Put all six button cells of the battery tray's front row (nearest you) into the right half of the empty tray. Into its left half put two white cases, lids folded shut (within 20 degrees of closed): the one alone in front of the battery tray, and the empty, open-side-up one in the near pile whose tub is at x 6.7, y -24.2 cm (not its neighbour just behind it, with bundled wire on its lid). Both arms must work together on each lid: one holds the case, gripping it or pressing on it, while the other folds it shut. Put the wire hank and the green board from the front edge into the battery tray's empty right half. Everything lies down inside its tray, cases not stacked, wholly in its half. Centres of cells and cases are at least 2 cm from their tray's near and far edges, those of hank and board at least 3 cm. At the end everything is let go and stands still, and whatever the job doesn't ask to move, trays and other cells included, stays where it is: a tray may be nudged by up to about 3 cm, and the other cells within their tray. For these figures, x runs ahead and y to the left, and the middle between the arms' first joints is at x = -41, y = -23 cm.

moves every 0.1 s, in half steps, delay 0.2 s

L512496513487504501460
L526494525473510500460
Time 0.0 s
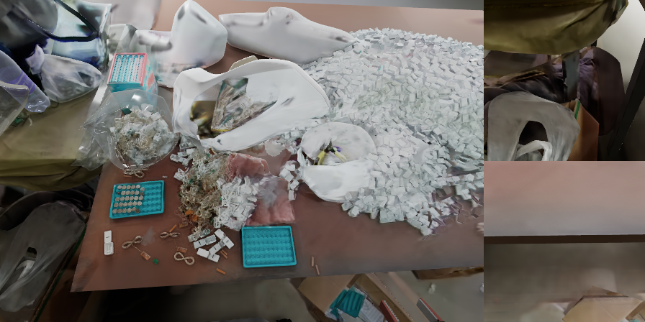C561 R589628243497564577600500504070e609606122 L384628250493540592600501507070e391613114

L539486540460516501470
L550484549449520504482
L560484551443522503493
L562486546443522503500
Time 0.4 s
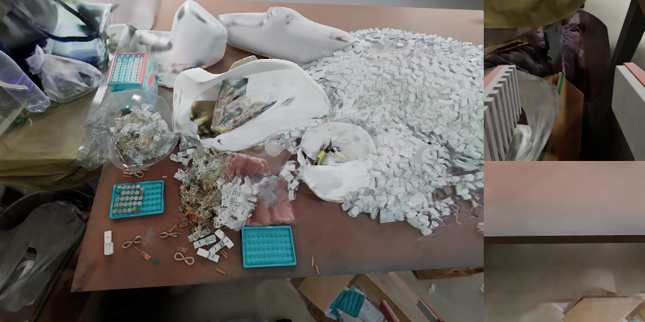C561 R589628243497564577600500504070e609606122 L391628256501561579600501499035e382618137

L578498543469500502500
L595510538493476501500
L603532517501468501500
L603544506506466500500
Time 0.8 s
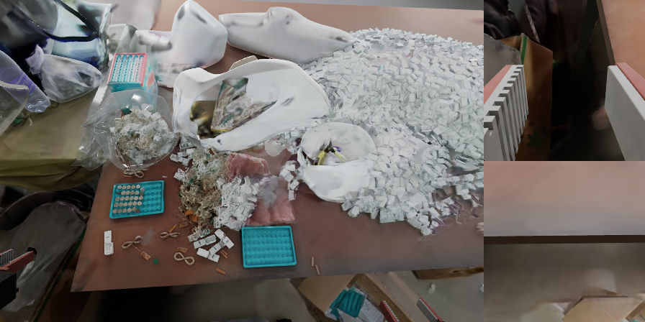C561 R589628243497564577600500504070e609606122 L408627265504583556600500494031e384616178

L595548500506470500500
L584542499504474502500
L560532497503482500500
L540522499503488500500
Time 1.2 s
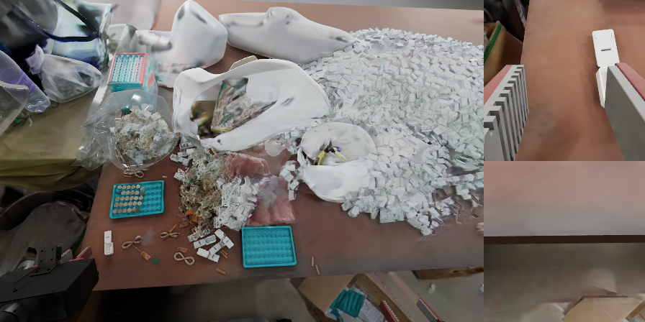C561 R589628243497564577600500504070e609606122 L429636267489581558598500519030e404618178

L516512499501492501500
L501504499
L497504500
L499504499
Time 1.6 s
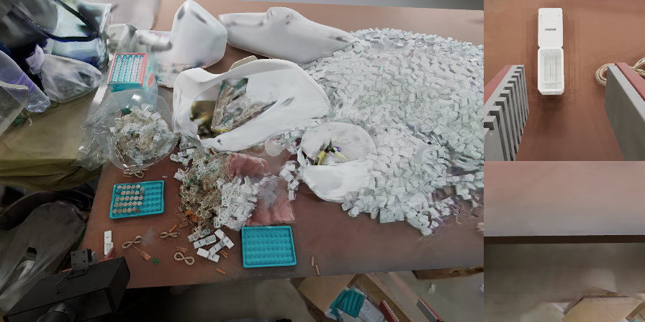C561 R589628243497564577600500504070e609606122 L437639267485579559597499526030e412618176

L496502498
L497502500
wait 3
L496524498
L493548495
L492552497
L493548501
L496528501
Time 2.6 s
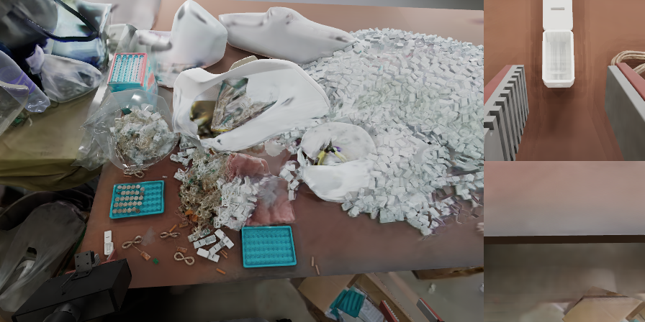C561 R589628243497564577600500504070e609606122 L436646266485579559596499526030e411619173

L497512500
L500506500
L500500500500500500500
L500500500500500500500
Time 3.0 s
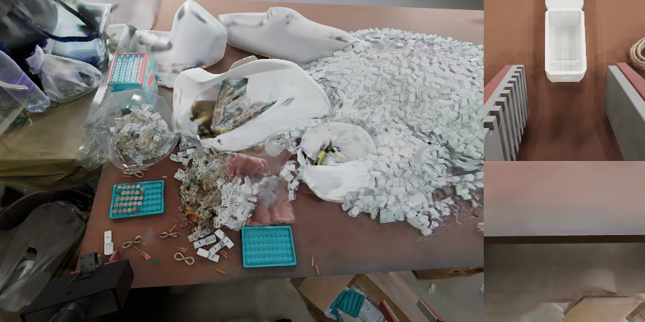C561 R589628243497564577600500504070e609606122 L436649267485579559596499526030e409620171

L496502498
L500490500
L492496500
L497492500
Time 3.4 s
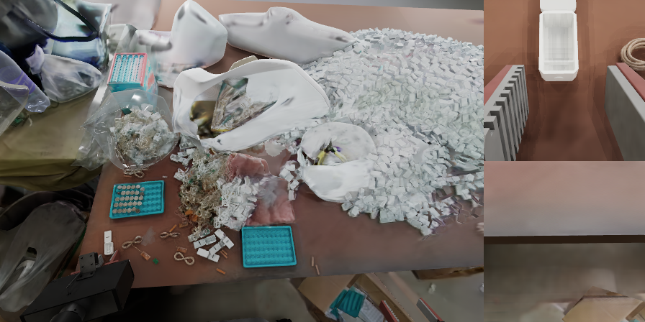C561 R589628243497564577600500504070e609606122 L436649266485579559596498527030e409620171

hold
hold
hold
L500500503
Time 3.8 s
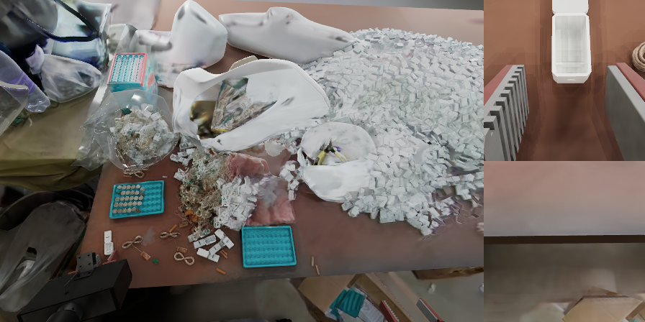C561 R589628243497564577600500504070e609606122 L435648266484580559596499527030e410620172

L498500504
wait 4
L501500501500500500479
L500500500500500500479
L500500500500500500489
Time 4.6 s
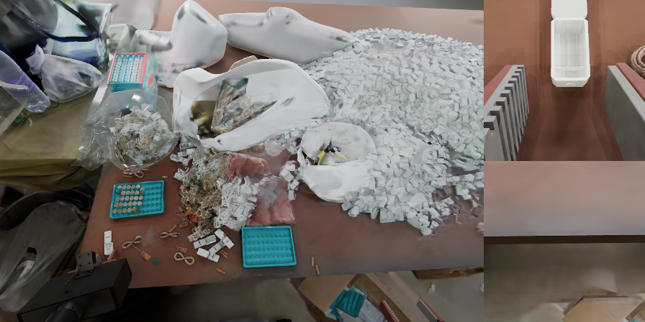C561 R589628243497564577600500504070e609606122 L435648267484580559596499527026e410620172

hold
hold
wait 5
L500500500500500500515
L500500500500500500515
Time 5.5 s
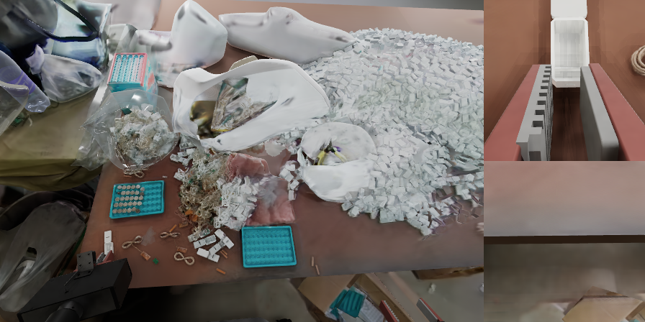C561 R589628243497564577600500504070e609606122 L435648267484580558596499527011e410620172

L500500500500500500507
hold
hold
hold
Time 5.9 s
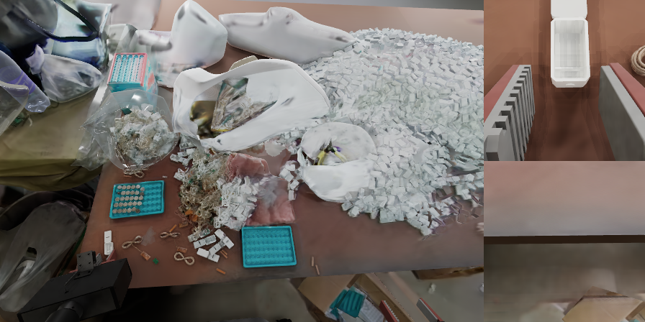C561 R589628243497564577600500504070e609606122 L435648267484580558596499527025e410620172

L501504501
L501508501
L500506500
L500506500
L500504500
hold
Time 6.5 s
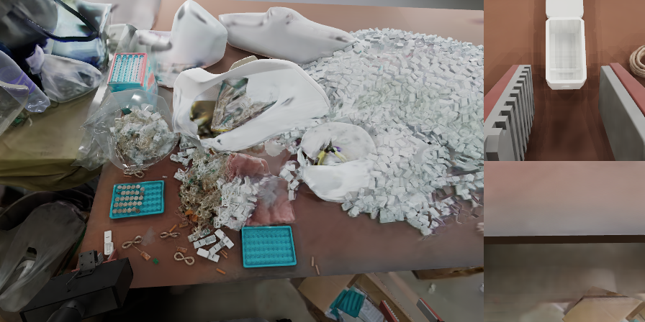C561 R589628243497564577600500504070e609606122 L435649267484579559596500526025e410620172

hold
hold
L500502500
L500504500
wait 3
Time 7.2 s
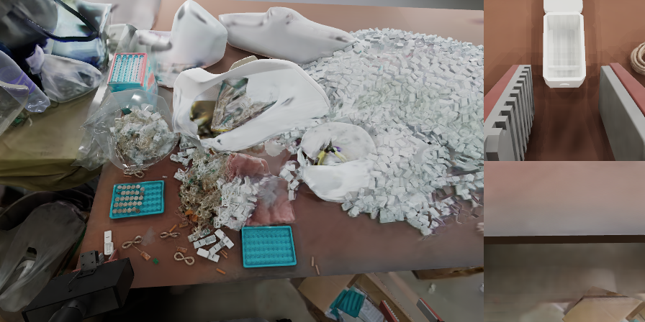C561 R589628243497564577600500504070e609606122 L435650267484579559596499526025e409620172

hold
L500502500500500500484
L500502500500500500484
L500500500500500500492
hold
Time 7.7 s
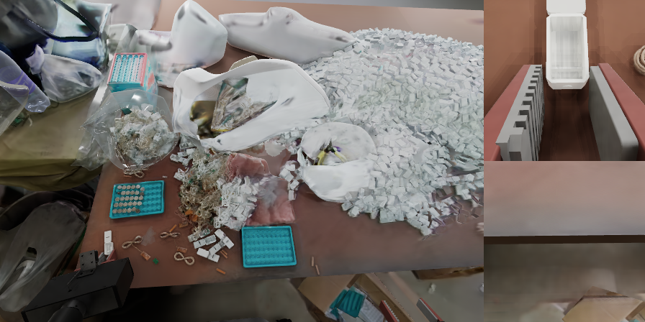C561 R589628243497564577600500504070e609606122 L435650267484579559596500527017e409620172

hold
hold
L501502499500500500506
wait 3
R484500506500488500460 L506474500
R468502516501474501460 L511448500
R451502526503458503470 L541456503500528500500
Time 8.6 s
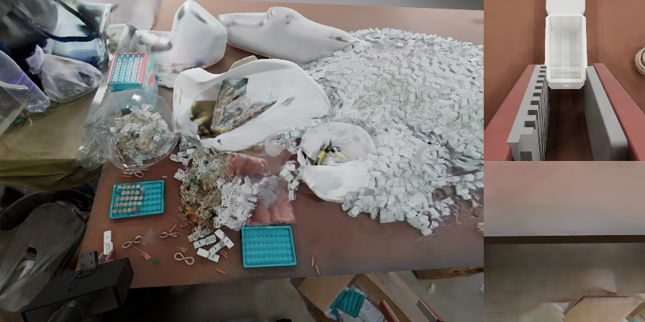C561 R588628243495564577600500505065e611606123 L435649267484580558596500527014e409620172

R438502533503448503482 L568472503500556500500
R431502537503442503494 L583480502499566499500
R426502538503438503500 L591484501500566500500
R426500541504436502500 L593486501501566499500
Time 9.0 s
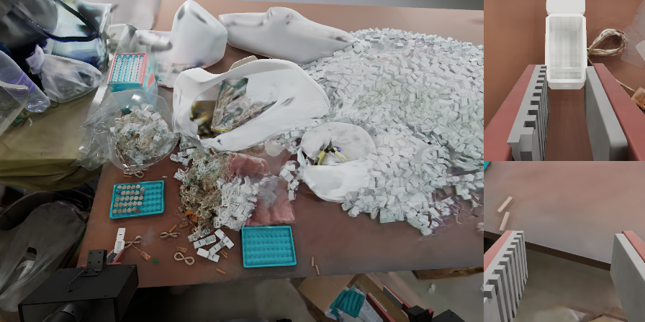C561 R578629247473563573594502533034e624604130 L443642267496580560600500506014e409619175

R426498541504438502500 L592486502500568497500
R425498539501438504500 L592488502500568500500e491480549
R422498539503436506500 L592488502500566500500e501474557
R423498541504438504500 L603492503499564499500
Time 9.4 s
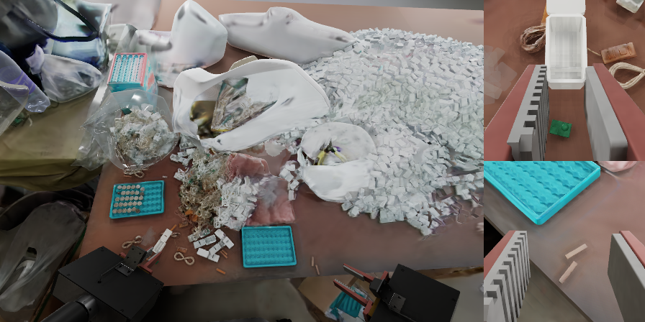C561 R560630256438561549563501577031e634604158 L467638267531580552586500449014e403616185

R422496539503438503500 L616494502500562500500
R432496535503444503500 L622496502501560499500
R442496532501454504500 L624500502500560497500
R457496521500468503500 L615502503499556499500
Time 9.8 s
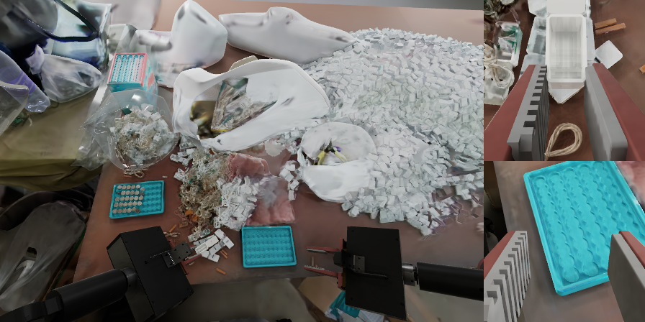C561 R544631264421559516521501598031e625607187 L490638267552580531551500414014e406607199

R471496513501478501500 L605500504500550500500
R487498507501488501500 L576498503500536500500e568434535
R496498501 L554496502499524499500
L527498500500512500500
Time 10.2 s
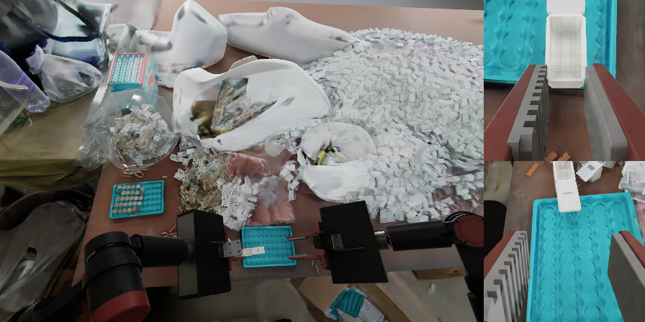C561 R536631268418558499498500600031e616605204 L513640267559580507512500401014e419592212

L508494500
hold
hold
hold
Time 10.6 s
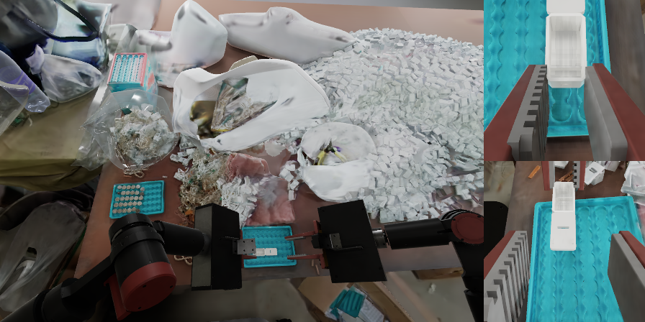C561 R536631268418557498497500600031e616604204 L518639267560580502504500400014e425586214

R500512497500500500469
R500524494500502500469
R499538496500502500479
R496548498500500500492
R490544498
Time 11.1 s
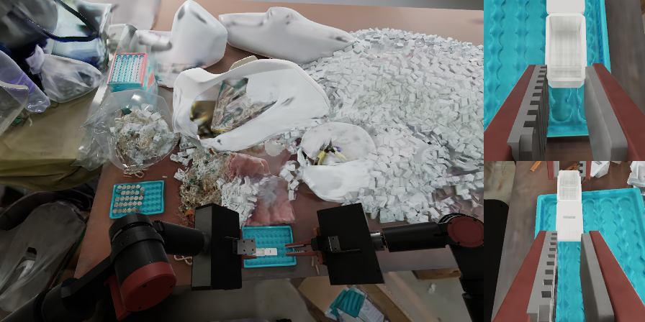C561 R536634267418557498498500600004e615605203 L518639267560580502504500400014e425586214

R483534499
R477516499
R473502497
R480482499
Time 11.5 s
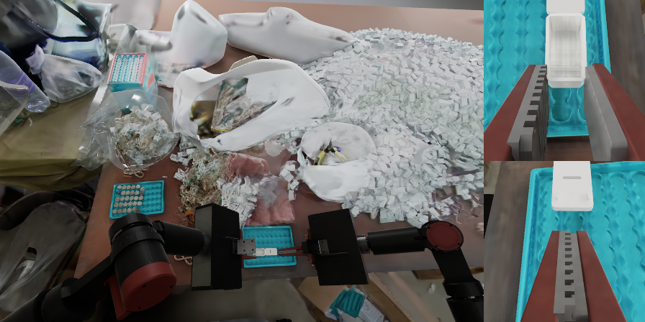C561 R534642267418557498497500600000e613607202 L518639267560580502504500400014e425586214

R487466501
R490462501
R489462500
R482474501
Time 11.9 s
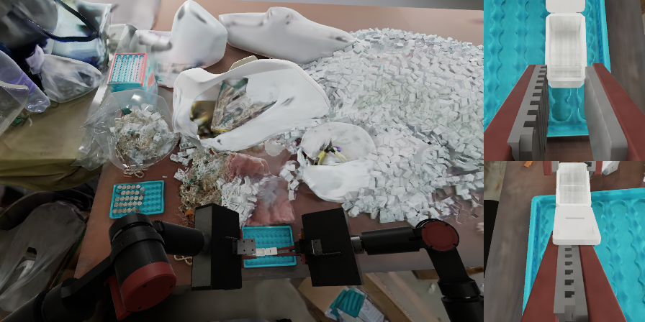C561 R530638267418557498498500600000e611607203 L518639267560580502504500400014e425586214

R476484500
R472494499
R469502499
R476508498
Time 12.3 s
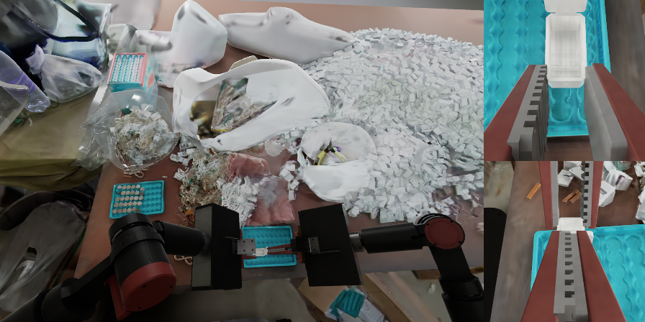C561 R526633267418557498498500600000e610607204 L518639267560580502504500400014e425586214

R483512499
R492518500
R497522500
R497512500
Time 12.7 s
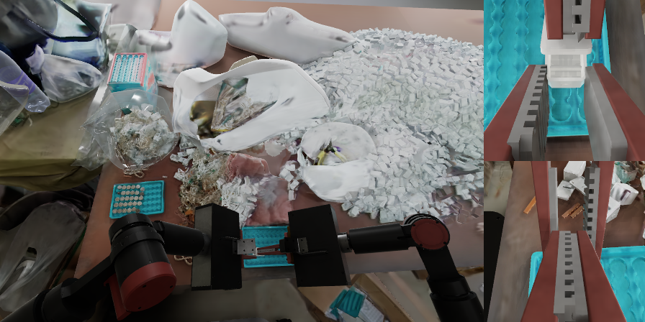C561 R521634267418557498498500600000e607608205 L518639267560580502504500400014e425586214

R500504500
hold
hold
R514480501 L501520501507500499500
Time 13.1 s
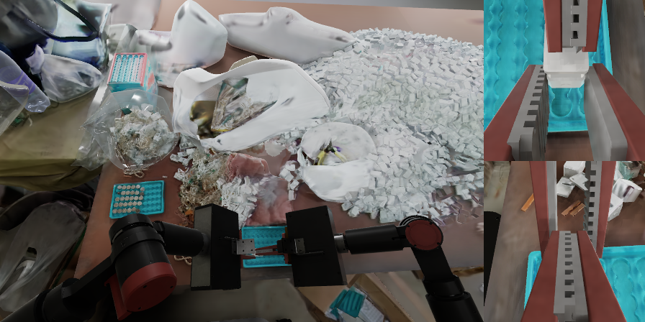C561 R520636267418557498497500600000e607608204 L518640267559581502504500400014e425587214

R527458500 L503540503516500499500
R559454500500500500530 L499542501511500500500
R588454504501500499530 L499532499
R606474497500510492522 L499520501
R615494492499520487510 L499512501
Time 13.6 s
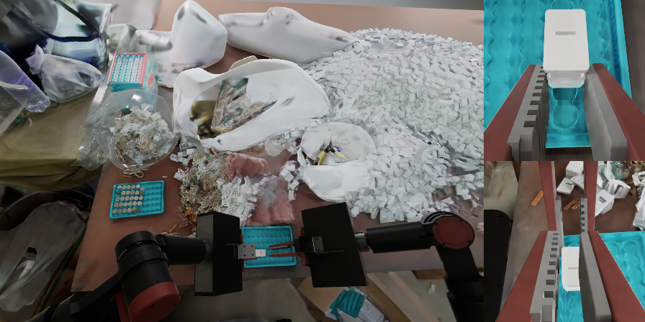C561 R530629267418557498497500600014e612606204 L519646268560579508504507400014e424591211

R608506490498520486500 L500506500501500501514
R598508491499518487500 L499502499501500501507
R572506493500514492500
R550504495500510494500
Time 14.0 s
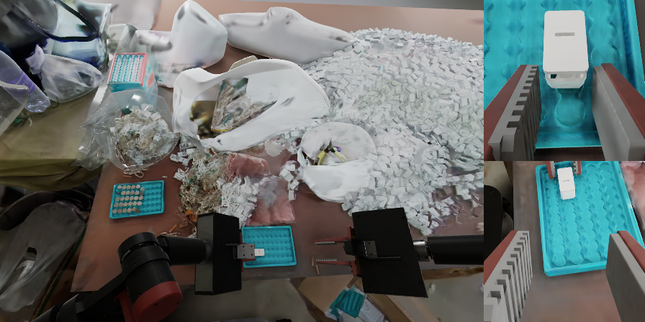C561 R550627266423564506508500600030e624604198 L519648268560579509504508400020e424591211

R524502497
R506502500
hold
hold
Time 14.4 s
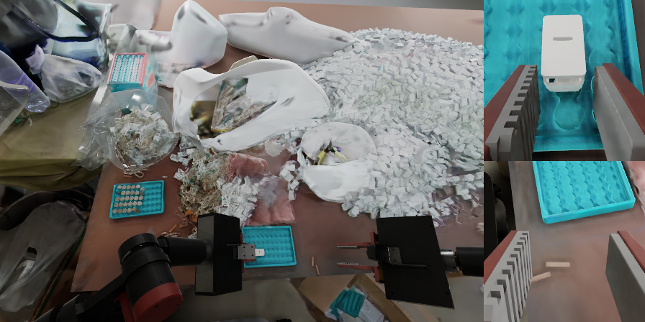C561 R562627264427567512515499599030e630602192 L519647268560579509504509400021e424591211

L487480501500502500505
L475458499499502501505
L441470498497510506500
L410490496497522511500
L388498497495526513500
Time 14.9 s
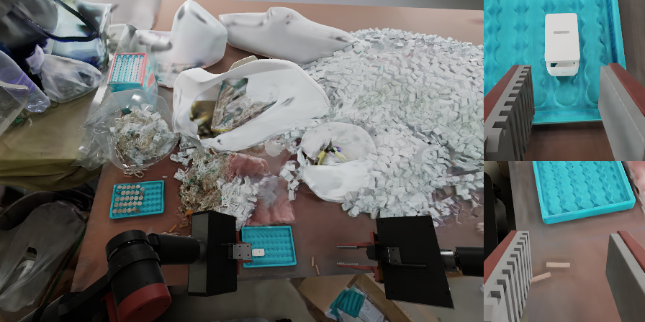C561 R562628264427567512516499599030e630602192 L514643267559580507501508400025e420591212

L378498498495526513500
L388500497495524513500
L400498497495522513500
L426498500497516508500
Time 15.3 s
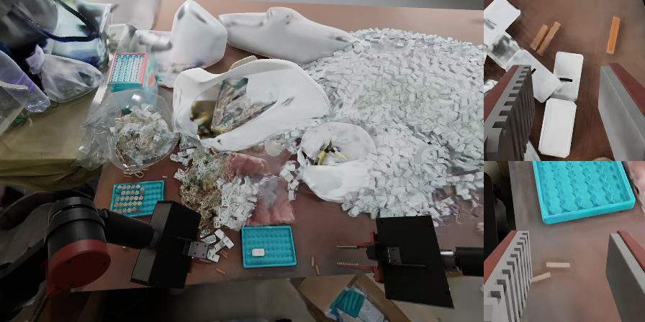C561 R562628264427567512516499599030e630602192 L493643266552585495483504401025e409589217

L452500501498510507500e487496504
L477500499500506503500e499500499
L494498500
L500500500
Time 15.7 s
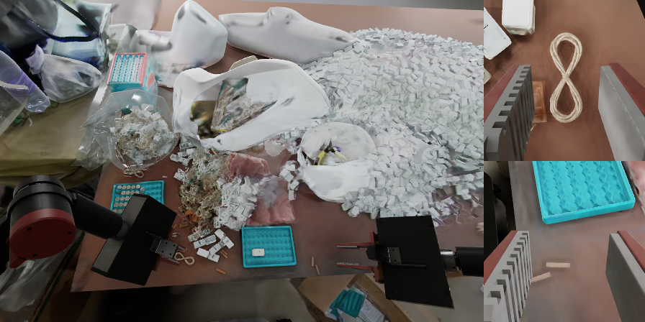C561 R562628264427567512516499599030e630602192 L476642266545588486470500405025e402586220

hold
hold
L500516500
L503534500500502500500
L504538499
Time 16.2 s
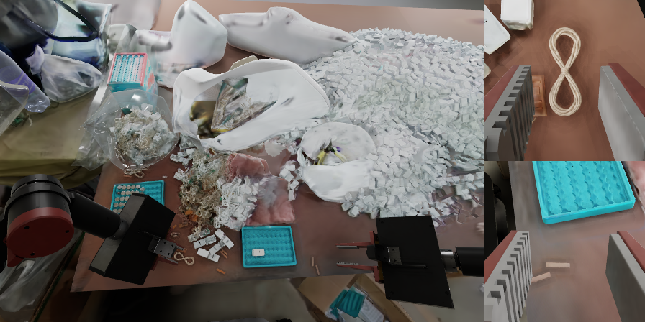C561 R562628264427567512516499599030e630602192 L476642266545588486470500405025e402586220

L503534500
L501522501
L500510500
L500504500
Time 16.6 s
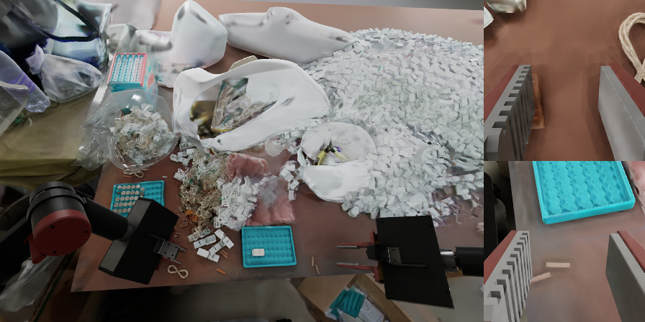C561 R562628264427567512516499599030e630602192 L477649266545588486469500405025e404587219

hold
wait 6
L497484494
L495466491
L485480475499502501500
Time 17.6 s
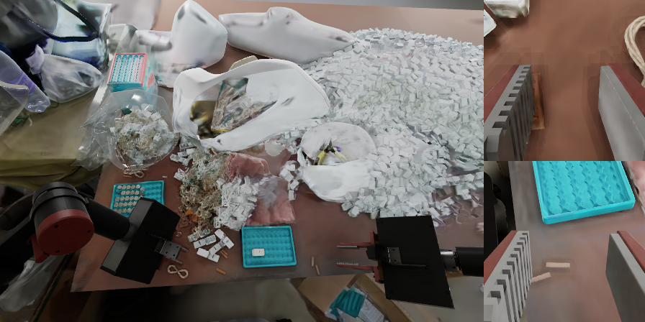C561 R562628264427567512516499599030e630602192 L477650267545588486468501405025e404587219

L476496459
L483514470
L491532484
L496524493
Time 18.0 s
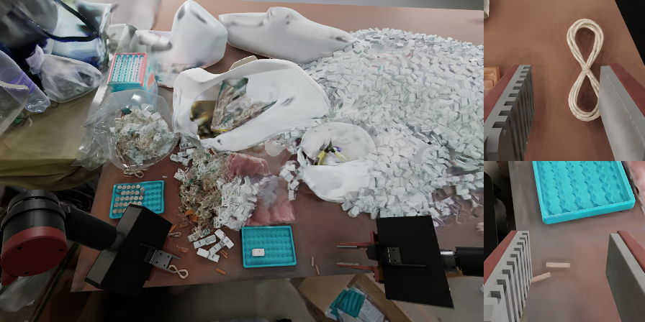C561 R562628264427567512516499599030e630602192 L474646261544588485468500405025e399591216

L499512499
L500504500
hold
hold
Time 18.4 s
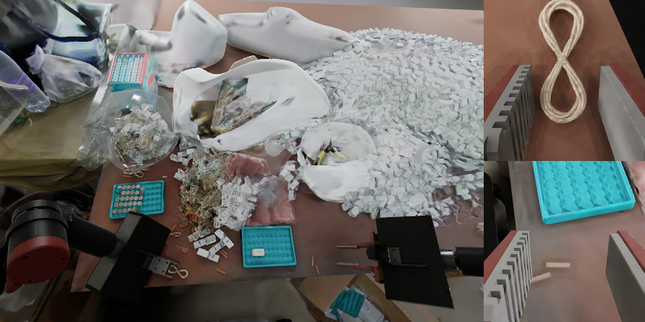C561 R562628264427567512516499599030e630602192 L473650259544588484468499405025e398593215

hold
L501502501501500499483
L501502501501500499483
L500500500500500500491
hold
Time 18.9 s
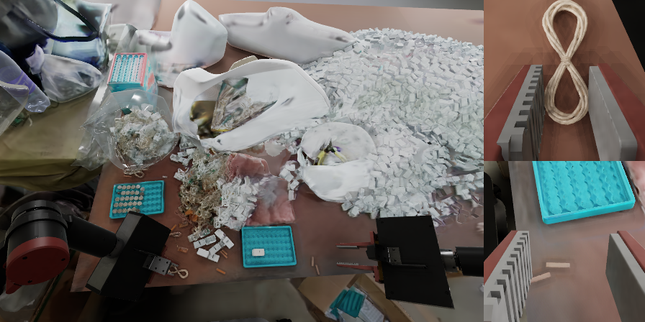C561 R562628264427567512516499599030e630602192 L473650259545588485468500405015e398593215

hold
hold
L501502501500500500505
hold
hold
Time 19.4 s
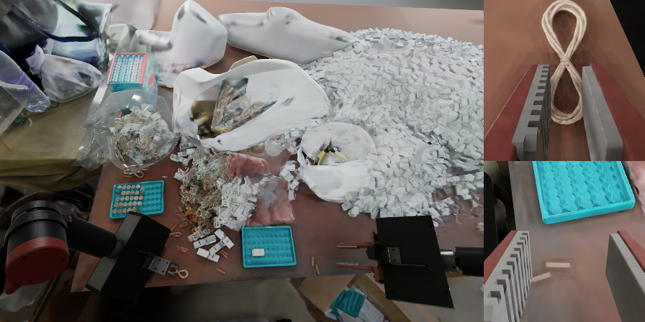C561 R562628264427567512516499599030e630602192 L473650259545588485468500405012e398593214

hold
L500474503
L498446504
L494450520500478500500
L487464533500456500500
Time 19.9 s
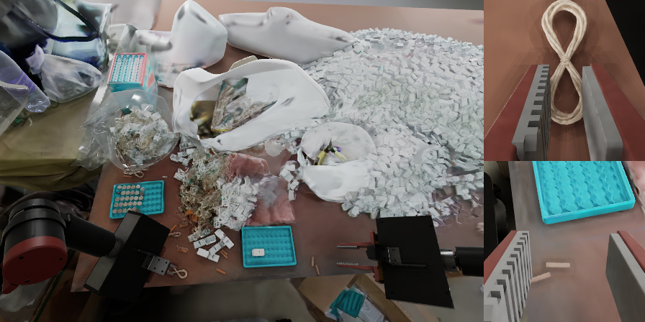C561 R562628264427567512516499599030e630602192 L473647259544588485468500405012e397593215

L483482540501444501500
L481494547501438501500
L480500549500436500500
L480502549500434500500
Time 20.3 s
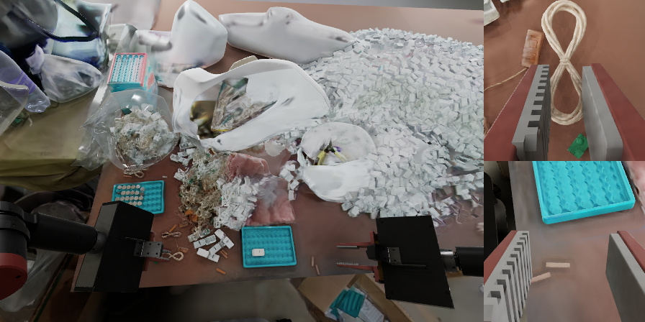C561 R562628264427567512516499599030e630602192 L470640267546589501503500400012e395595213

L481502550501436499500
L482500549501436499500
L480500549500434500500
L480500549500436500500
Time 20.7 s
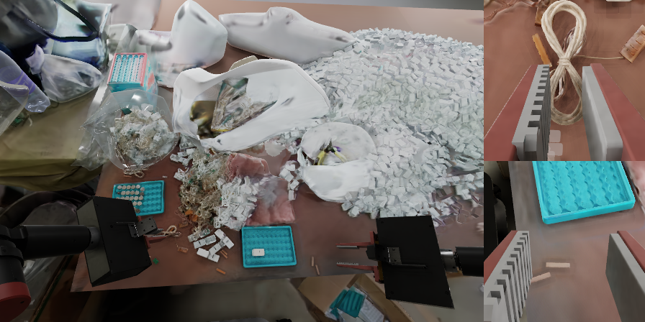C561 R562628264427567512516499599030e630602192 L465640278540588524552500414012e397600208

L481498550501436501500
L481498550501436501500e564496496
L482498549500434500500
L483498546500434500500
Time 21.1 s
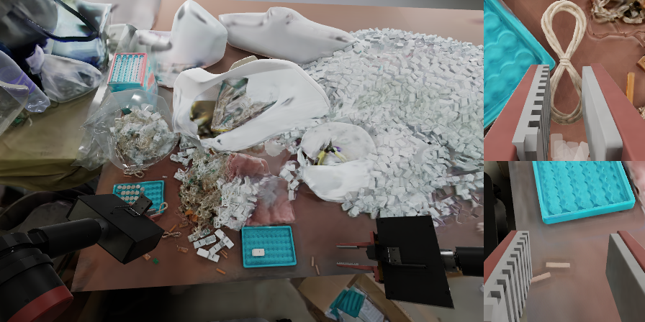C561 R562628264427567512516499599030e630602192 L460639290523588541587500451012e406601206

L483496543500444500500
L487496539500452500500
L492496527501466501500
L496494517501480501500
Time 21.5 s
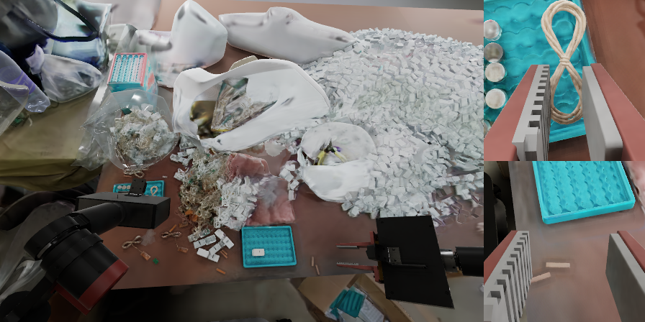C561 R562628264427567512516499599030e630602192 L456640299502589547600500497012e418597208

L497498508500490500500
hold
hold
hold
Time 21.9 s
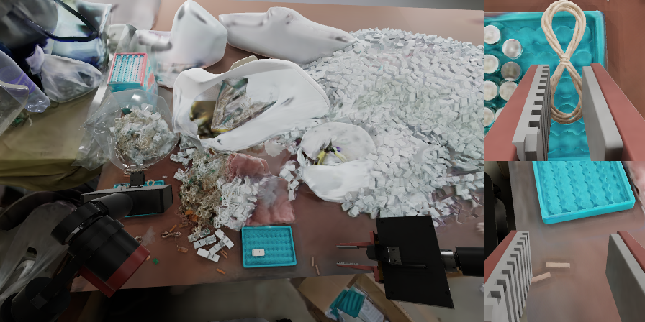C561 R562628264427567512516499599030e630602192 L455639302495588547599500510012e422593210

L501516499
L501532499
L500536500
L500534500
L499522499
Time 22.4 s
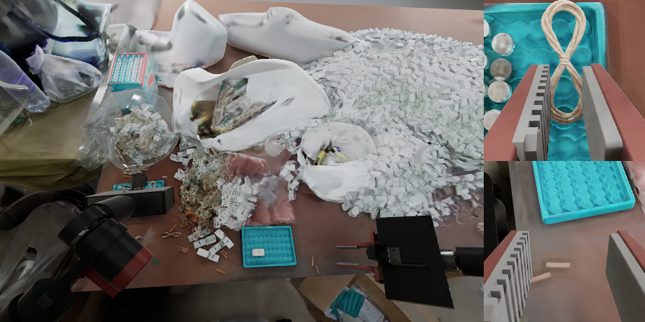C561 R562628264427567512516499599030e630602192 L455642303495588547599500511012e422594209

L499510499
L500504500500500500514
L500502500500500500506
hold
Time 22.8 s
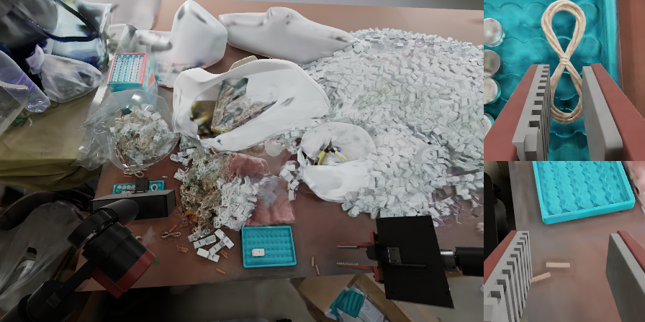C561 R562628264427567512516499599030e630602192 L455647303495588547599500511012e422595209

hold
hold
hold
hold
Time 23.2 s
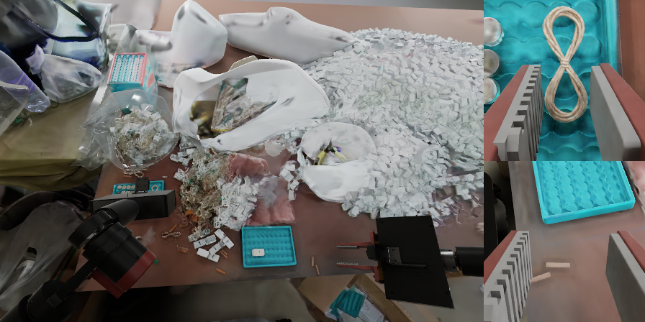C561 R562628264427567512516499599030e630602192 L455647303495588547599500511018e422595208

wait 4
L497480497500500500518
L492462494501500501518
L471472480508500503509
L452486468513500505500
L455498468508500506500
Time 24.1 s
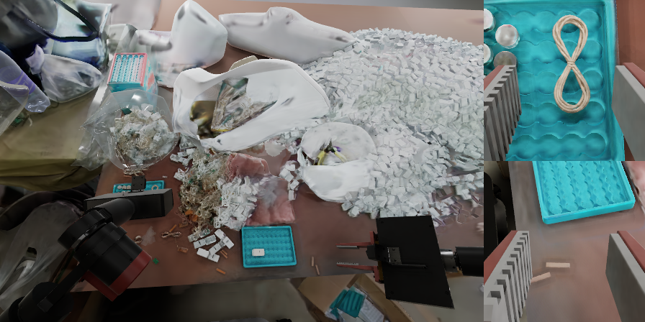C561 R562628264427567512516499599030e630602192 L453642301495587549599500511036e421596208

L466500475506500503500
L482500487
L494502497
hold
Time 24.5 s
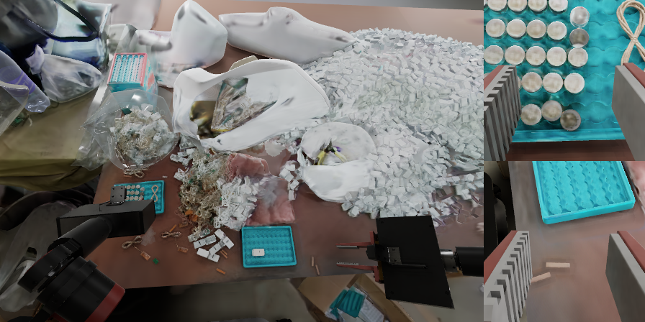C561 R562628264427567512516499599030e630602192 L445641296492584554599502511036e415604201

hold
L503502500500512500464
L503506500500522500464
L503510500500534500474
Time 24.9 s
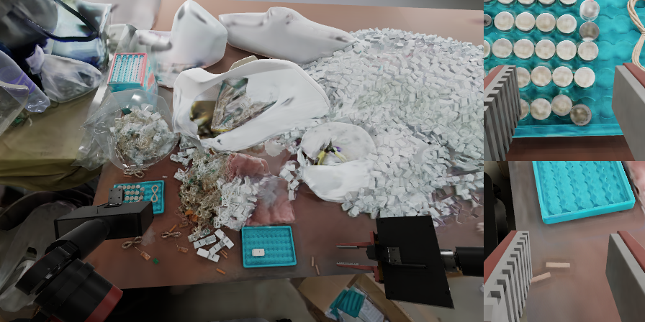C561 R562628264427567512516499599030e630602192 L445641295492584554599502511036e414605201

L504512499500544500487
L504512499500542500500
L503512500500540500500
L501516501500526500500
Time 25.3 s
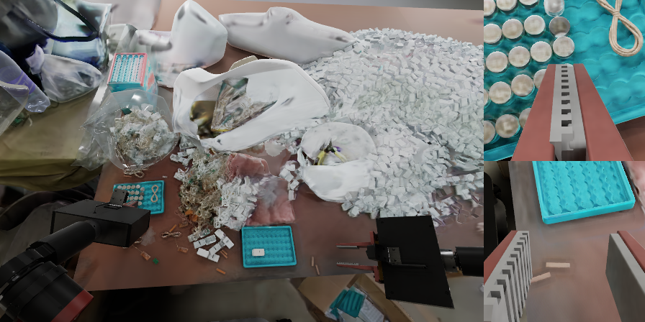C561 R562628264427567512516499599030e630602192 L446643295508584554598503481000e405607200

L500522500500512500500
L500516500
L500512500
L500506500
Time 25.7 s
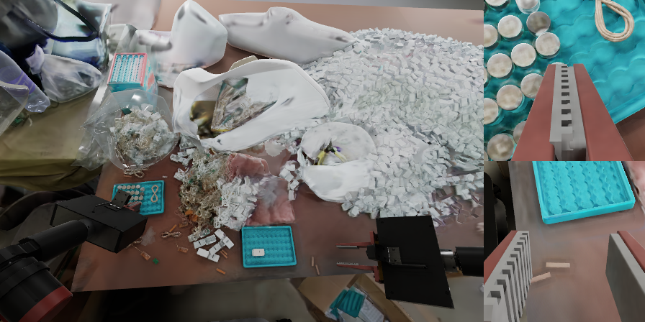C561 R562628264427567512516499599030e630602192 L447646296517583552594503465000e399607200

hold
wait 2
L501500499500496500500
L503500500500494500500
L504500502500484500500
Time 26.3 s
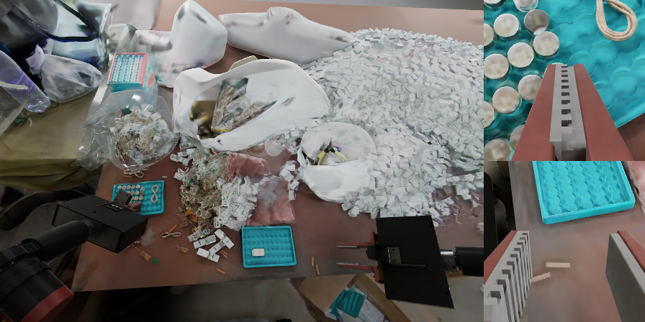C561 R562628264427567512516499599030e630602192 L447647296517583553594503465000e399607200

L508500503500472500500
L513500502500466500500
L514500501500462500500
L517500501500462500500
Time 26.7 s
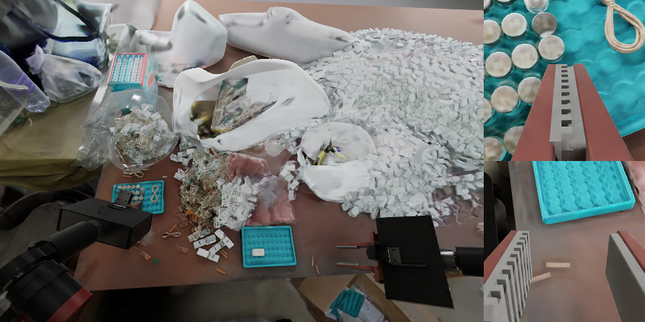C561 R562628264427567512516499599030e630602192 L447647297509583555598503480000e405607199

L515498502500464500500
L513498502500476497500
L508498500501488499500
L503486500500494500500
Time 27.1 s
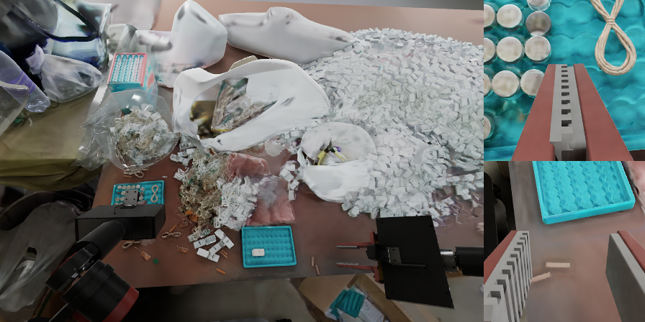C561 R562628264427567512516499599030e630602192 L450647297495583555600503505000e416605200

L501474501
L501474501500498500531
L501480501501498499531
L501488501501500499523
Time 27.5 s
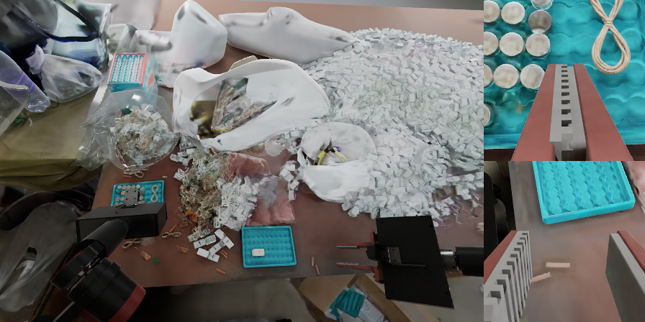C561 R562628264427567512516499599030e630602192 L451645297492584554599503510004e418603201

L500496500500500500511
hold
hold
hold
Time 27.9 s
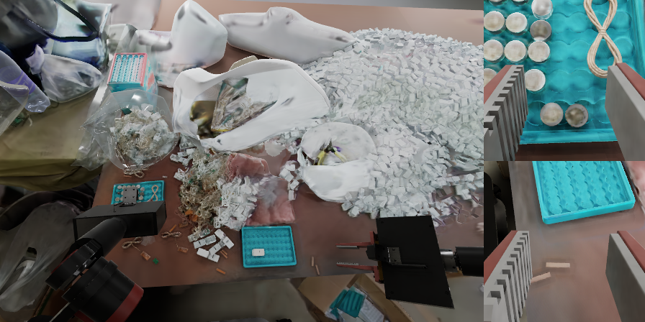C561 R562628264427567512516499599030e630602192 L451643297492584554599502510031e419603201

L500506497501506501500
L500516494500514500500
L499520496500508500500
L500516497
L500514497
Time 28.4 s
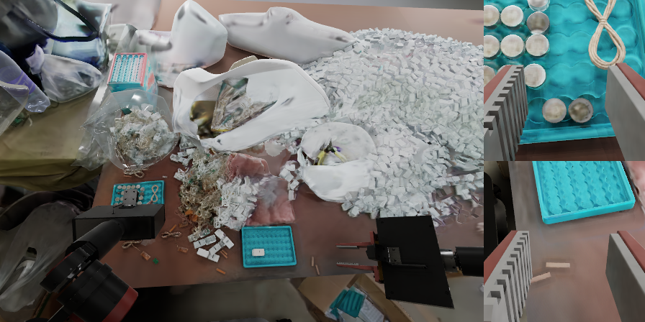C561 R562628264427567512516499599030e630602192 L450645296495584554600503505031e417604200

L500514500
L500508500500500500483
L500500500500500500483
L500500500500500500491
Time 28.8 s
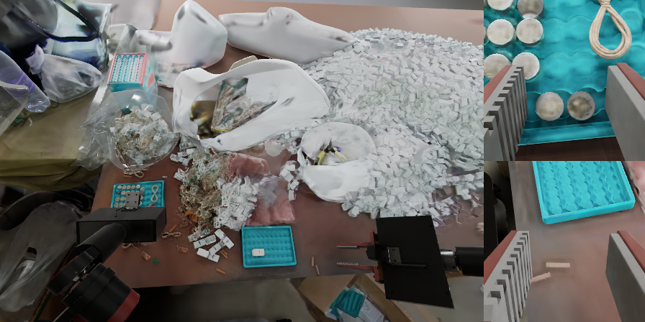C561 R562628264427567512516499599030e630602192 L451648296495584554600503504027e416605199

L500500500500500500495
L500500500501500499495
L500500500501500499495
L500500500500500500505
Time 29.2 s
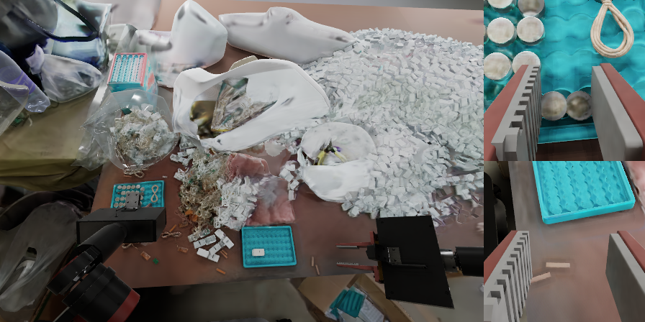C561 R562628264427567512516499599030e630602192 L451648296495584555600503504019e416605199

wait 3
L504476499
L510450496
L547456481506524497500
L582470465510546496500
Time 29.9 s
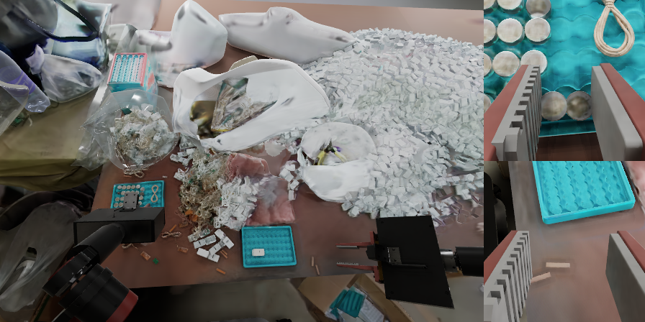C561 R562628264427567512516499599030e630602192 L451645295495584554600503505019e416606199

L600480455510554496500
L607484451512556495500
L608486452512556495500
L609486454512556495500
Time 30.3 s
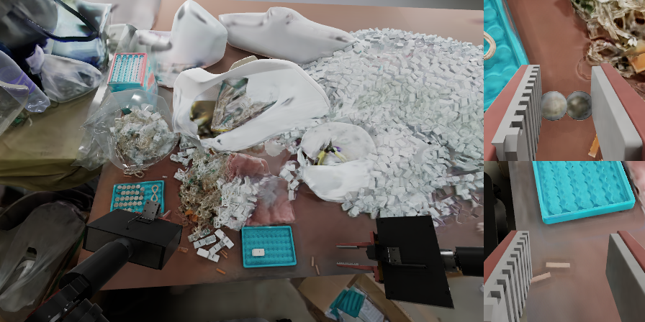C561 R562628264427567512516499599030e630602192 L469638288517579559596501471019e415608196

L614490458512552495500e513504491
L613496464510548496500e530498494
L619500472507540493500
L618504478506534495500
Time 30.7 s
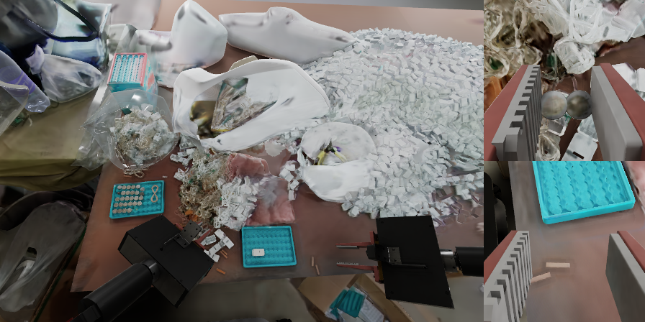C561 R562628264427567512516499599030e630602192 L490635279540574554578503438019e413609194

L620506482507534496500
L621508484507534496500e565468508
L601518489506528497500e562472503
L584528488504522496500
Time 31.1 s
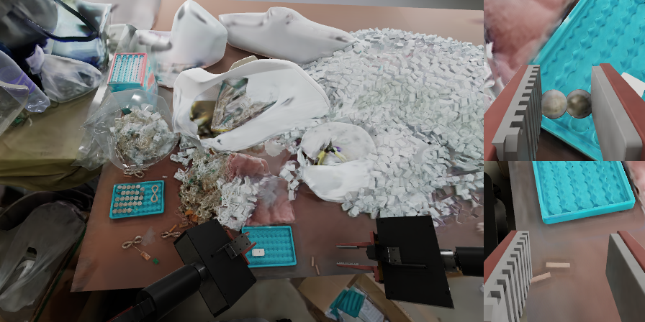C561 R562628264427567512516499599030e630602192 L520637273559569542554505416019e422605198

L544536495503512497500
L513544499
L503528500
L500512500
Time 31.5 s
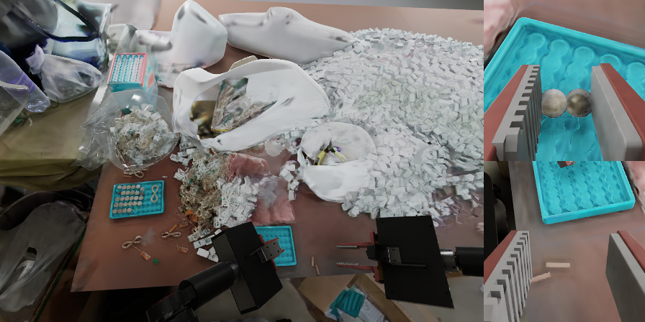C561 R562628264427567512516499599030e630602192 L534643272565567536543507410019e431600198

L500504500500500500514
L500502500500500500508e507502493
Le507502493
hold
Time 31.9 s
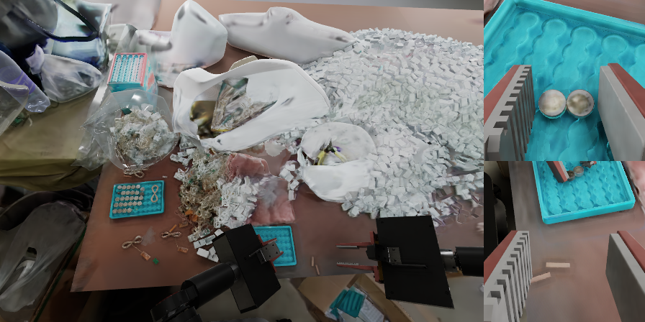C561 R562628264427567512516499599030e630602192 L534647272565567536542507410027e431600198

hold
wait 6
L494474500
L487448498
L449464495496492504500
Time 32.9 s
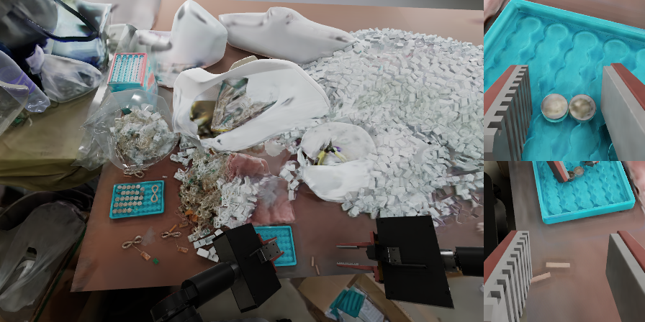C561 R562628264427567512516499599030e630602192 L534647272566566536542507410027e432600197

L411486492490484509500
L384502490488482511500
L373506489488482511500
L370508486487480512500e460532469
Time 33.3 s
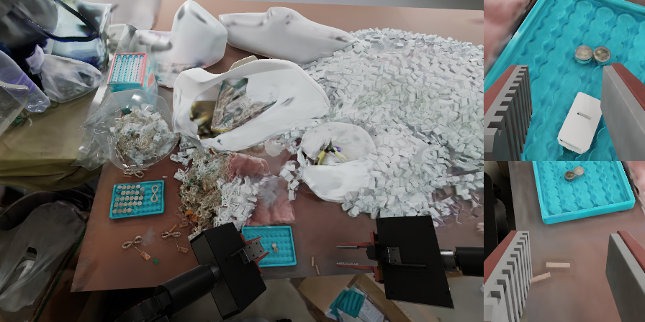C561 R562628264427567512516499599030e630602192 L520639270560571537549505413027e426605195

L372506488487480512500e466528469
L373508486487482512500
L372506488488482511500
L383506488490482509500
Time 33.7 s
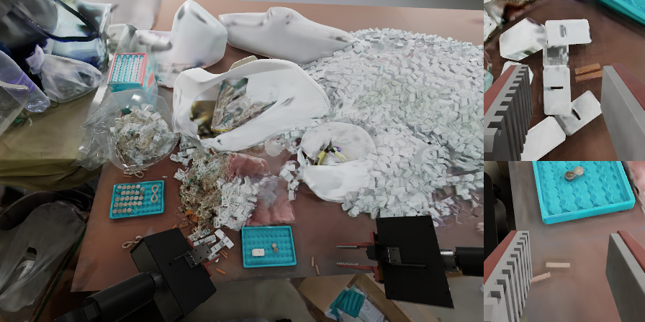C561 R562628264427567512516499599030e630602192 L492640268548579538561502421027e416611190

L394506489490484509500
L425504493493488507500
L452502495496492504500
L476500498
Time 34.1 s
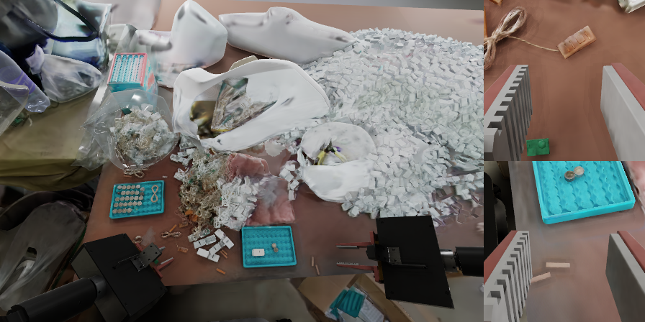C561 R562628264427567512516499599030e630602192 L468641266537585537570501429027e407614188

L494500500
hold
hold
L499518499500496500494
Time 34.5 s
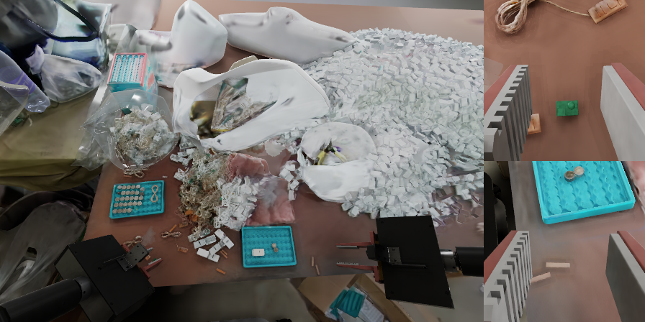C561 R562628264427567512516499599030e630602192 L463642266535586537572500431027e405614187

L499534499500492500494
L500536497
L501534499500498500500
L500522500
L499512499
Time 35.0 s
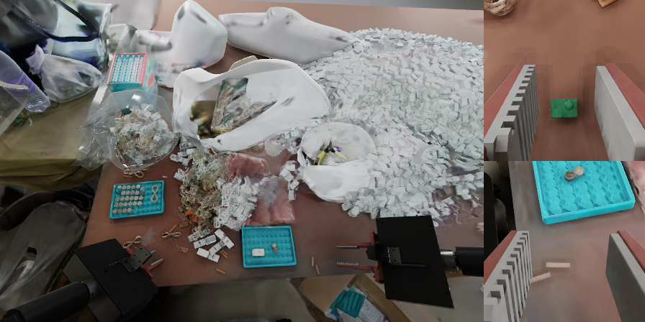C561 R562628264427567512516499599030e630602192 L464647265534586538574500433022e405616184

L500504500
hold
hold
hold
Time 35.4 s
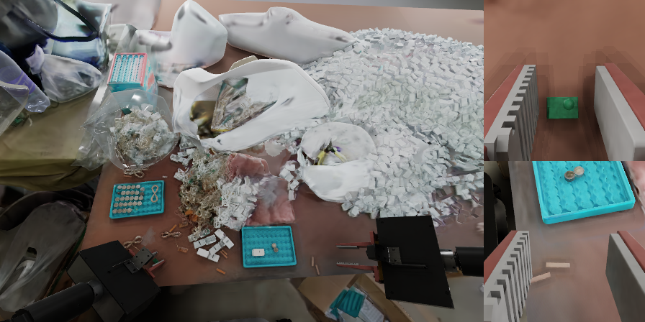C561 R562628264427567512516499599030e630602192 L464650265534586538575500434022e405616183

L500502500
L500504500
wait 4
L500502500500500500486
L500502500500500500486
L500502500499500501494
hold
hold
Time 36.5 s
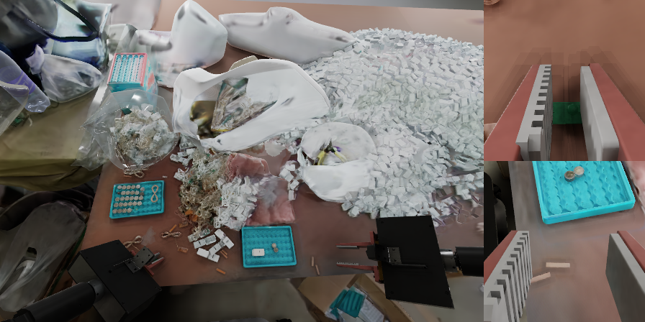C561 R562628264427567512516499599030e630602192 L464650265534586538575500434011e405616183

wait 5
L499474501
L497450503
L492450532501508499500
L486454562501518499500
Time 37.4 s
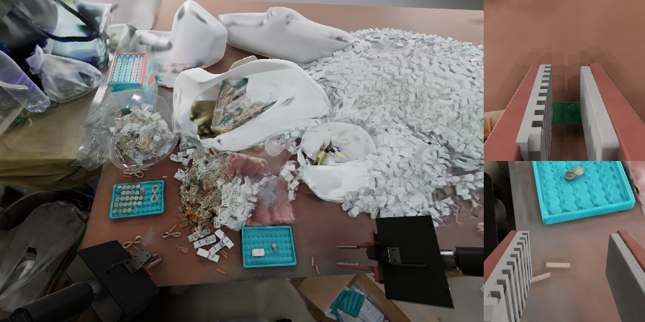C561 R562628264427567512516499599030e630602192 L463649265532587537575500434011e405616184

L477472590500526500500
L470486609500532500500
L468488613501532499500
L470488612501532499500
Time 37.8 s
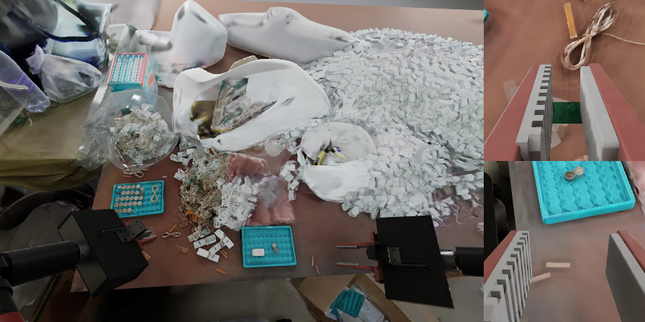C561 R562628264427567512516499599030e630602192 L460641279539587531563500422011e402606200

L475500594501526499500
L480510578501520499500
L487528545500510500500
L498534515
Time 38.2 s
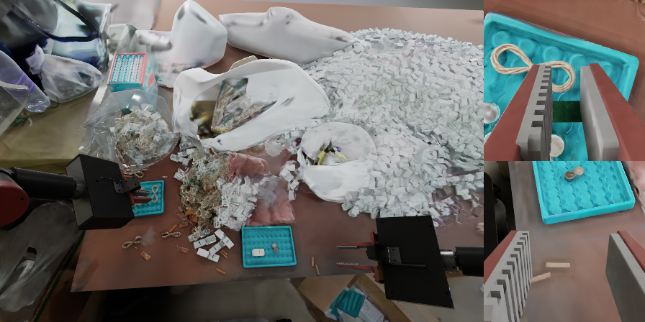C561 R562628264427567512516499599030e630602192 L453642301544587522543501410011e398589217

L501526501
L500512500
L501504499500500500507
L501500499500500500508
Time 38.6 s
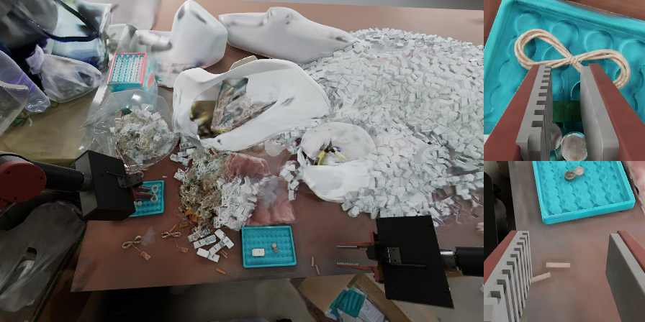C561 R562628264427567512516499599030e630602192 L452648305545587521541500409011e400584221

hold
hold
hold
hold
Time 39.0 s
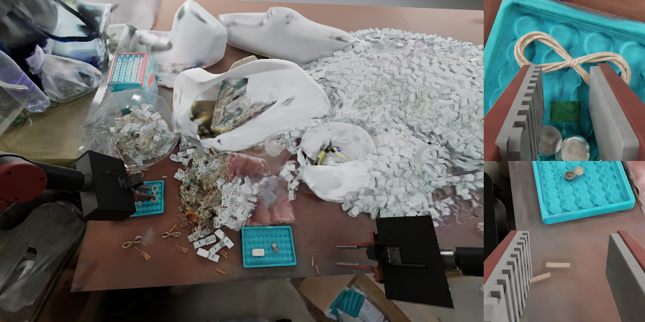C561 R562628264427567512516499599030e630602192 L452648305545587521541500409018e399584221

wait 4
L496482498500496500518
L493464495500492500518
L488474492500470500509
L482490489503448500500
L478502482504442502500
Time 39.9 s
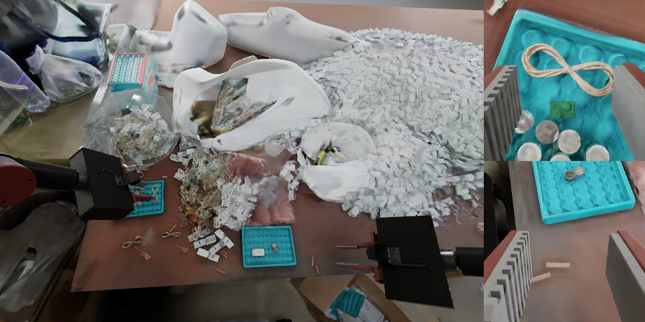C561 R562628264427567512516499599030e630602192 L452643305544586525548500412036e399587219

L478502479503440500500
L477504478503438500500
L475502479504438502500
L477500481504440502500
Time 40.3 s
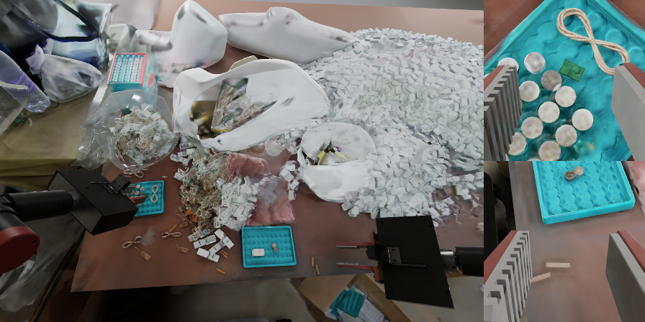C561 R562628264427567512516499599030e630602192 L447641301528585544582502443036e401600207

L477500481503438500500
L481500482503446500500
L485500484501454501500
L488500490500466500500
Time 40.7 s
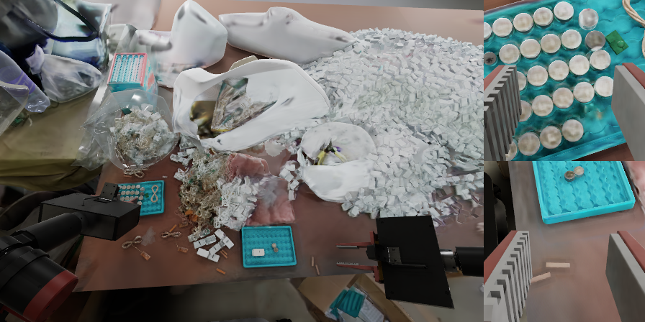C561 R562628264427567512516499599030e630602192 L441641298505584554599502487036e411607199

L493498493503478500500
L496500496501490501500
hold
hold
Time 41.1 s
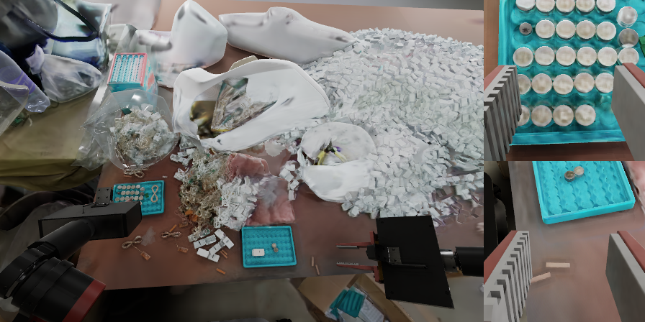C561 R562628264427567512516499599030e630602192 L439641295492583555599502510036e417607196

hold
hold
L506522500500502500464
L511544500500502500464
L507532502500502500474
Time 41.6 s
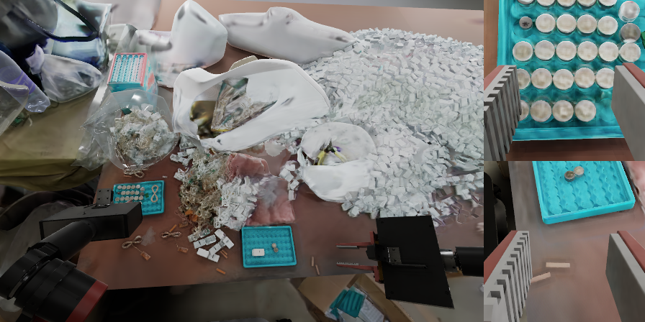C561 R562628264427567512516499599030e630602192 L439642295492584554599503510031e417607196

L500514500500500500487
L500506500
hold
hold
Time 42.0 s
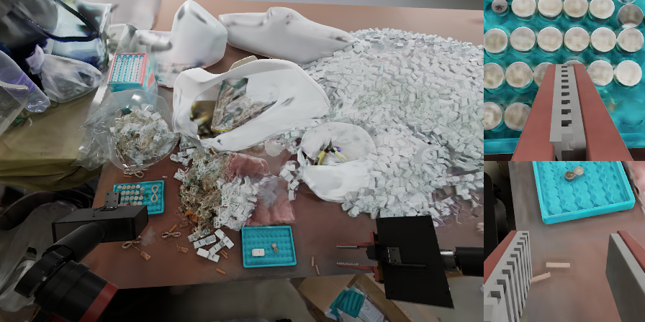C561 R562628264427567512516499599030e630602192 L440647296493583555600503509000e417608195

hold
L501500499
L504500499
L511500500
L515500502
L518502502
L520502501500498500500
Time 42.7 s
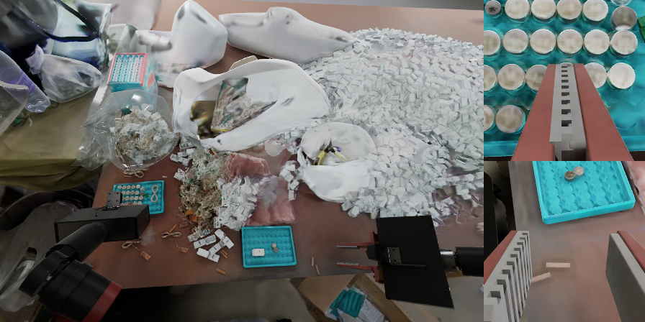C561 R562628264427567512516499599030e630602192 L442647296492583555599503510000e418607195

L514502501
L506500500
L501488499
L501476499
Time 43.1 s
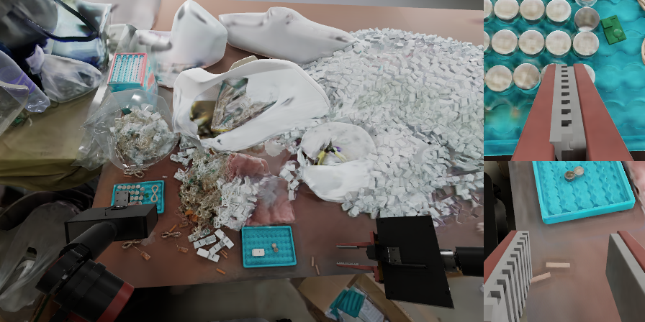C561 R562628264427567512516499599030e630602192 L445647296492583555599503510000e420606196

L500476500500500500531
L501480501500500500531
L501490501500500500523
L501496501500500500511
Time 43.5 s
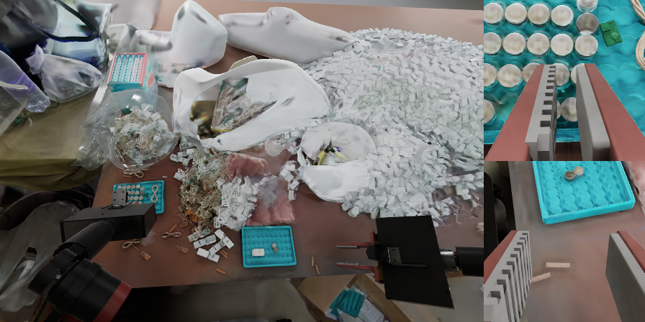C561 R562628264427567512516499599030e630602192 L445644296492584554599503511014e421606196

hold
hold
hold
hold
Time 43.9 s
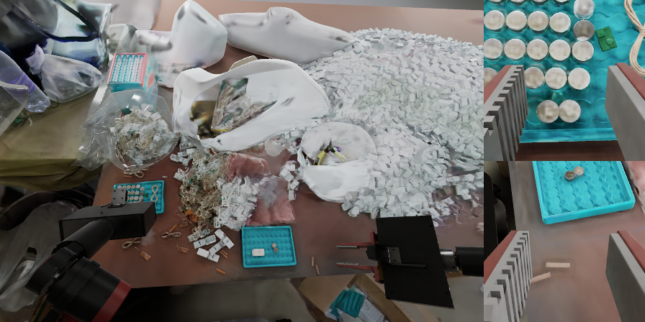C561 R562628264427567512516499599030e630602192 L445643296492584554599503511031e421605197

L496512498
L493526495
L496526496
L499522499
L500512500500500500483
L500502500500500500483
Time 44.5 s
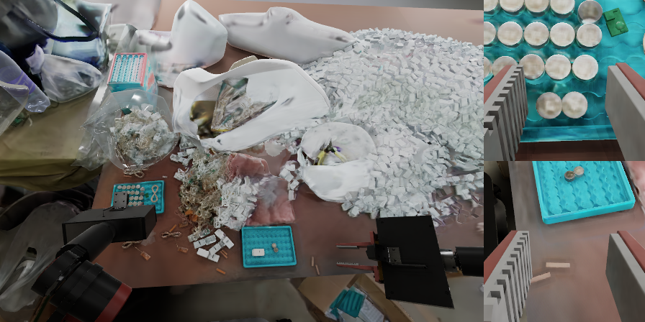C561 R562628264427567512516499599030e630602192 L445647295492584554599503510031e420607195

L500500500500500500491
L500500500500500500495
L500500500500500500495
L500500500500500500495
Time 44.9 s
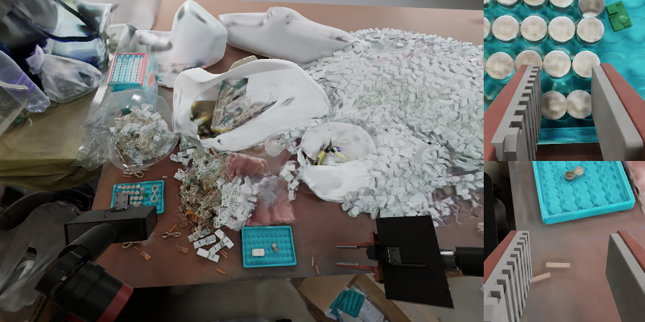C561 R562628264427567512516499599030e630602192 L445648295492584554599503510019e420607195

L500500500500500500505
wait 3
L506474497501502499500
L514448495501504499500
L555458480506526497500
L593472466510548496500
L611482455510556496500
L618486451512558495500
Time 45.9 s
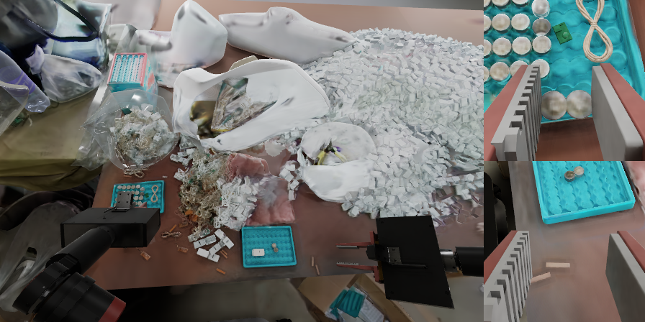C561 R562628264427567512516499599030e630602192 L453639293501582558600501496019e420607194

L621486451512558495500
L621486454512558495500
L623490463512554495500
L624496467510548496500
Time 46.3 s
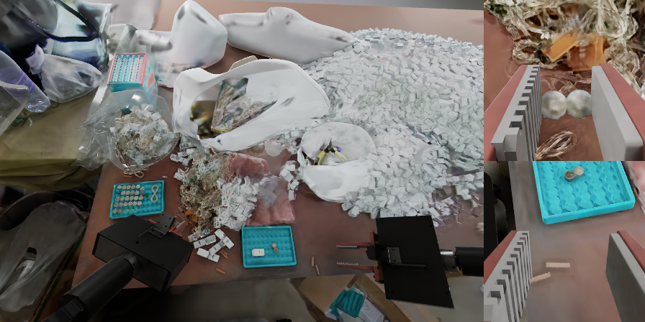C561 R562628264427567512516499599030e630602192 L479636282530576558588501453019e418611190

L626502477509540498500e536482513
L628506485507536496500e552474515
L632506487507536496500
L629506490507534496500
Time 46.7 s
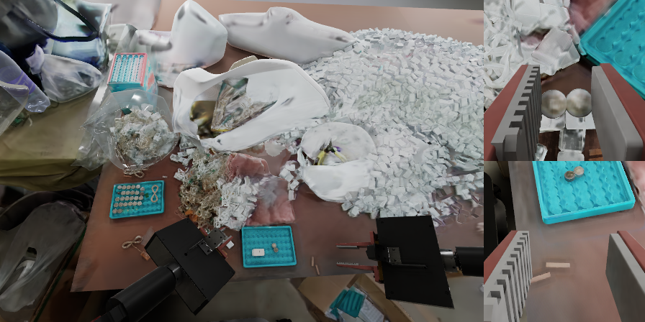C561 R562628264427567512516499599030e630602192 L507636276551571549567503425019e422608192

L615514492507530496500
L598520494506526497500
L554534497501514499500
L518544499
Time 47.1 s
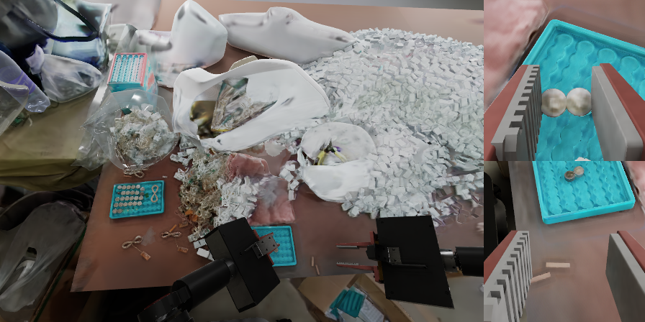C561 R562628264427567512516499599030e630602192 L533640274563568538546507411019e432600198

L503534500
L500514500
L501502501501500499514
L500502500500500500508
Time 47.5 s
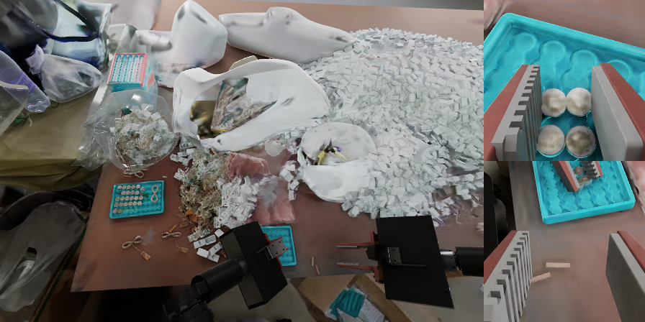C561 R562628264427567512516499599030e630602192 L537647273565567535542507410019e435597200

hold
hold
hold
hold
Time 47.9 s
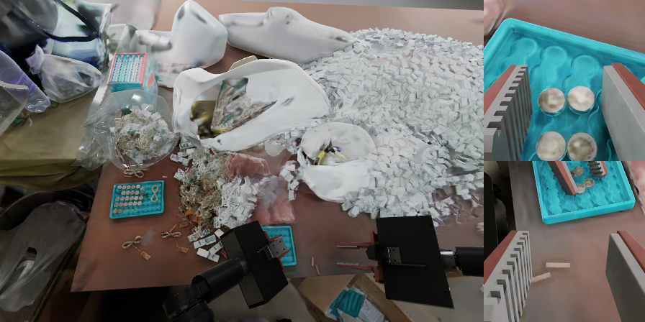C561 R562628264427567512516499599030e630602192 L538647273565567536543507410027e435597199

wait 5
L497476500
L496452501
L466462504
L437478506497502500500
L410490509494504503500
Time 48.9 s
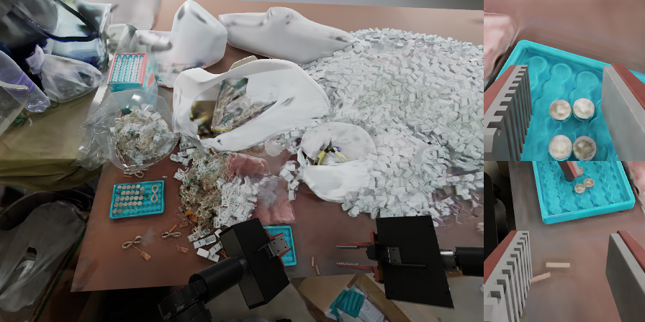C561 R562628264427567512516499599030e630602192 L536641274565567536542507410027e433597200

L393496511493504501500
L388498511493504501500
L388498511493504501500
L406504510494502503500e443512501
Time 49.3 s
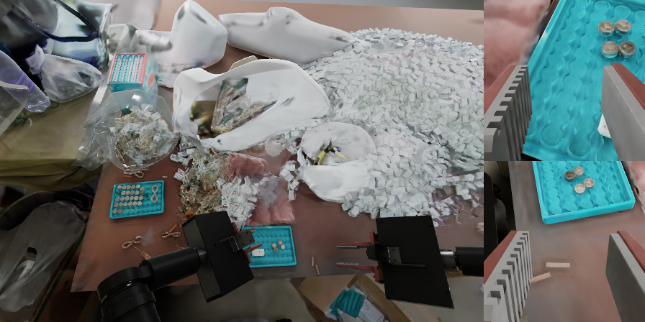C561 R562628264427567512516499599030e630602192 L517638275566569531540503408027e419602202

L426514508494502503500e459510497
L462528503
L487538501
L497522500
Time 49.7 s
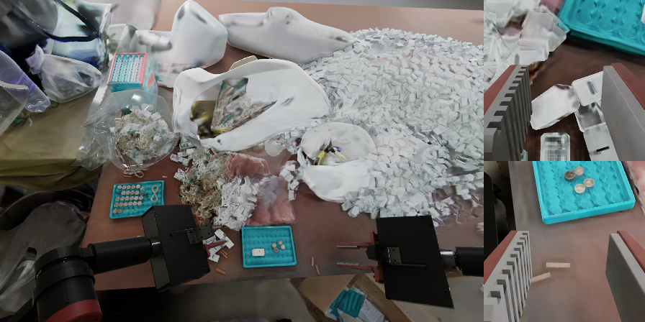C561 R562628264427567512516499599030e630602192 L499640277566571527537500407027e408604203

L500506500
hold
hold
hold
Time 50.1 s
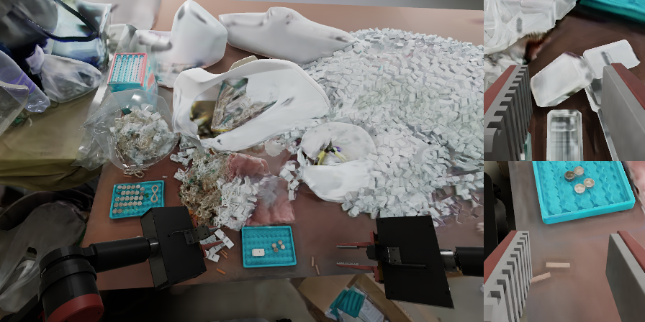C561 R562628264427567512516499599030e630602192 L498644277566571526537500407027e407605202

L500506500500500500493
L500512503500502500493
L500514503
L500514500
L500506500500500500488
L500500500500500500488
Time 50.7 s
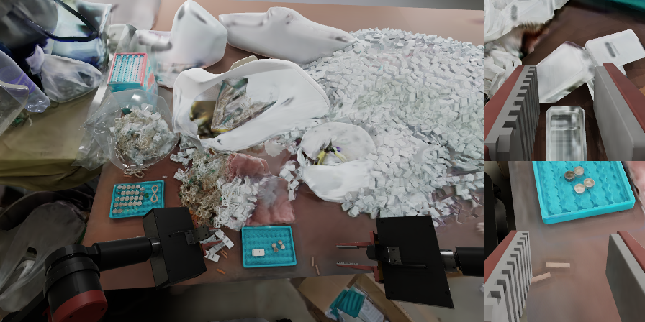C561 R562628264427567512516499599030e630602192 L498646278566571526536500407021e407605202

L500500500500500500495
hold
hold
hold
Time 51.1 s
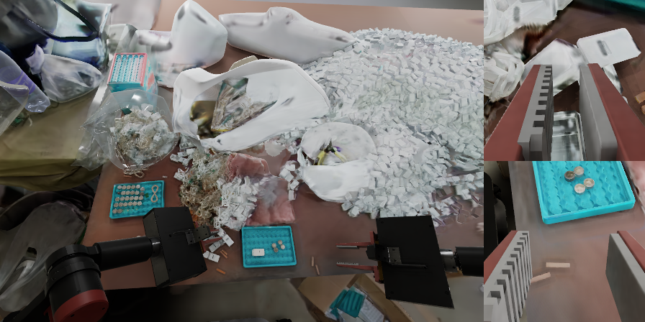C561 R562628264427567512516499599030e630602192 L498646278566570526537500407010e407605202

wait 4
L499502499500500500510
L499500499500500500510
L500502500
L500506500
L500502500500500500490
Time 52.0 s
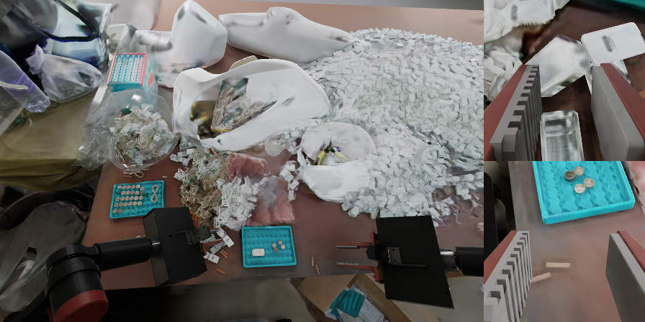C561 R562628264427567512516499599030e630602192 L498647278566570526537500407020e407605202

L499500499500500500490
L499502499500500500495
hold
hold
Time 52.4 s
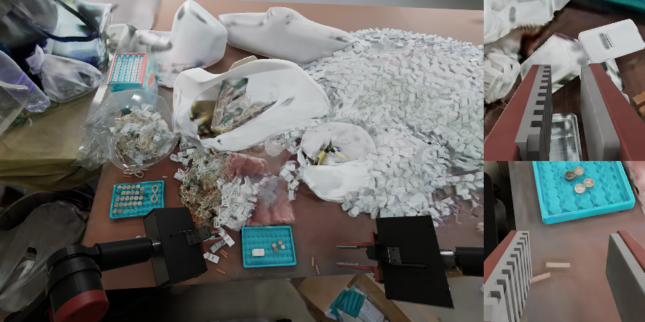C561 R562628264427567512516499599030e630602192 L498647278566570526536500407011e407605202

hold
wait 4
L500490500
L500482500
L494476503500488500528
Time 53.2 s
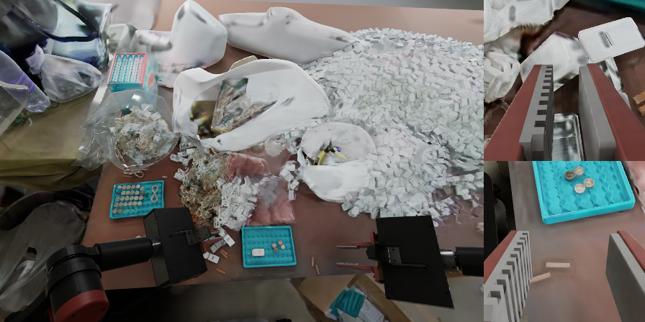C561 R562628264427567512516499599030e630602192 L498647277566570526536500407010e407605202

L490470504500478500528
L494492500500488500519
L500510500501496499507
L500508500
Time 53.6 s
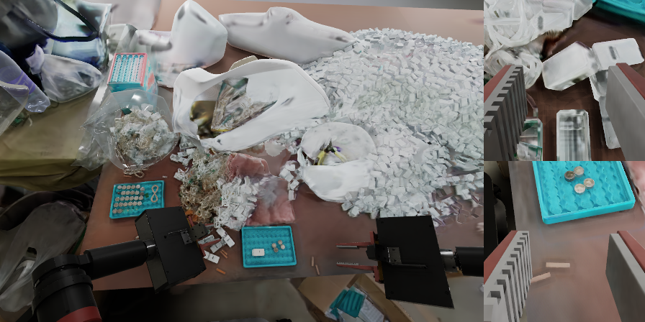C561 R562628264427567512516499599030e630602192 L496642278563571531544500410031e407607200

hold
hold
hold
L506502500500502500482
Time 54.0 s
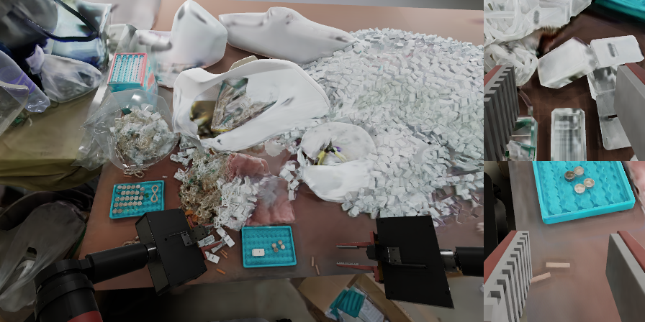C561 R562628264427567512516499599030e630602192 L496644278563570533546500411038e407608198

L508506503500504500482
L507510505500502500491
L506512503
L503514500
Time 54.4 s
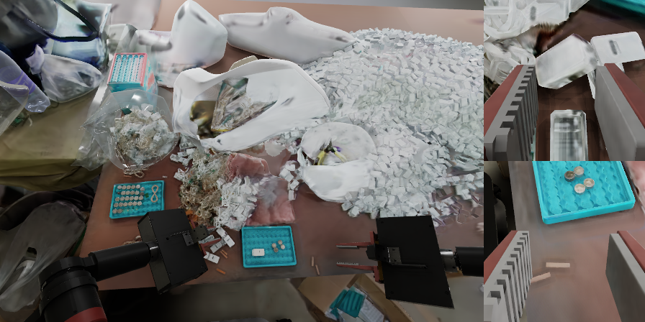C561 R562628264427567512516499599030e630602192 L497645278563571532545500411022e407607199

L500514500
L496508498
L492502497
L493502495
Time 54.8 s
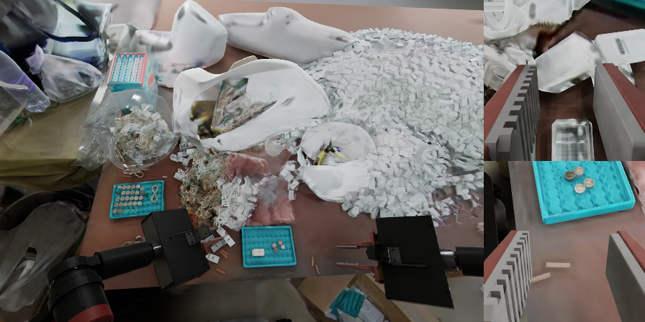C561 R562628264427567512516499599030e630602192 L498647279564570532545500411021e408607199

hold
hold
hold
hold
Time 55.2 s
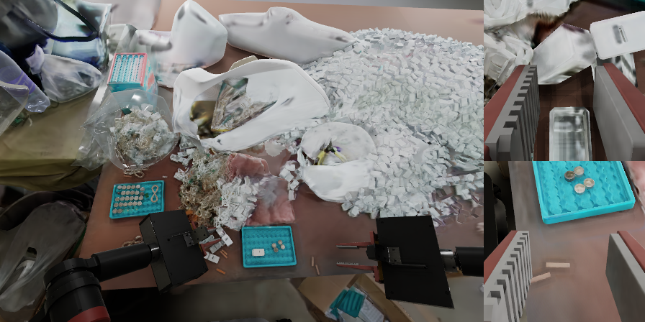C561 R562628264427567512516499599030e630602192 L497647278564570532545500411021e407608198

L499502499
L494502497
L496500498500500500488
L499500499500500500488
L500502500500500500495
L500502500500500500495
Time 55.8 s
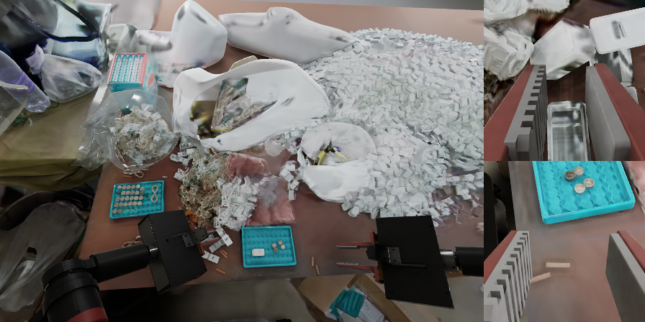C561 R562628264427567512516499599030e630602192 L496647278564570532544501410015e407608198

L500500500500500500495
L500500500500500500505
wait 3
R475504496499498499500 L495476494
R451508494499496496500 L492450491500502500500
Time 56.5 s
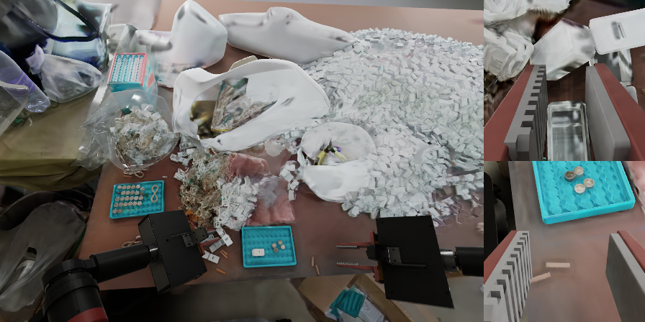C561 R562628264427567512516499599030e630603192 L496647278564570532544501410015e406608198

R421514491500494494500 L465464459500528500500
R398518490499492493500 L439486425500554500500
R386518491500490492500 L435502424499554501500
R380518491500492492500 L442506431500548500500
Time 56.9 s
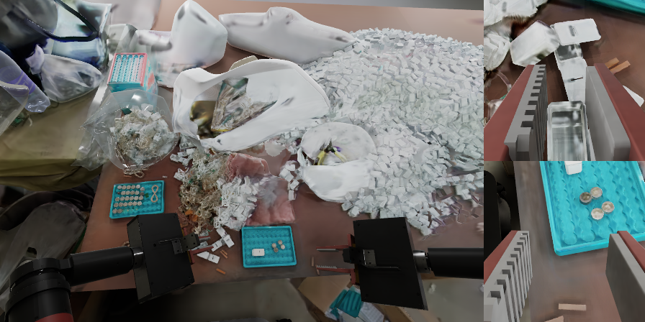C561 R549631263429570509513500599030e624605195 L491641270568570521530500405015e400607200

R379520489500492492500 L463522460500526500500
R377520488500490492500 L485540487499506501500
R376518486500490492500 L496528496
R377518488500490492500 L501512499
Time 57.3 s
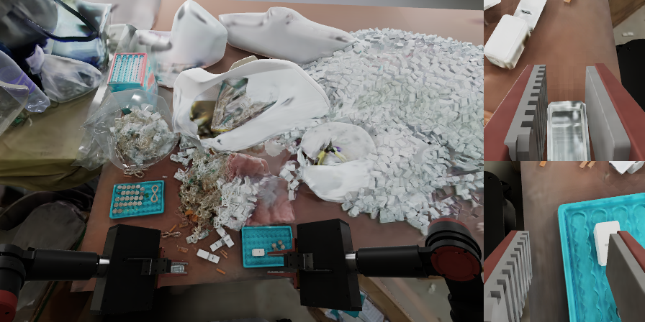C561 R523635261434575504506500600030e608608204 L481645259570571502503500400015e387605201

R389516488500492492500 L503504500500500497514
R401514490499494493500 L500500500501500499510
R431510493499494496500
R455506495500496497500
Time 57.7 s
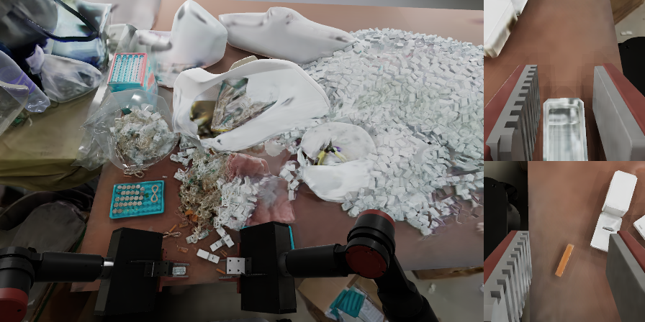C561 R499639258439579500500500600030e590607211 L481648258571570502502500400023e387606200

R479504498
R494500497
hold
hold
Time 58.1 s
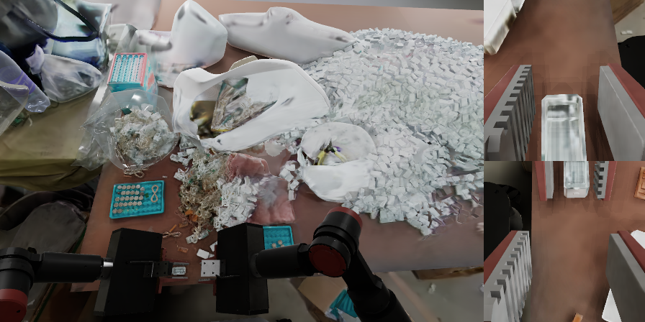C561 R491641257440580499498500600030e583606213 L481648258571571502502501400025e387606200

L482476501500500497505
L465450500500500494505
R479514503 L436442499499500484500
R457528507 L417440498500500476500
R459532503 L431456499499500482500
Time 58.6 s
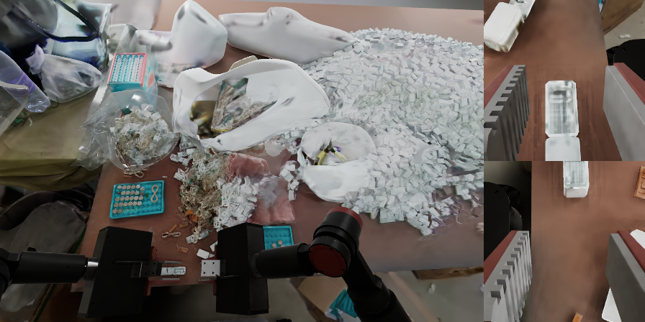C561 R490641258440580499499500600030e582606213 L475641258574567502502501400029e382605199

R467532500 L452470498499500487500
R483518499 L476484498499500493500
R496504498 L494498500
hold
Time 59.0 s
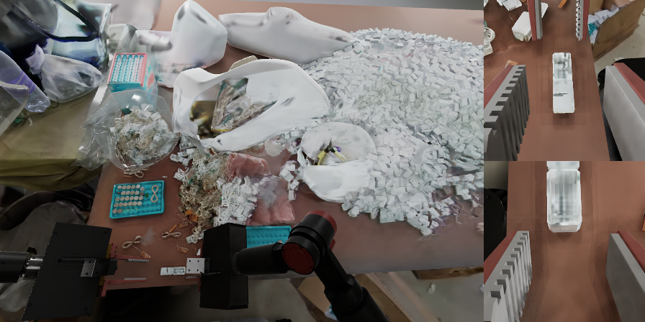C561 R483647259440580499499500600030e577606212 L462632258582558502502500400029e372605195

hold
hold
R492508500500498500500
R483516496500496500500
R489512497
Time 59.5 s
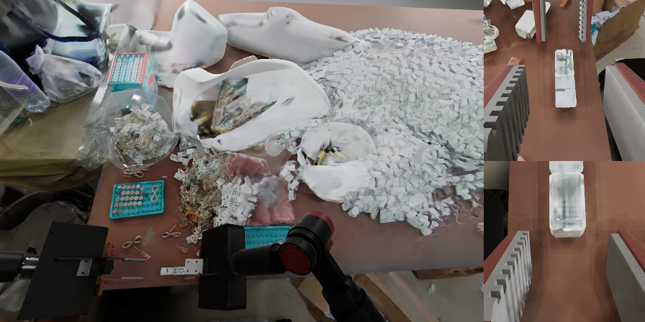C561 R482648259440580499498500600030e576606212 L462632258582557502502500400029e371605195

R497508500
R500506500
hold
hold
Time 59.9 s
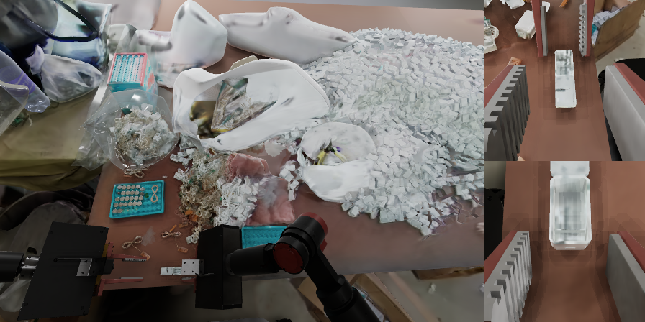C561 R480650258440580498497500600030e574606212 L462632258582557502502500400029e371605195

hold
R500500500500500500480
R500500500500500500480
R500502500500500500488
R500502500500500500495
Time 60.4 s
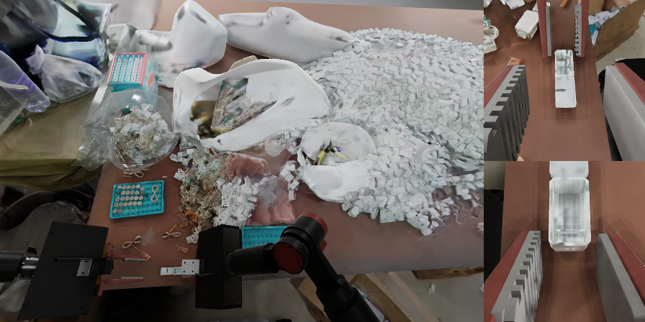C561 R480650258440580498497500600018e574606212 L462632258582557502502500400029e371605195

hold
hold
R500500500500498500505
hold
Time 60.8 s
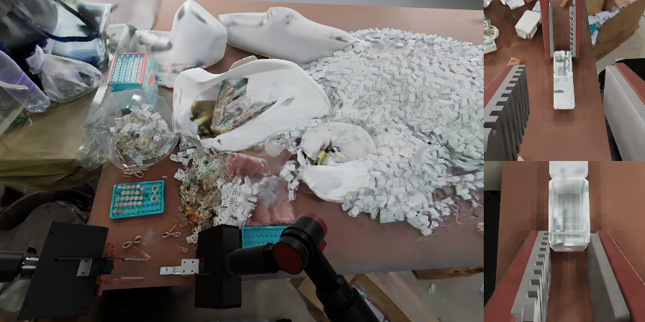C561 R480650259439580498497500600014e574606212 L462632258582557502502500400029e371605195

hold
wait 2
R500478500
R500454500
R499452501
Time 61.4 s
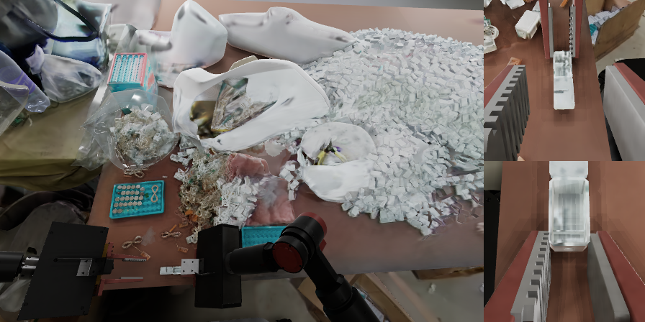C561 R480650259439580498496500600014e574605212 L462632258582557502502500400029e371605195

R499458501
R500478500
R500494500
hold
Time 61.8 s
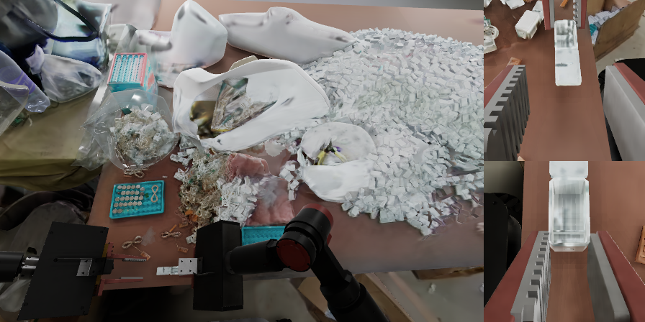C561 R480641258440580498496500600014e574603215 L462632258582557502502500400029e371605195

hold
L503510500500498500471
L504522499500496500471
L504538499500498500481
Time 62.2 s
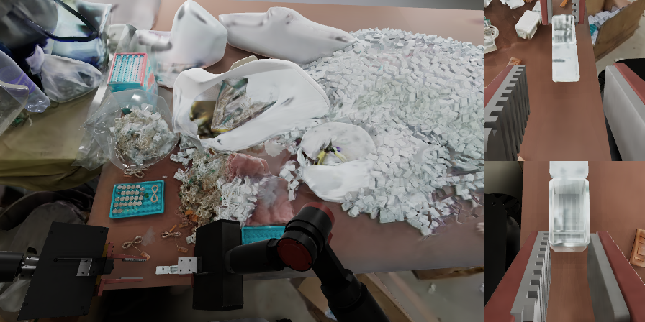C561 R480640259440580498496500600014e574603215 L462632258582557502502500400024e371605194

L506548500500500500493
L513542499
L517534498
L521516499
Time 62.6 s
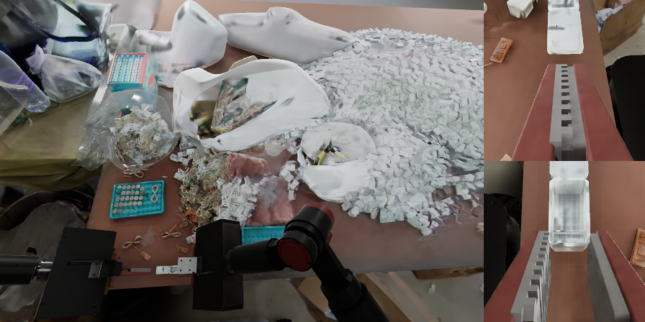C561 R480640259440580498496500600014e574603215 L463640258582557503503500400000e373607192

L525502501
L520482501
L513464502
L510462502
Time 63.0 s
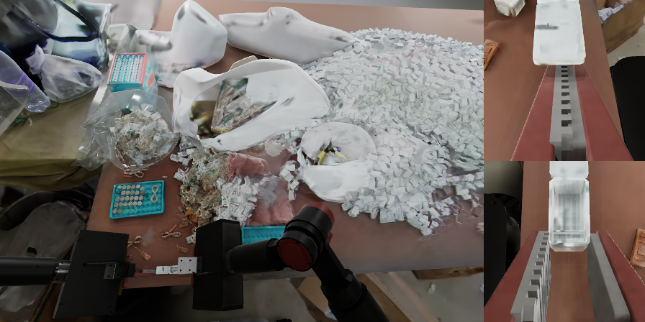C561 R480640259440580498496500600015e574603215 L468643258582557503503500400000e376608192

L511464500
L520474501
L525482501
L528492501
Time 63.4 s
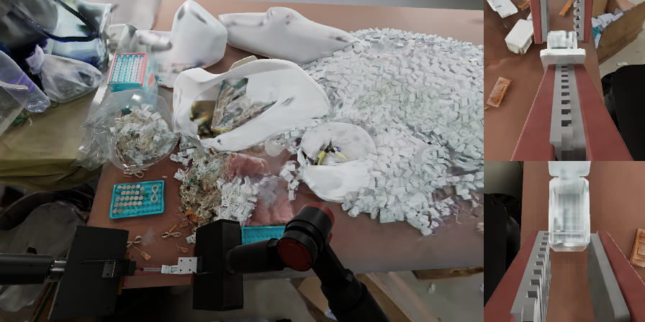C561 R480640259440580498496500600015e574603215 L471636258582557503504500400000e377607195

L530502503
L523508501
L517510501
L508514500
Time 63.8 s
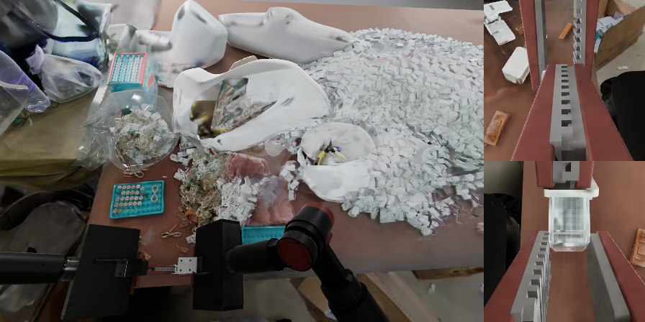C561 R480640259440580498496500600015e574603215 L476634258582557503503500400000e381607196

L503518500
L503510500
L500502500
hold
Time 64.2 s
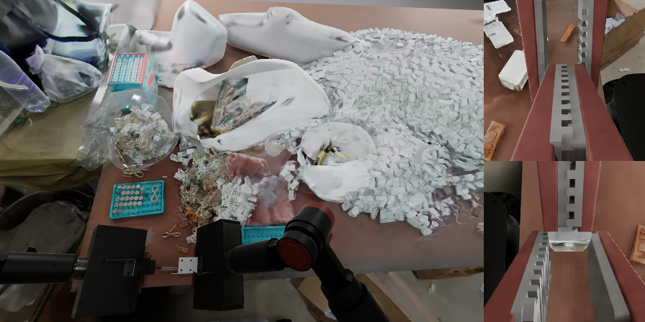C561 R480641258440580498496500600015e574603215 L479637258582557503503500400000e382607196

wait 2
L483478499
L466456499
R528498507503500500500 L439456507499494501536
R553494511506500500500 L416462512497486503536
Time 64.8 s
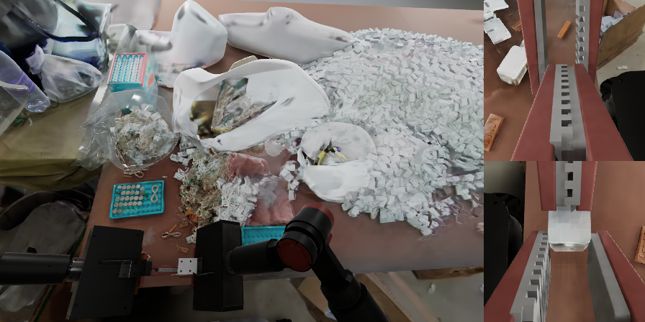C561 R480641258440580497496500600015e574603215 L477636258582557502503500400000e382607196

R583492522508500500500 L428488528494462508528
R604494527510500499500 L447510546490440512516
R613498537507500499500 L456520549490436512500
R616504546 L455522552490434512500
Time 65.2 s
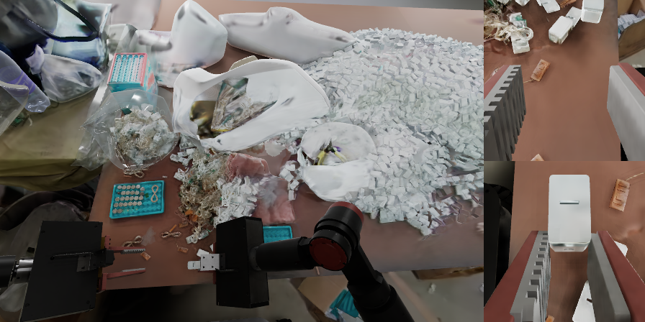C561 R493638261439580501495495600015e583605214 L461629264577561518525496403034e373607192

R604508548 L455522552488434514500
R591510549 L457520551488434514500
R568510538 L457518551490436512500
R546506526 L457520551490436512500
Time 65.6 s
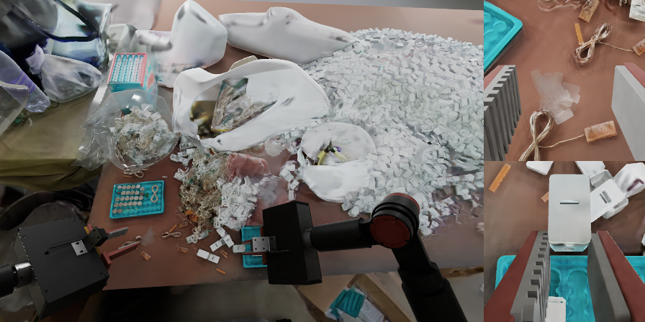C561 R516640271440580503495493600015e597604213 L451633275554571546571492430036e381613186

R521502514 L457520551488434514500
R506500503 L457518551488434514500
L463512545491442511500
L469512540493448510500
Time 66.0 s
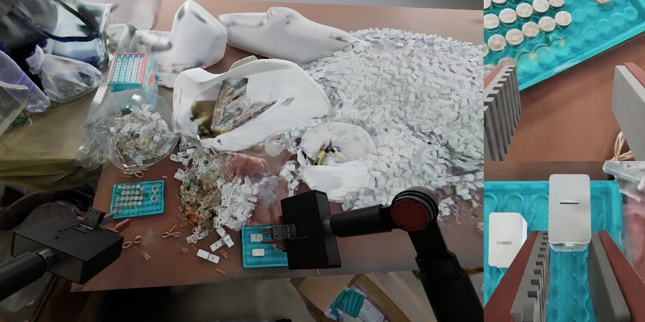C561 R524641275440580503495493600015e601603214 L440638286519580558597496474036e398614188

L478508529493464507500
L486502521496478504500
L494498511499490501500
hold
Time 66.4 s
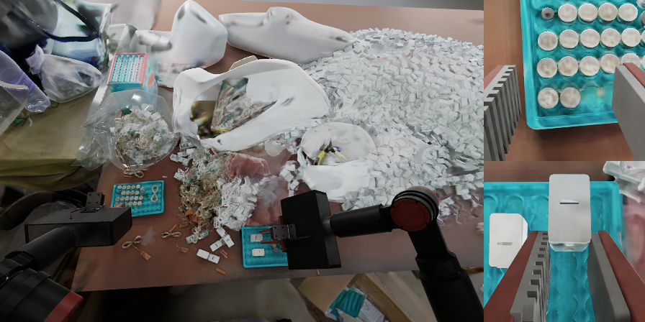C561 R524641275440580503495493600015e601603214 L435641293496583555600501505036e410609195

hold
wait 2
R500516503
R500530503
R500528500
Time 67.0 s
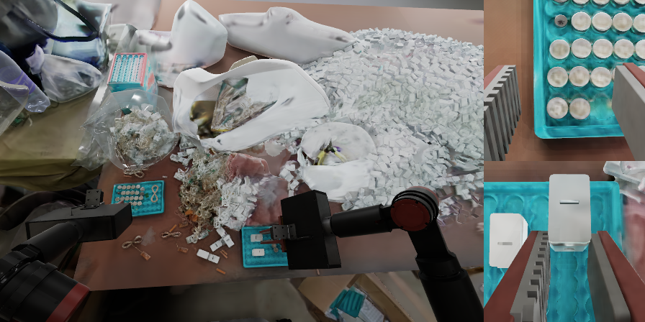C561 R524641276440580503495493600015e601603214 L434641294492584554599502511036e412608196

R500522500
R500514500
R500510500
R500506500503500500514
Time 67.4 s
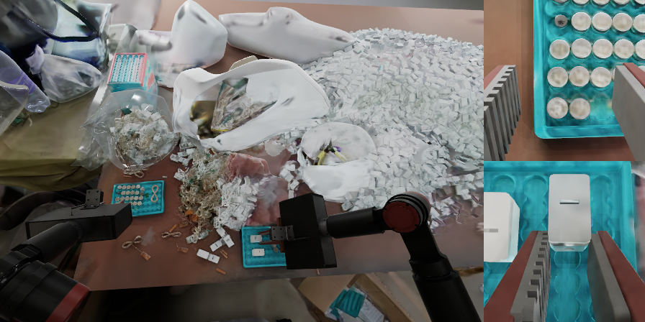C561 R525646276440580503495493600015e600604213 L434641294492584554599502511036e412608196

R500502500503500500506
hold
hold
hold
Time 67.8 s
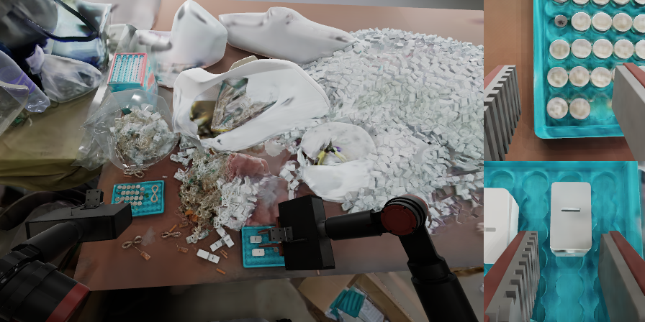C561 R524647276440580503495492600022e600604212 L434641294492584554599502511036e412608196

hold
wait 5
R511476498500500500509 L504524502500506500464
R524454497499502501509 L506546503500514500464
R556454487495508507500 L503534500500508500474
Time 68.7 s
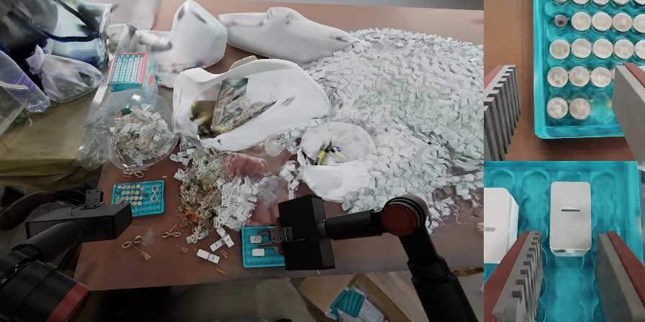C561 R525647275440580503495492600024e601604212 L434642295493583555600502510031e411608196

R582458476495512513500 L500514500500500500486
R599460469495516515500 L500504500
R608462466494518517500
R599466469494516514500
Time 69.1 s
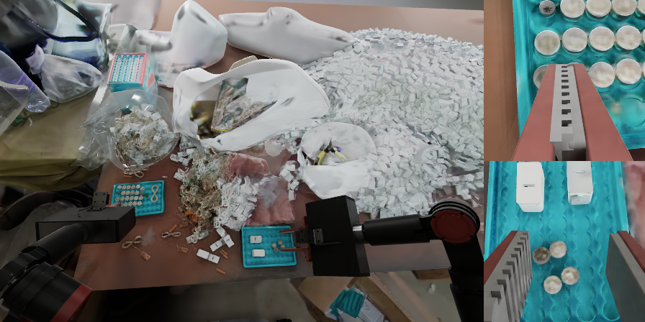C561 R538636272435576506502494600030e611604207 L435647295495583555600502505000e409610195

R589470473494514511500
R565478479497510508500
R544486486498506507500
R521492494
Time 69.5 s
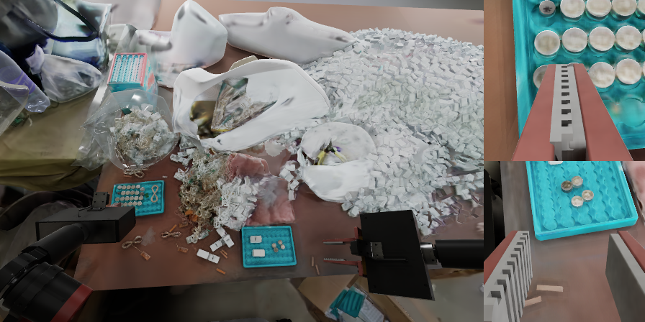C561 R558629266428569511514498599030e624605195 L435647295495583555600502505000e409610195

R506498497
hold
hold
hold
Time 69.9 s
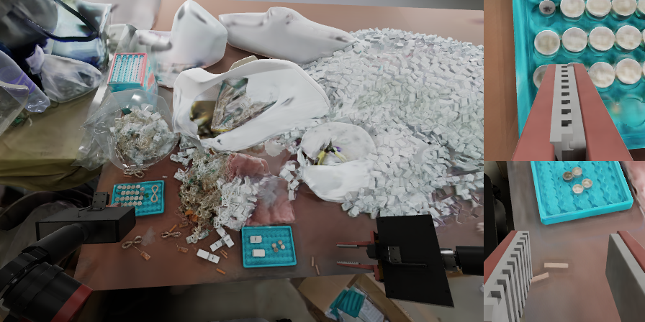C561 R562627265427567512516500599030e627605192 L435647295495583555600502505000e410609195

hold
L501500501
L504500502
L511500500500496500500
L515500502500494500500
L518500502500494500500
L520502501500494500500
L514502501
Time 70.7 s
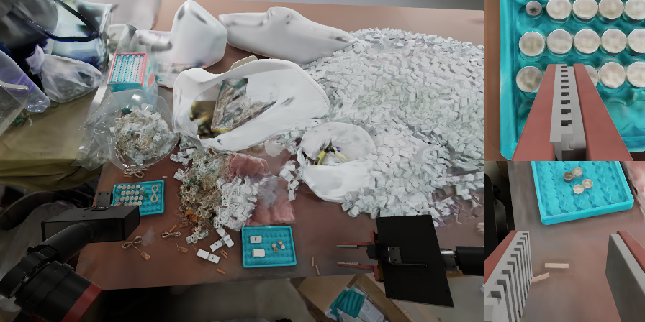C561 R562627265427567512516500599030e627605192 L437647296493583555600502508000e412609195

L507500502
L503486500
L500474500
L500476500500498500531
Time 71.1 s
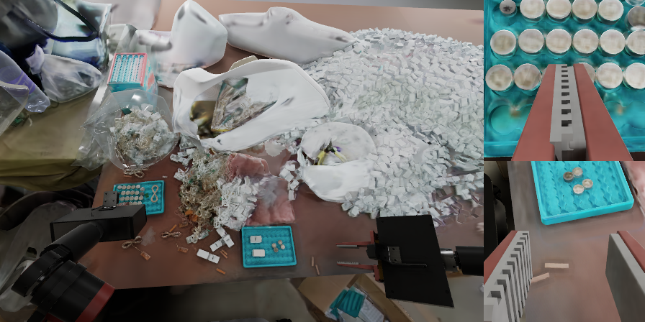C561 R562627265427567512516500599030e627605192 L439647296492584554599503510000e414608196

L501480501500498500531
L500490503500500500523
L500496503501502501511
hold
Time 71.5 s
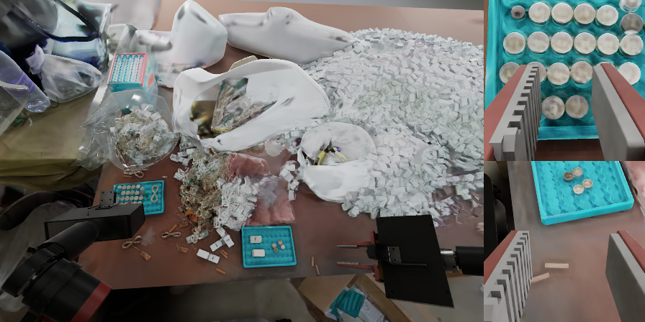C561 R562627265427567512516500599030e627605192 L439643295492584554599503511025e415607197

hold
L500512500501496499500
L499524499
L497526497
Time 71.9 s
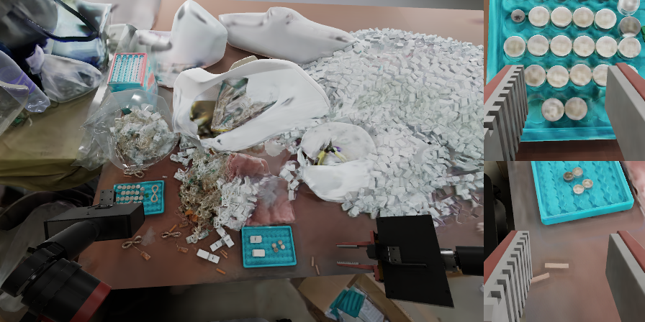C561 R562627265427567512516500599030e627605192 L439643295492584554599503511031e415607197

L499520499
L500510500500498500483
L500502500500498500483
L499500501500500500492
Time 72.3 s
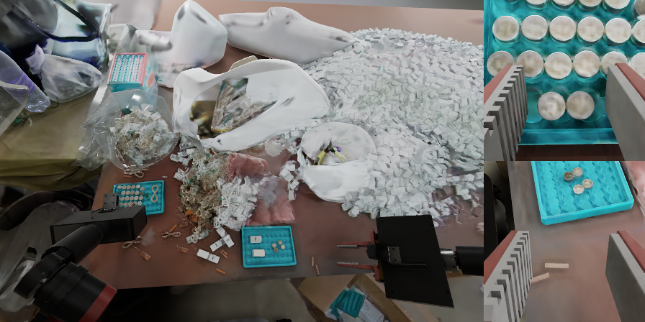C561 R562627265427567512516500599030e627605192 L439648295491584554599502512031e415608195

L501500501500500500495
L501498501500500500495
L500500500500500500495
L500500500500500500505
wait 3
L504474499
L510450496500502500500
L550458484504524499500
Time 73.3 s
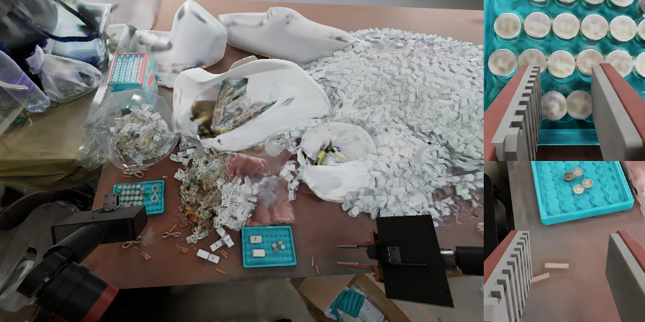C561 R562627265427567512516500599030e627605192 L439647295491584554599503513019e415608195

L588474471509542498500
L609484462510550496500
L615486459512552495500
L616488458512552495500
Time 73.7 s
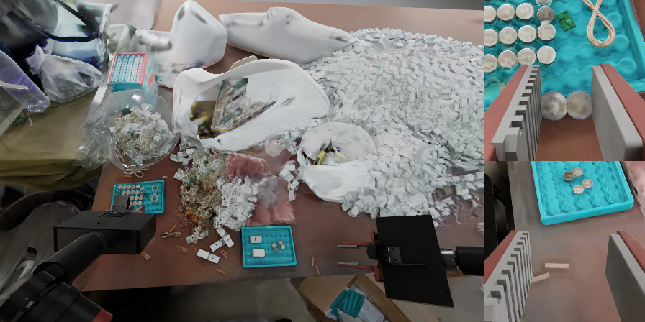C561 R562627265427567512516500599030e627605192 L453639291504581558600501492019e416609194

L616488458510554496500
L620488462510554496500
L622490467512554495500
L621496475510542496500e529490505
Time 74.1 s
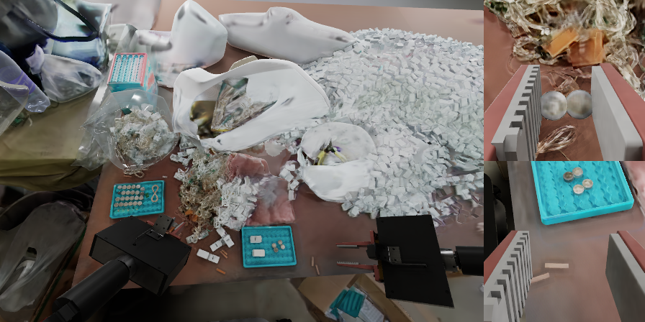C561 R562627265427567512516500599030e627605192 L479636282531576558588501452019e415611191

L622500482506532497500e553482508
L627502487506532497500
L625506494507532496500
L625506497507530496500
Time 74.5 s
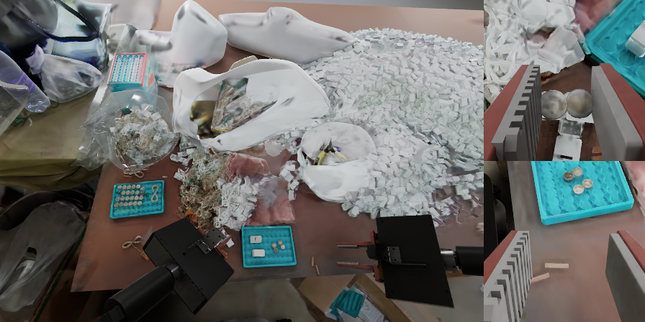C561 R562627265427567512516500599030e627605192 L505636276550571550568503427019e421608193

L626506495506530497500e567448525
L608512496506528497500e563446524
L591520498504522496500
L550536501501510499500
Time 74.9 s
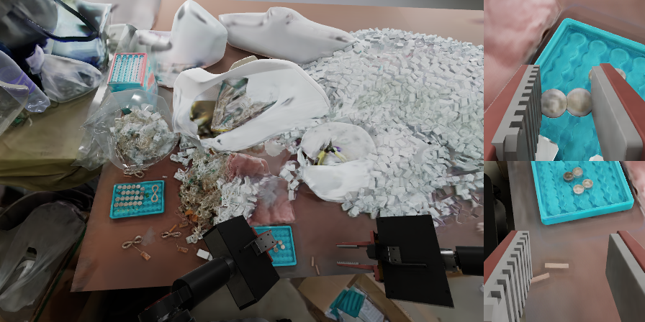C561 R562627265427567512516500599030e627605192 L532638275562568540549506413019e432599199

L516544499
L504530499
L501512499
L500502500500502500514
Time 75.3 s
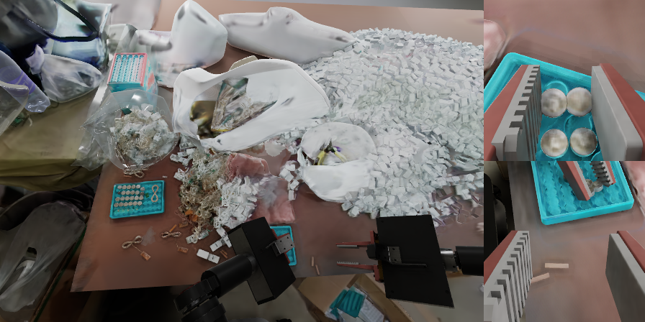C561 R562627265427567512516500599030e627605192 L541646275565567536543507410019e439592201

L500500500500502500508
hold
hold
hold
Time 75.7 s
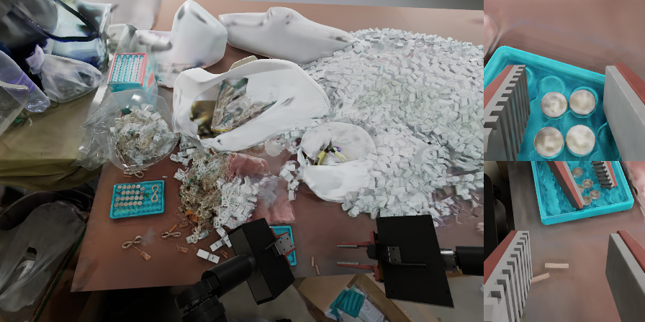C561 R562627265427567512516500599030e627605192 L542647275565567536542507410028e439592201

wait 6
L494472500
L490444498
L453446484499496499500
L418452473497492497500
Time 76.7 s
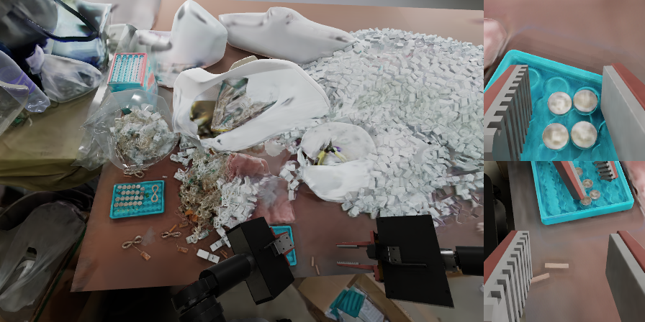C561 R562627265427567512516500599030e627605192 L541645275565567535542507409027e438593201

L392464466496492498500
L384464463493492498500
L391468464493492498500e448548455
L399470468496492498500e461538455
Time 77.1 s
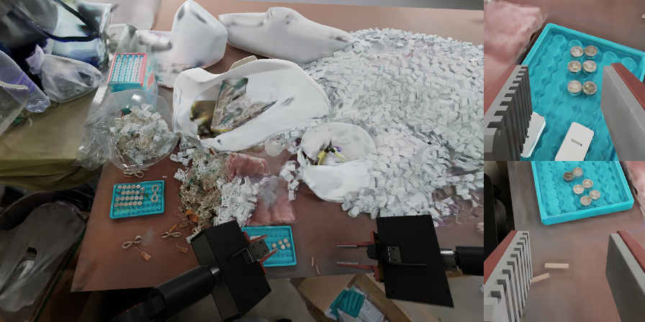C561 R562627265427567512516500599030e627605192 L523631269565566538547504412027e425604196

L429478476496494498500
L453484484497496500500
L476494492
L496500498
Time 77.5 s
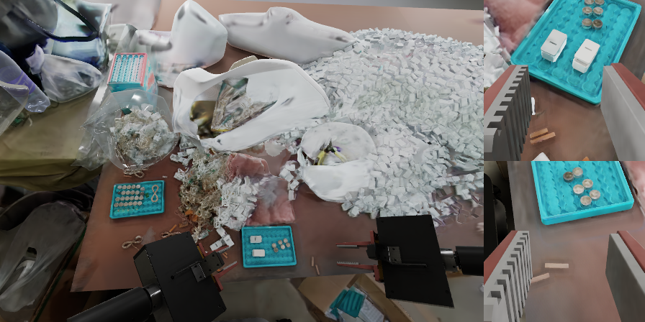C561 R562627265427567512516500599030e627605192 L504625263564567538551501414027e416611190

hold
hold
hold
hold
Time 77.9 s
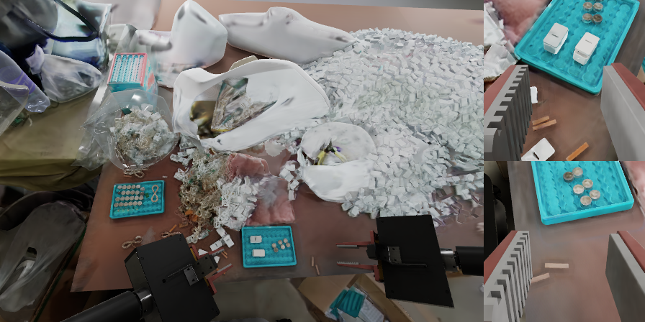C561 R562627265427567512516500599030e627605192 L503624262564567539551501414027e415612189

hold
hold
hold
hold
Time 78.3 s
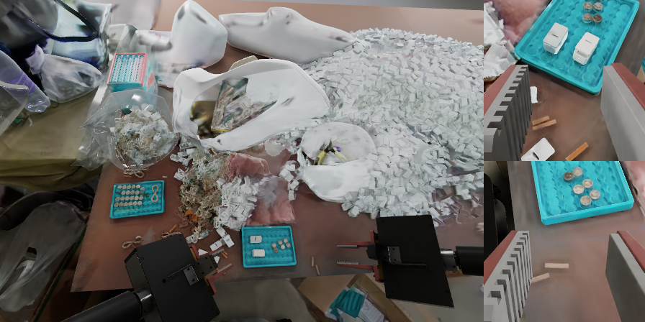C561 R562627265427567512516500599030e627605192 L503624262564567539551501414027e415612189

hold
hold
hold
hold
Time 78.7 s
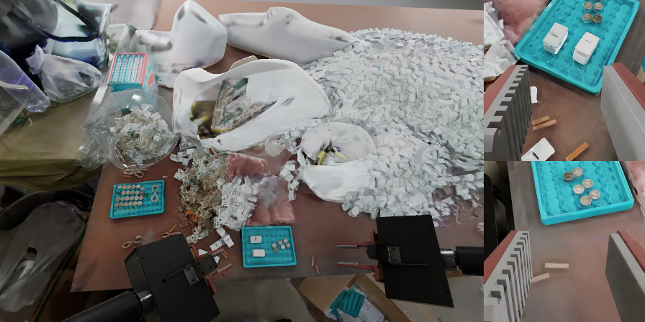C561 R562627265427567512516500599030e627605192 L503624262564567539551501414027e415612189

hold
hold
hold
hold
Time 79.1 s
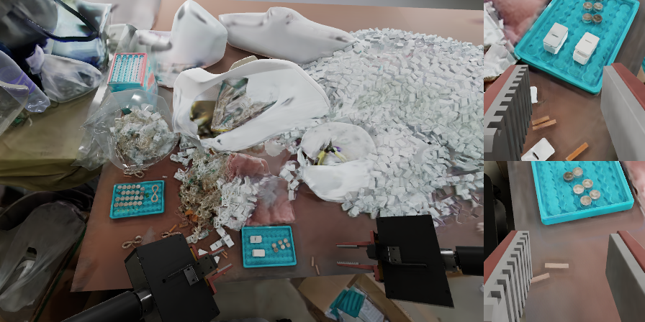C561 R562627265427567512516500599030e627605192 L503624262564567539551501414027e415612189

done
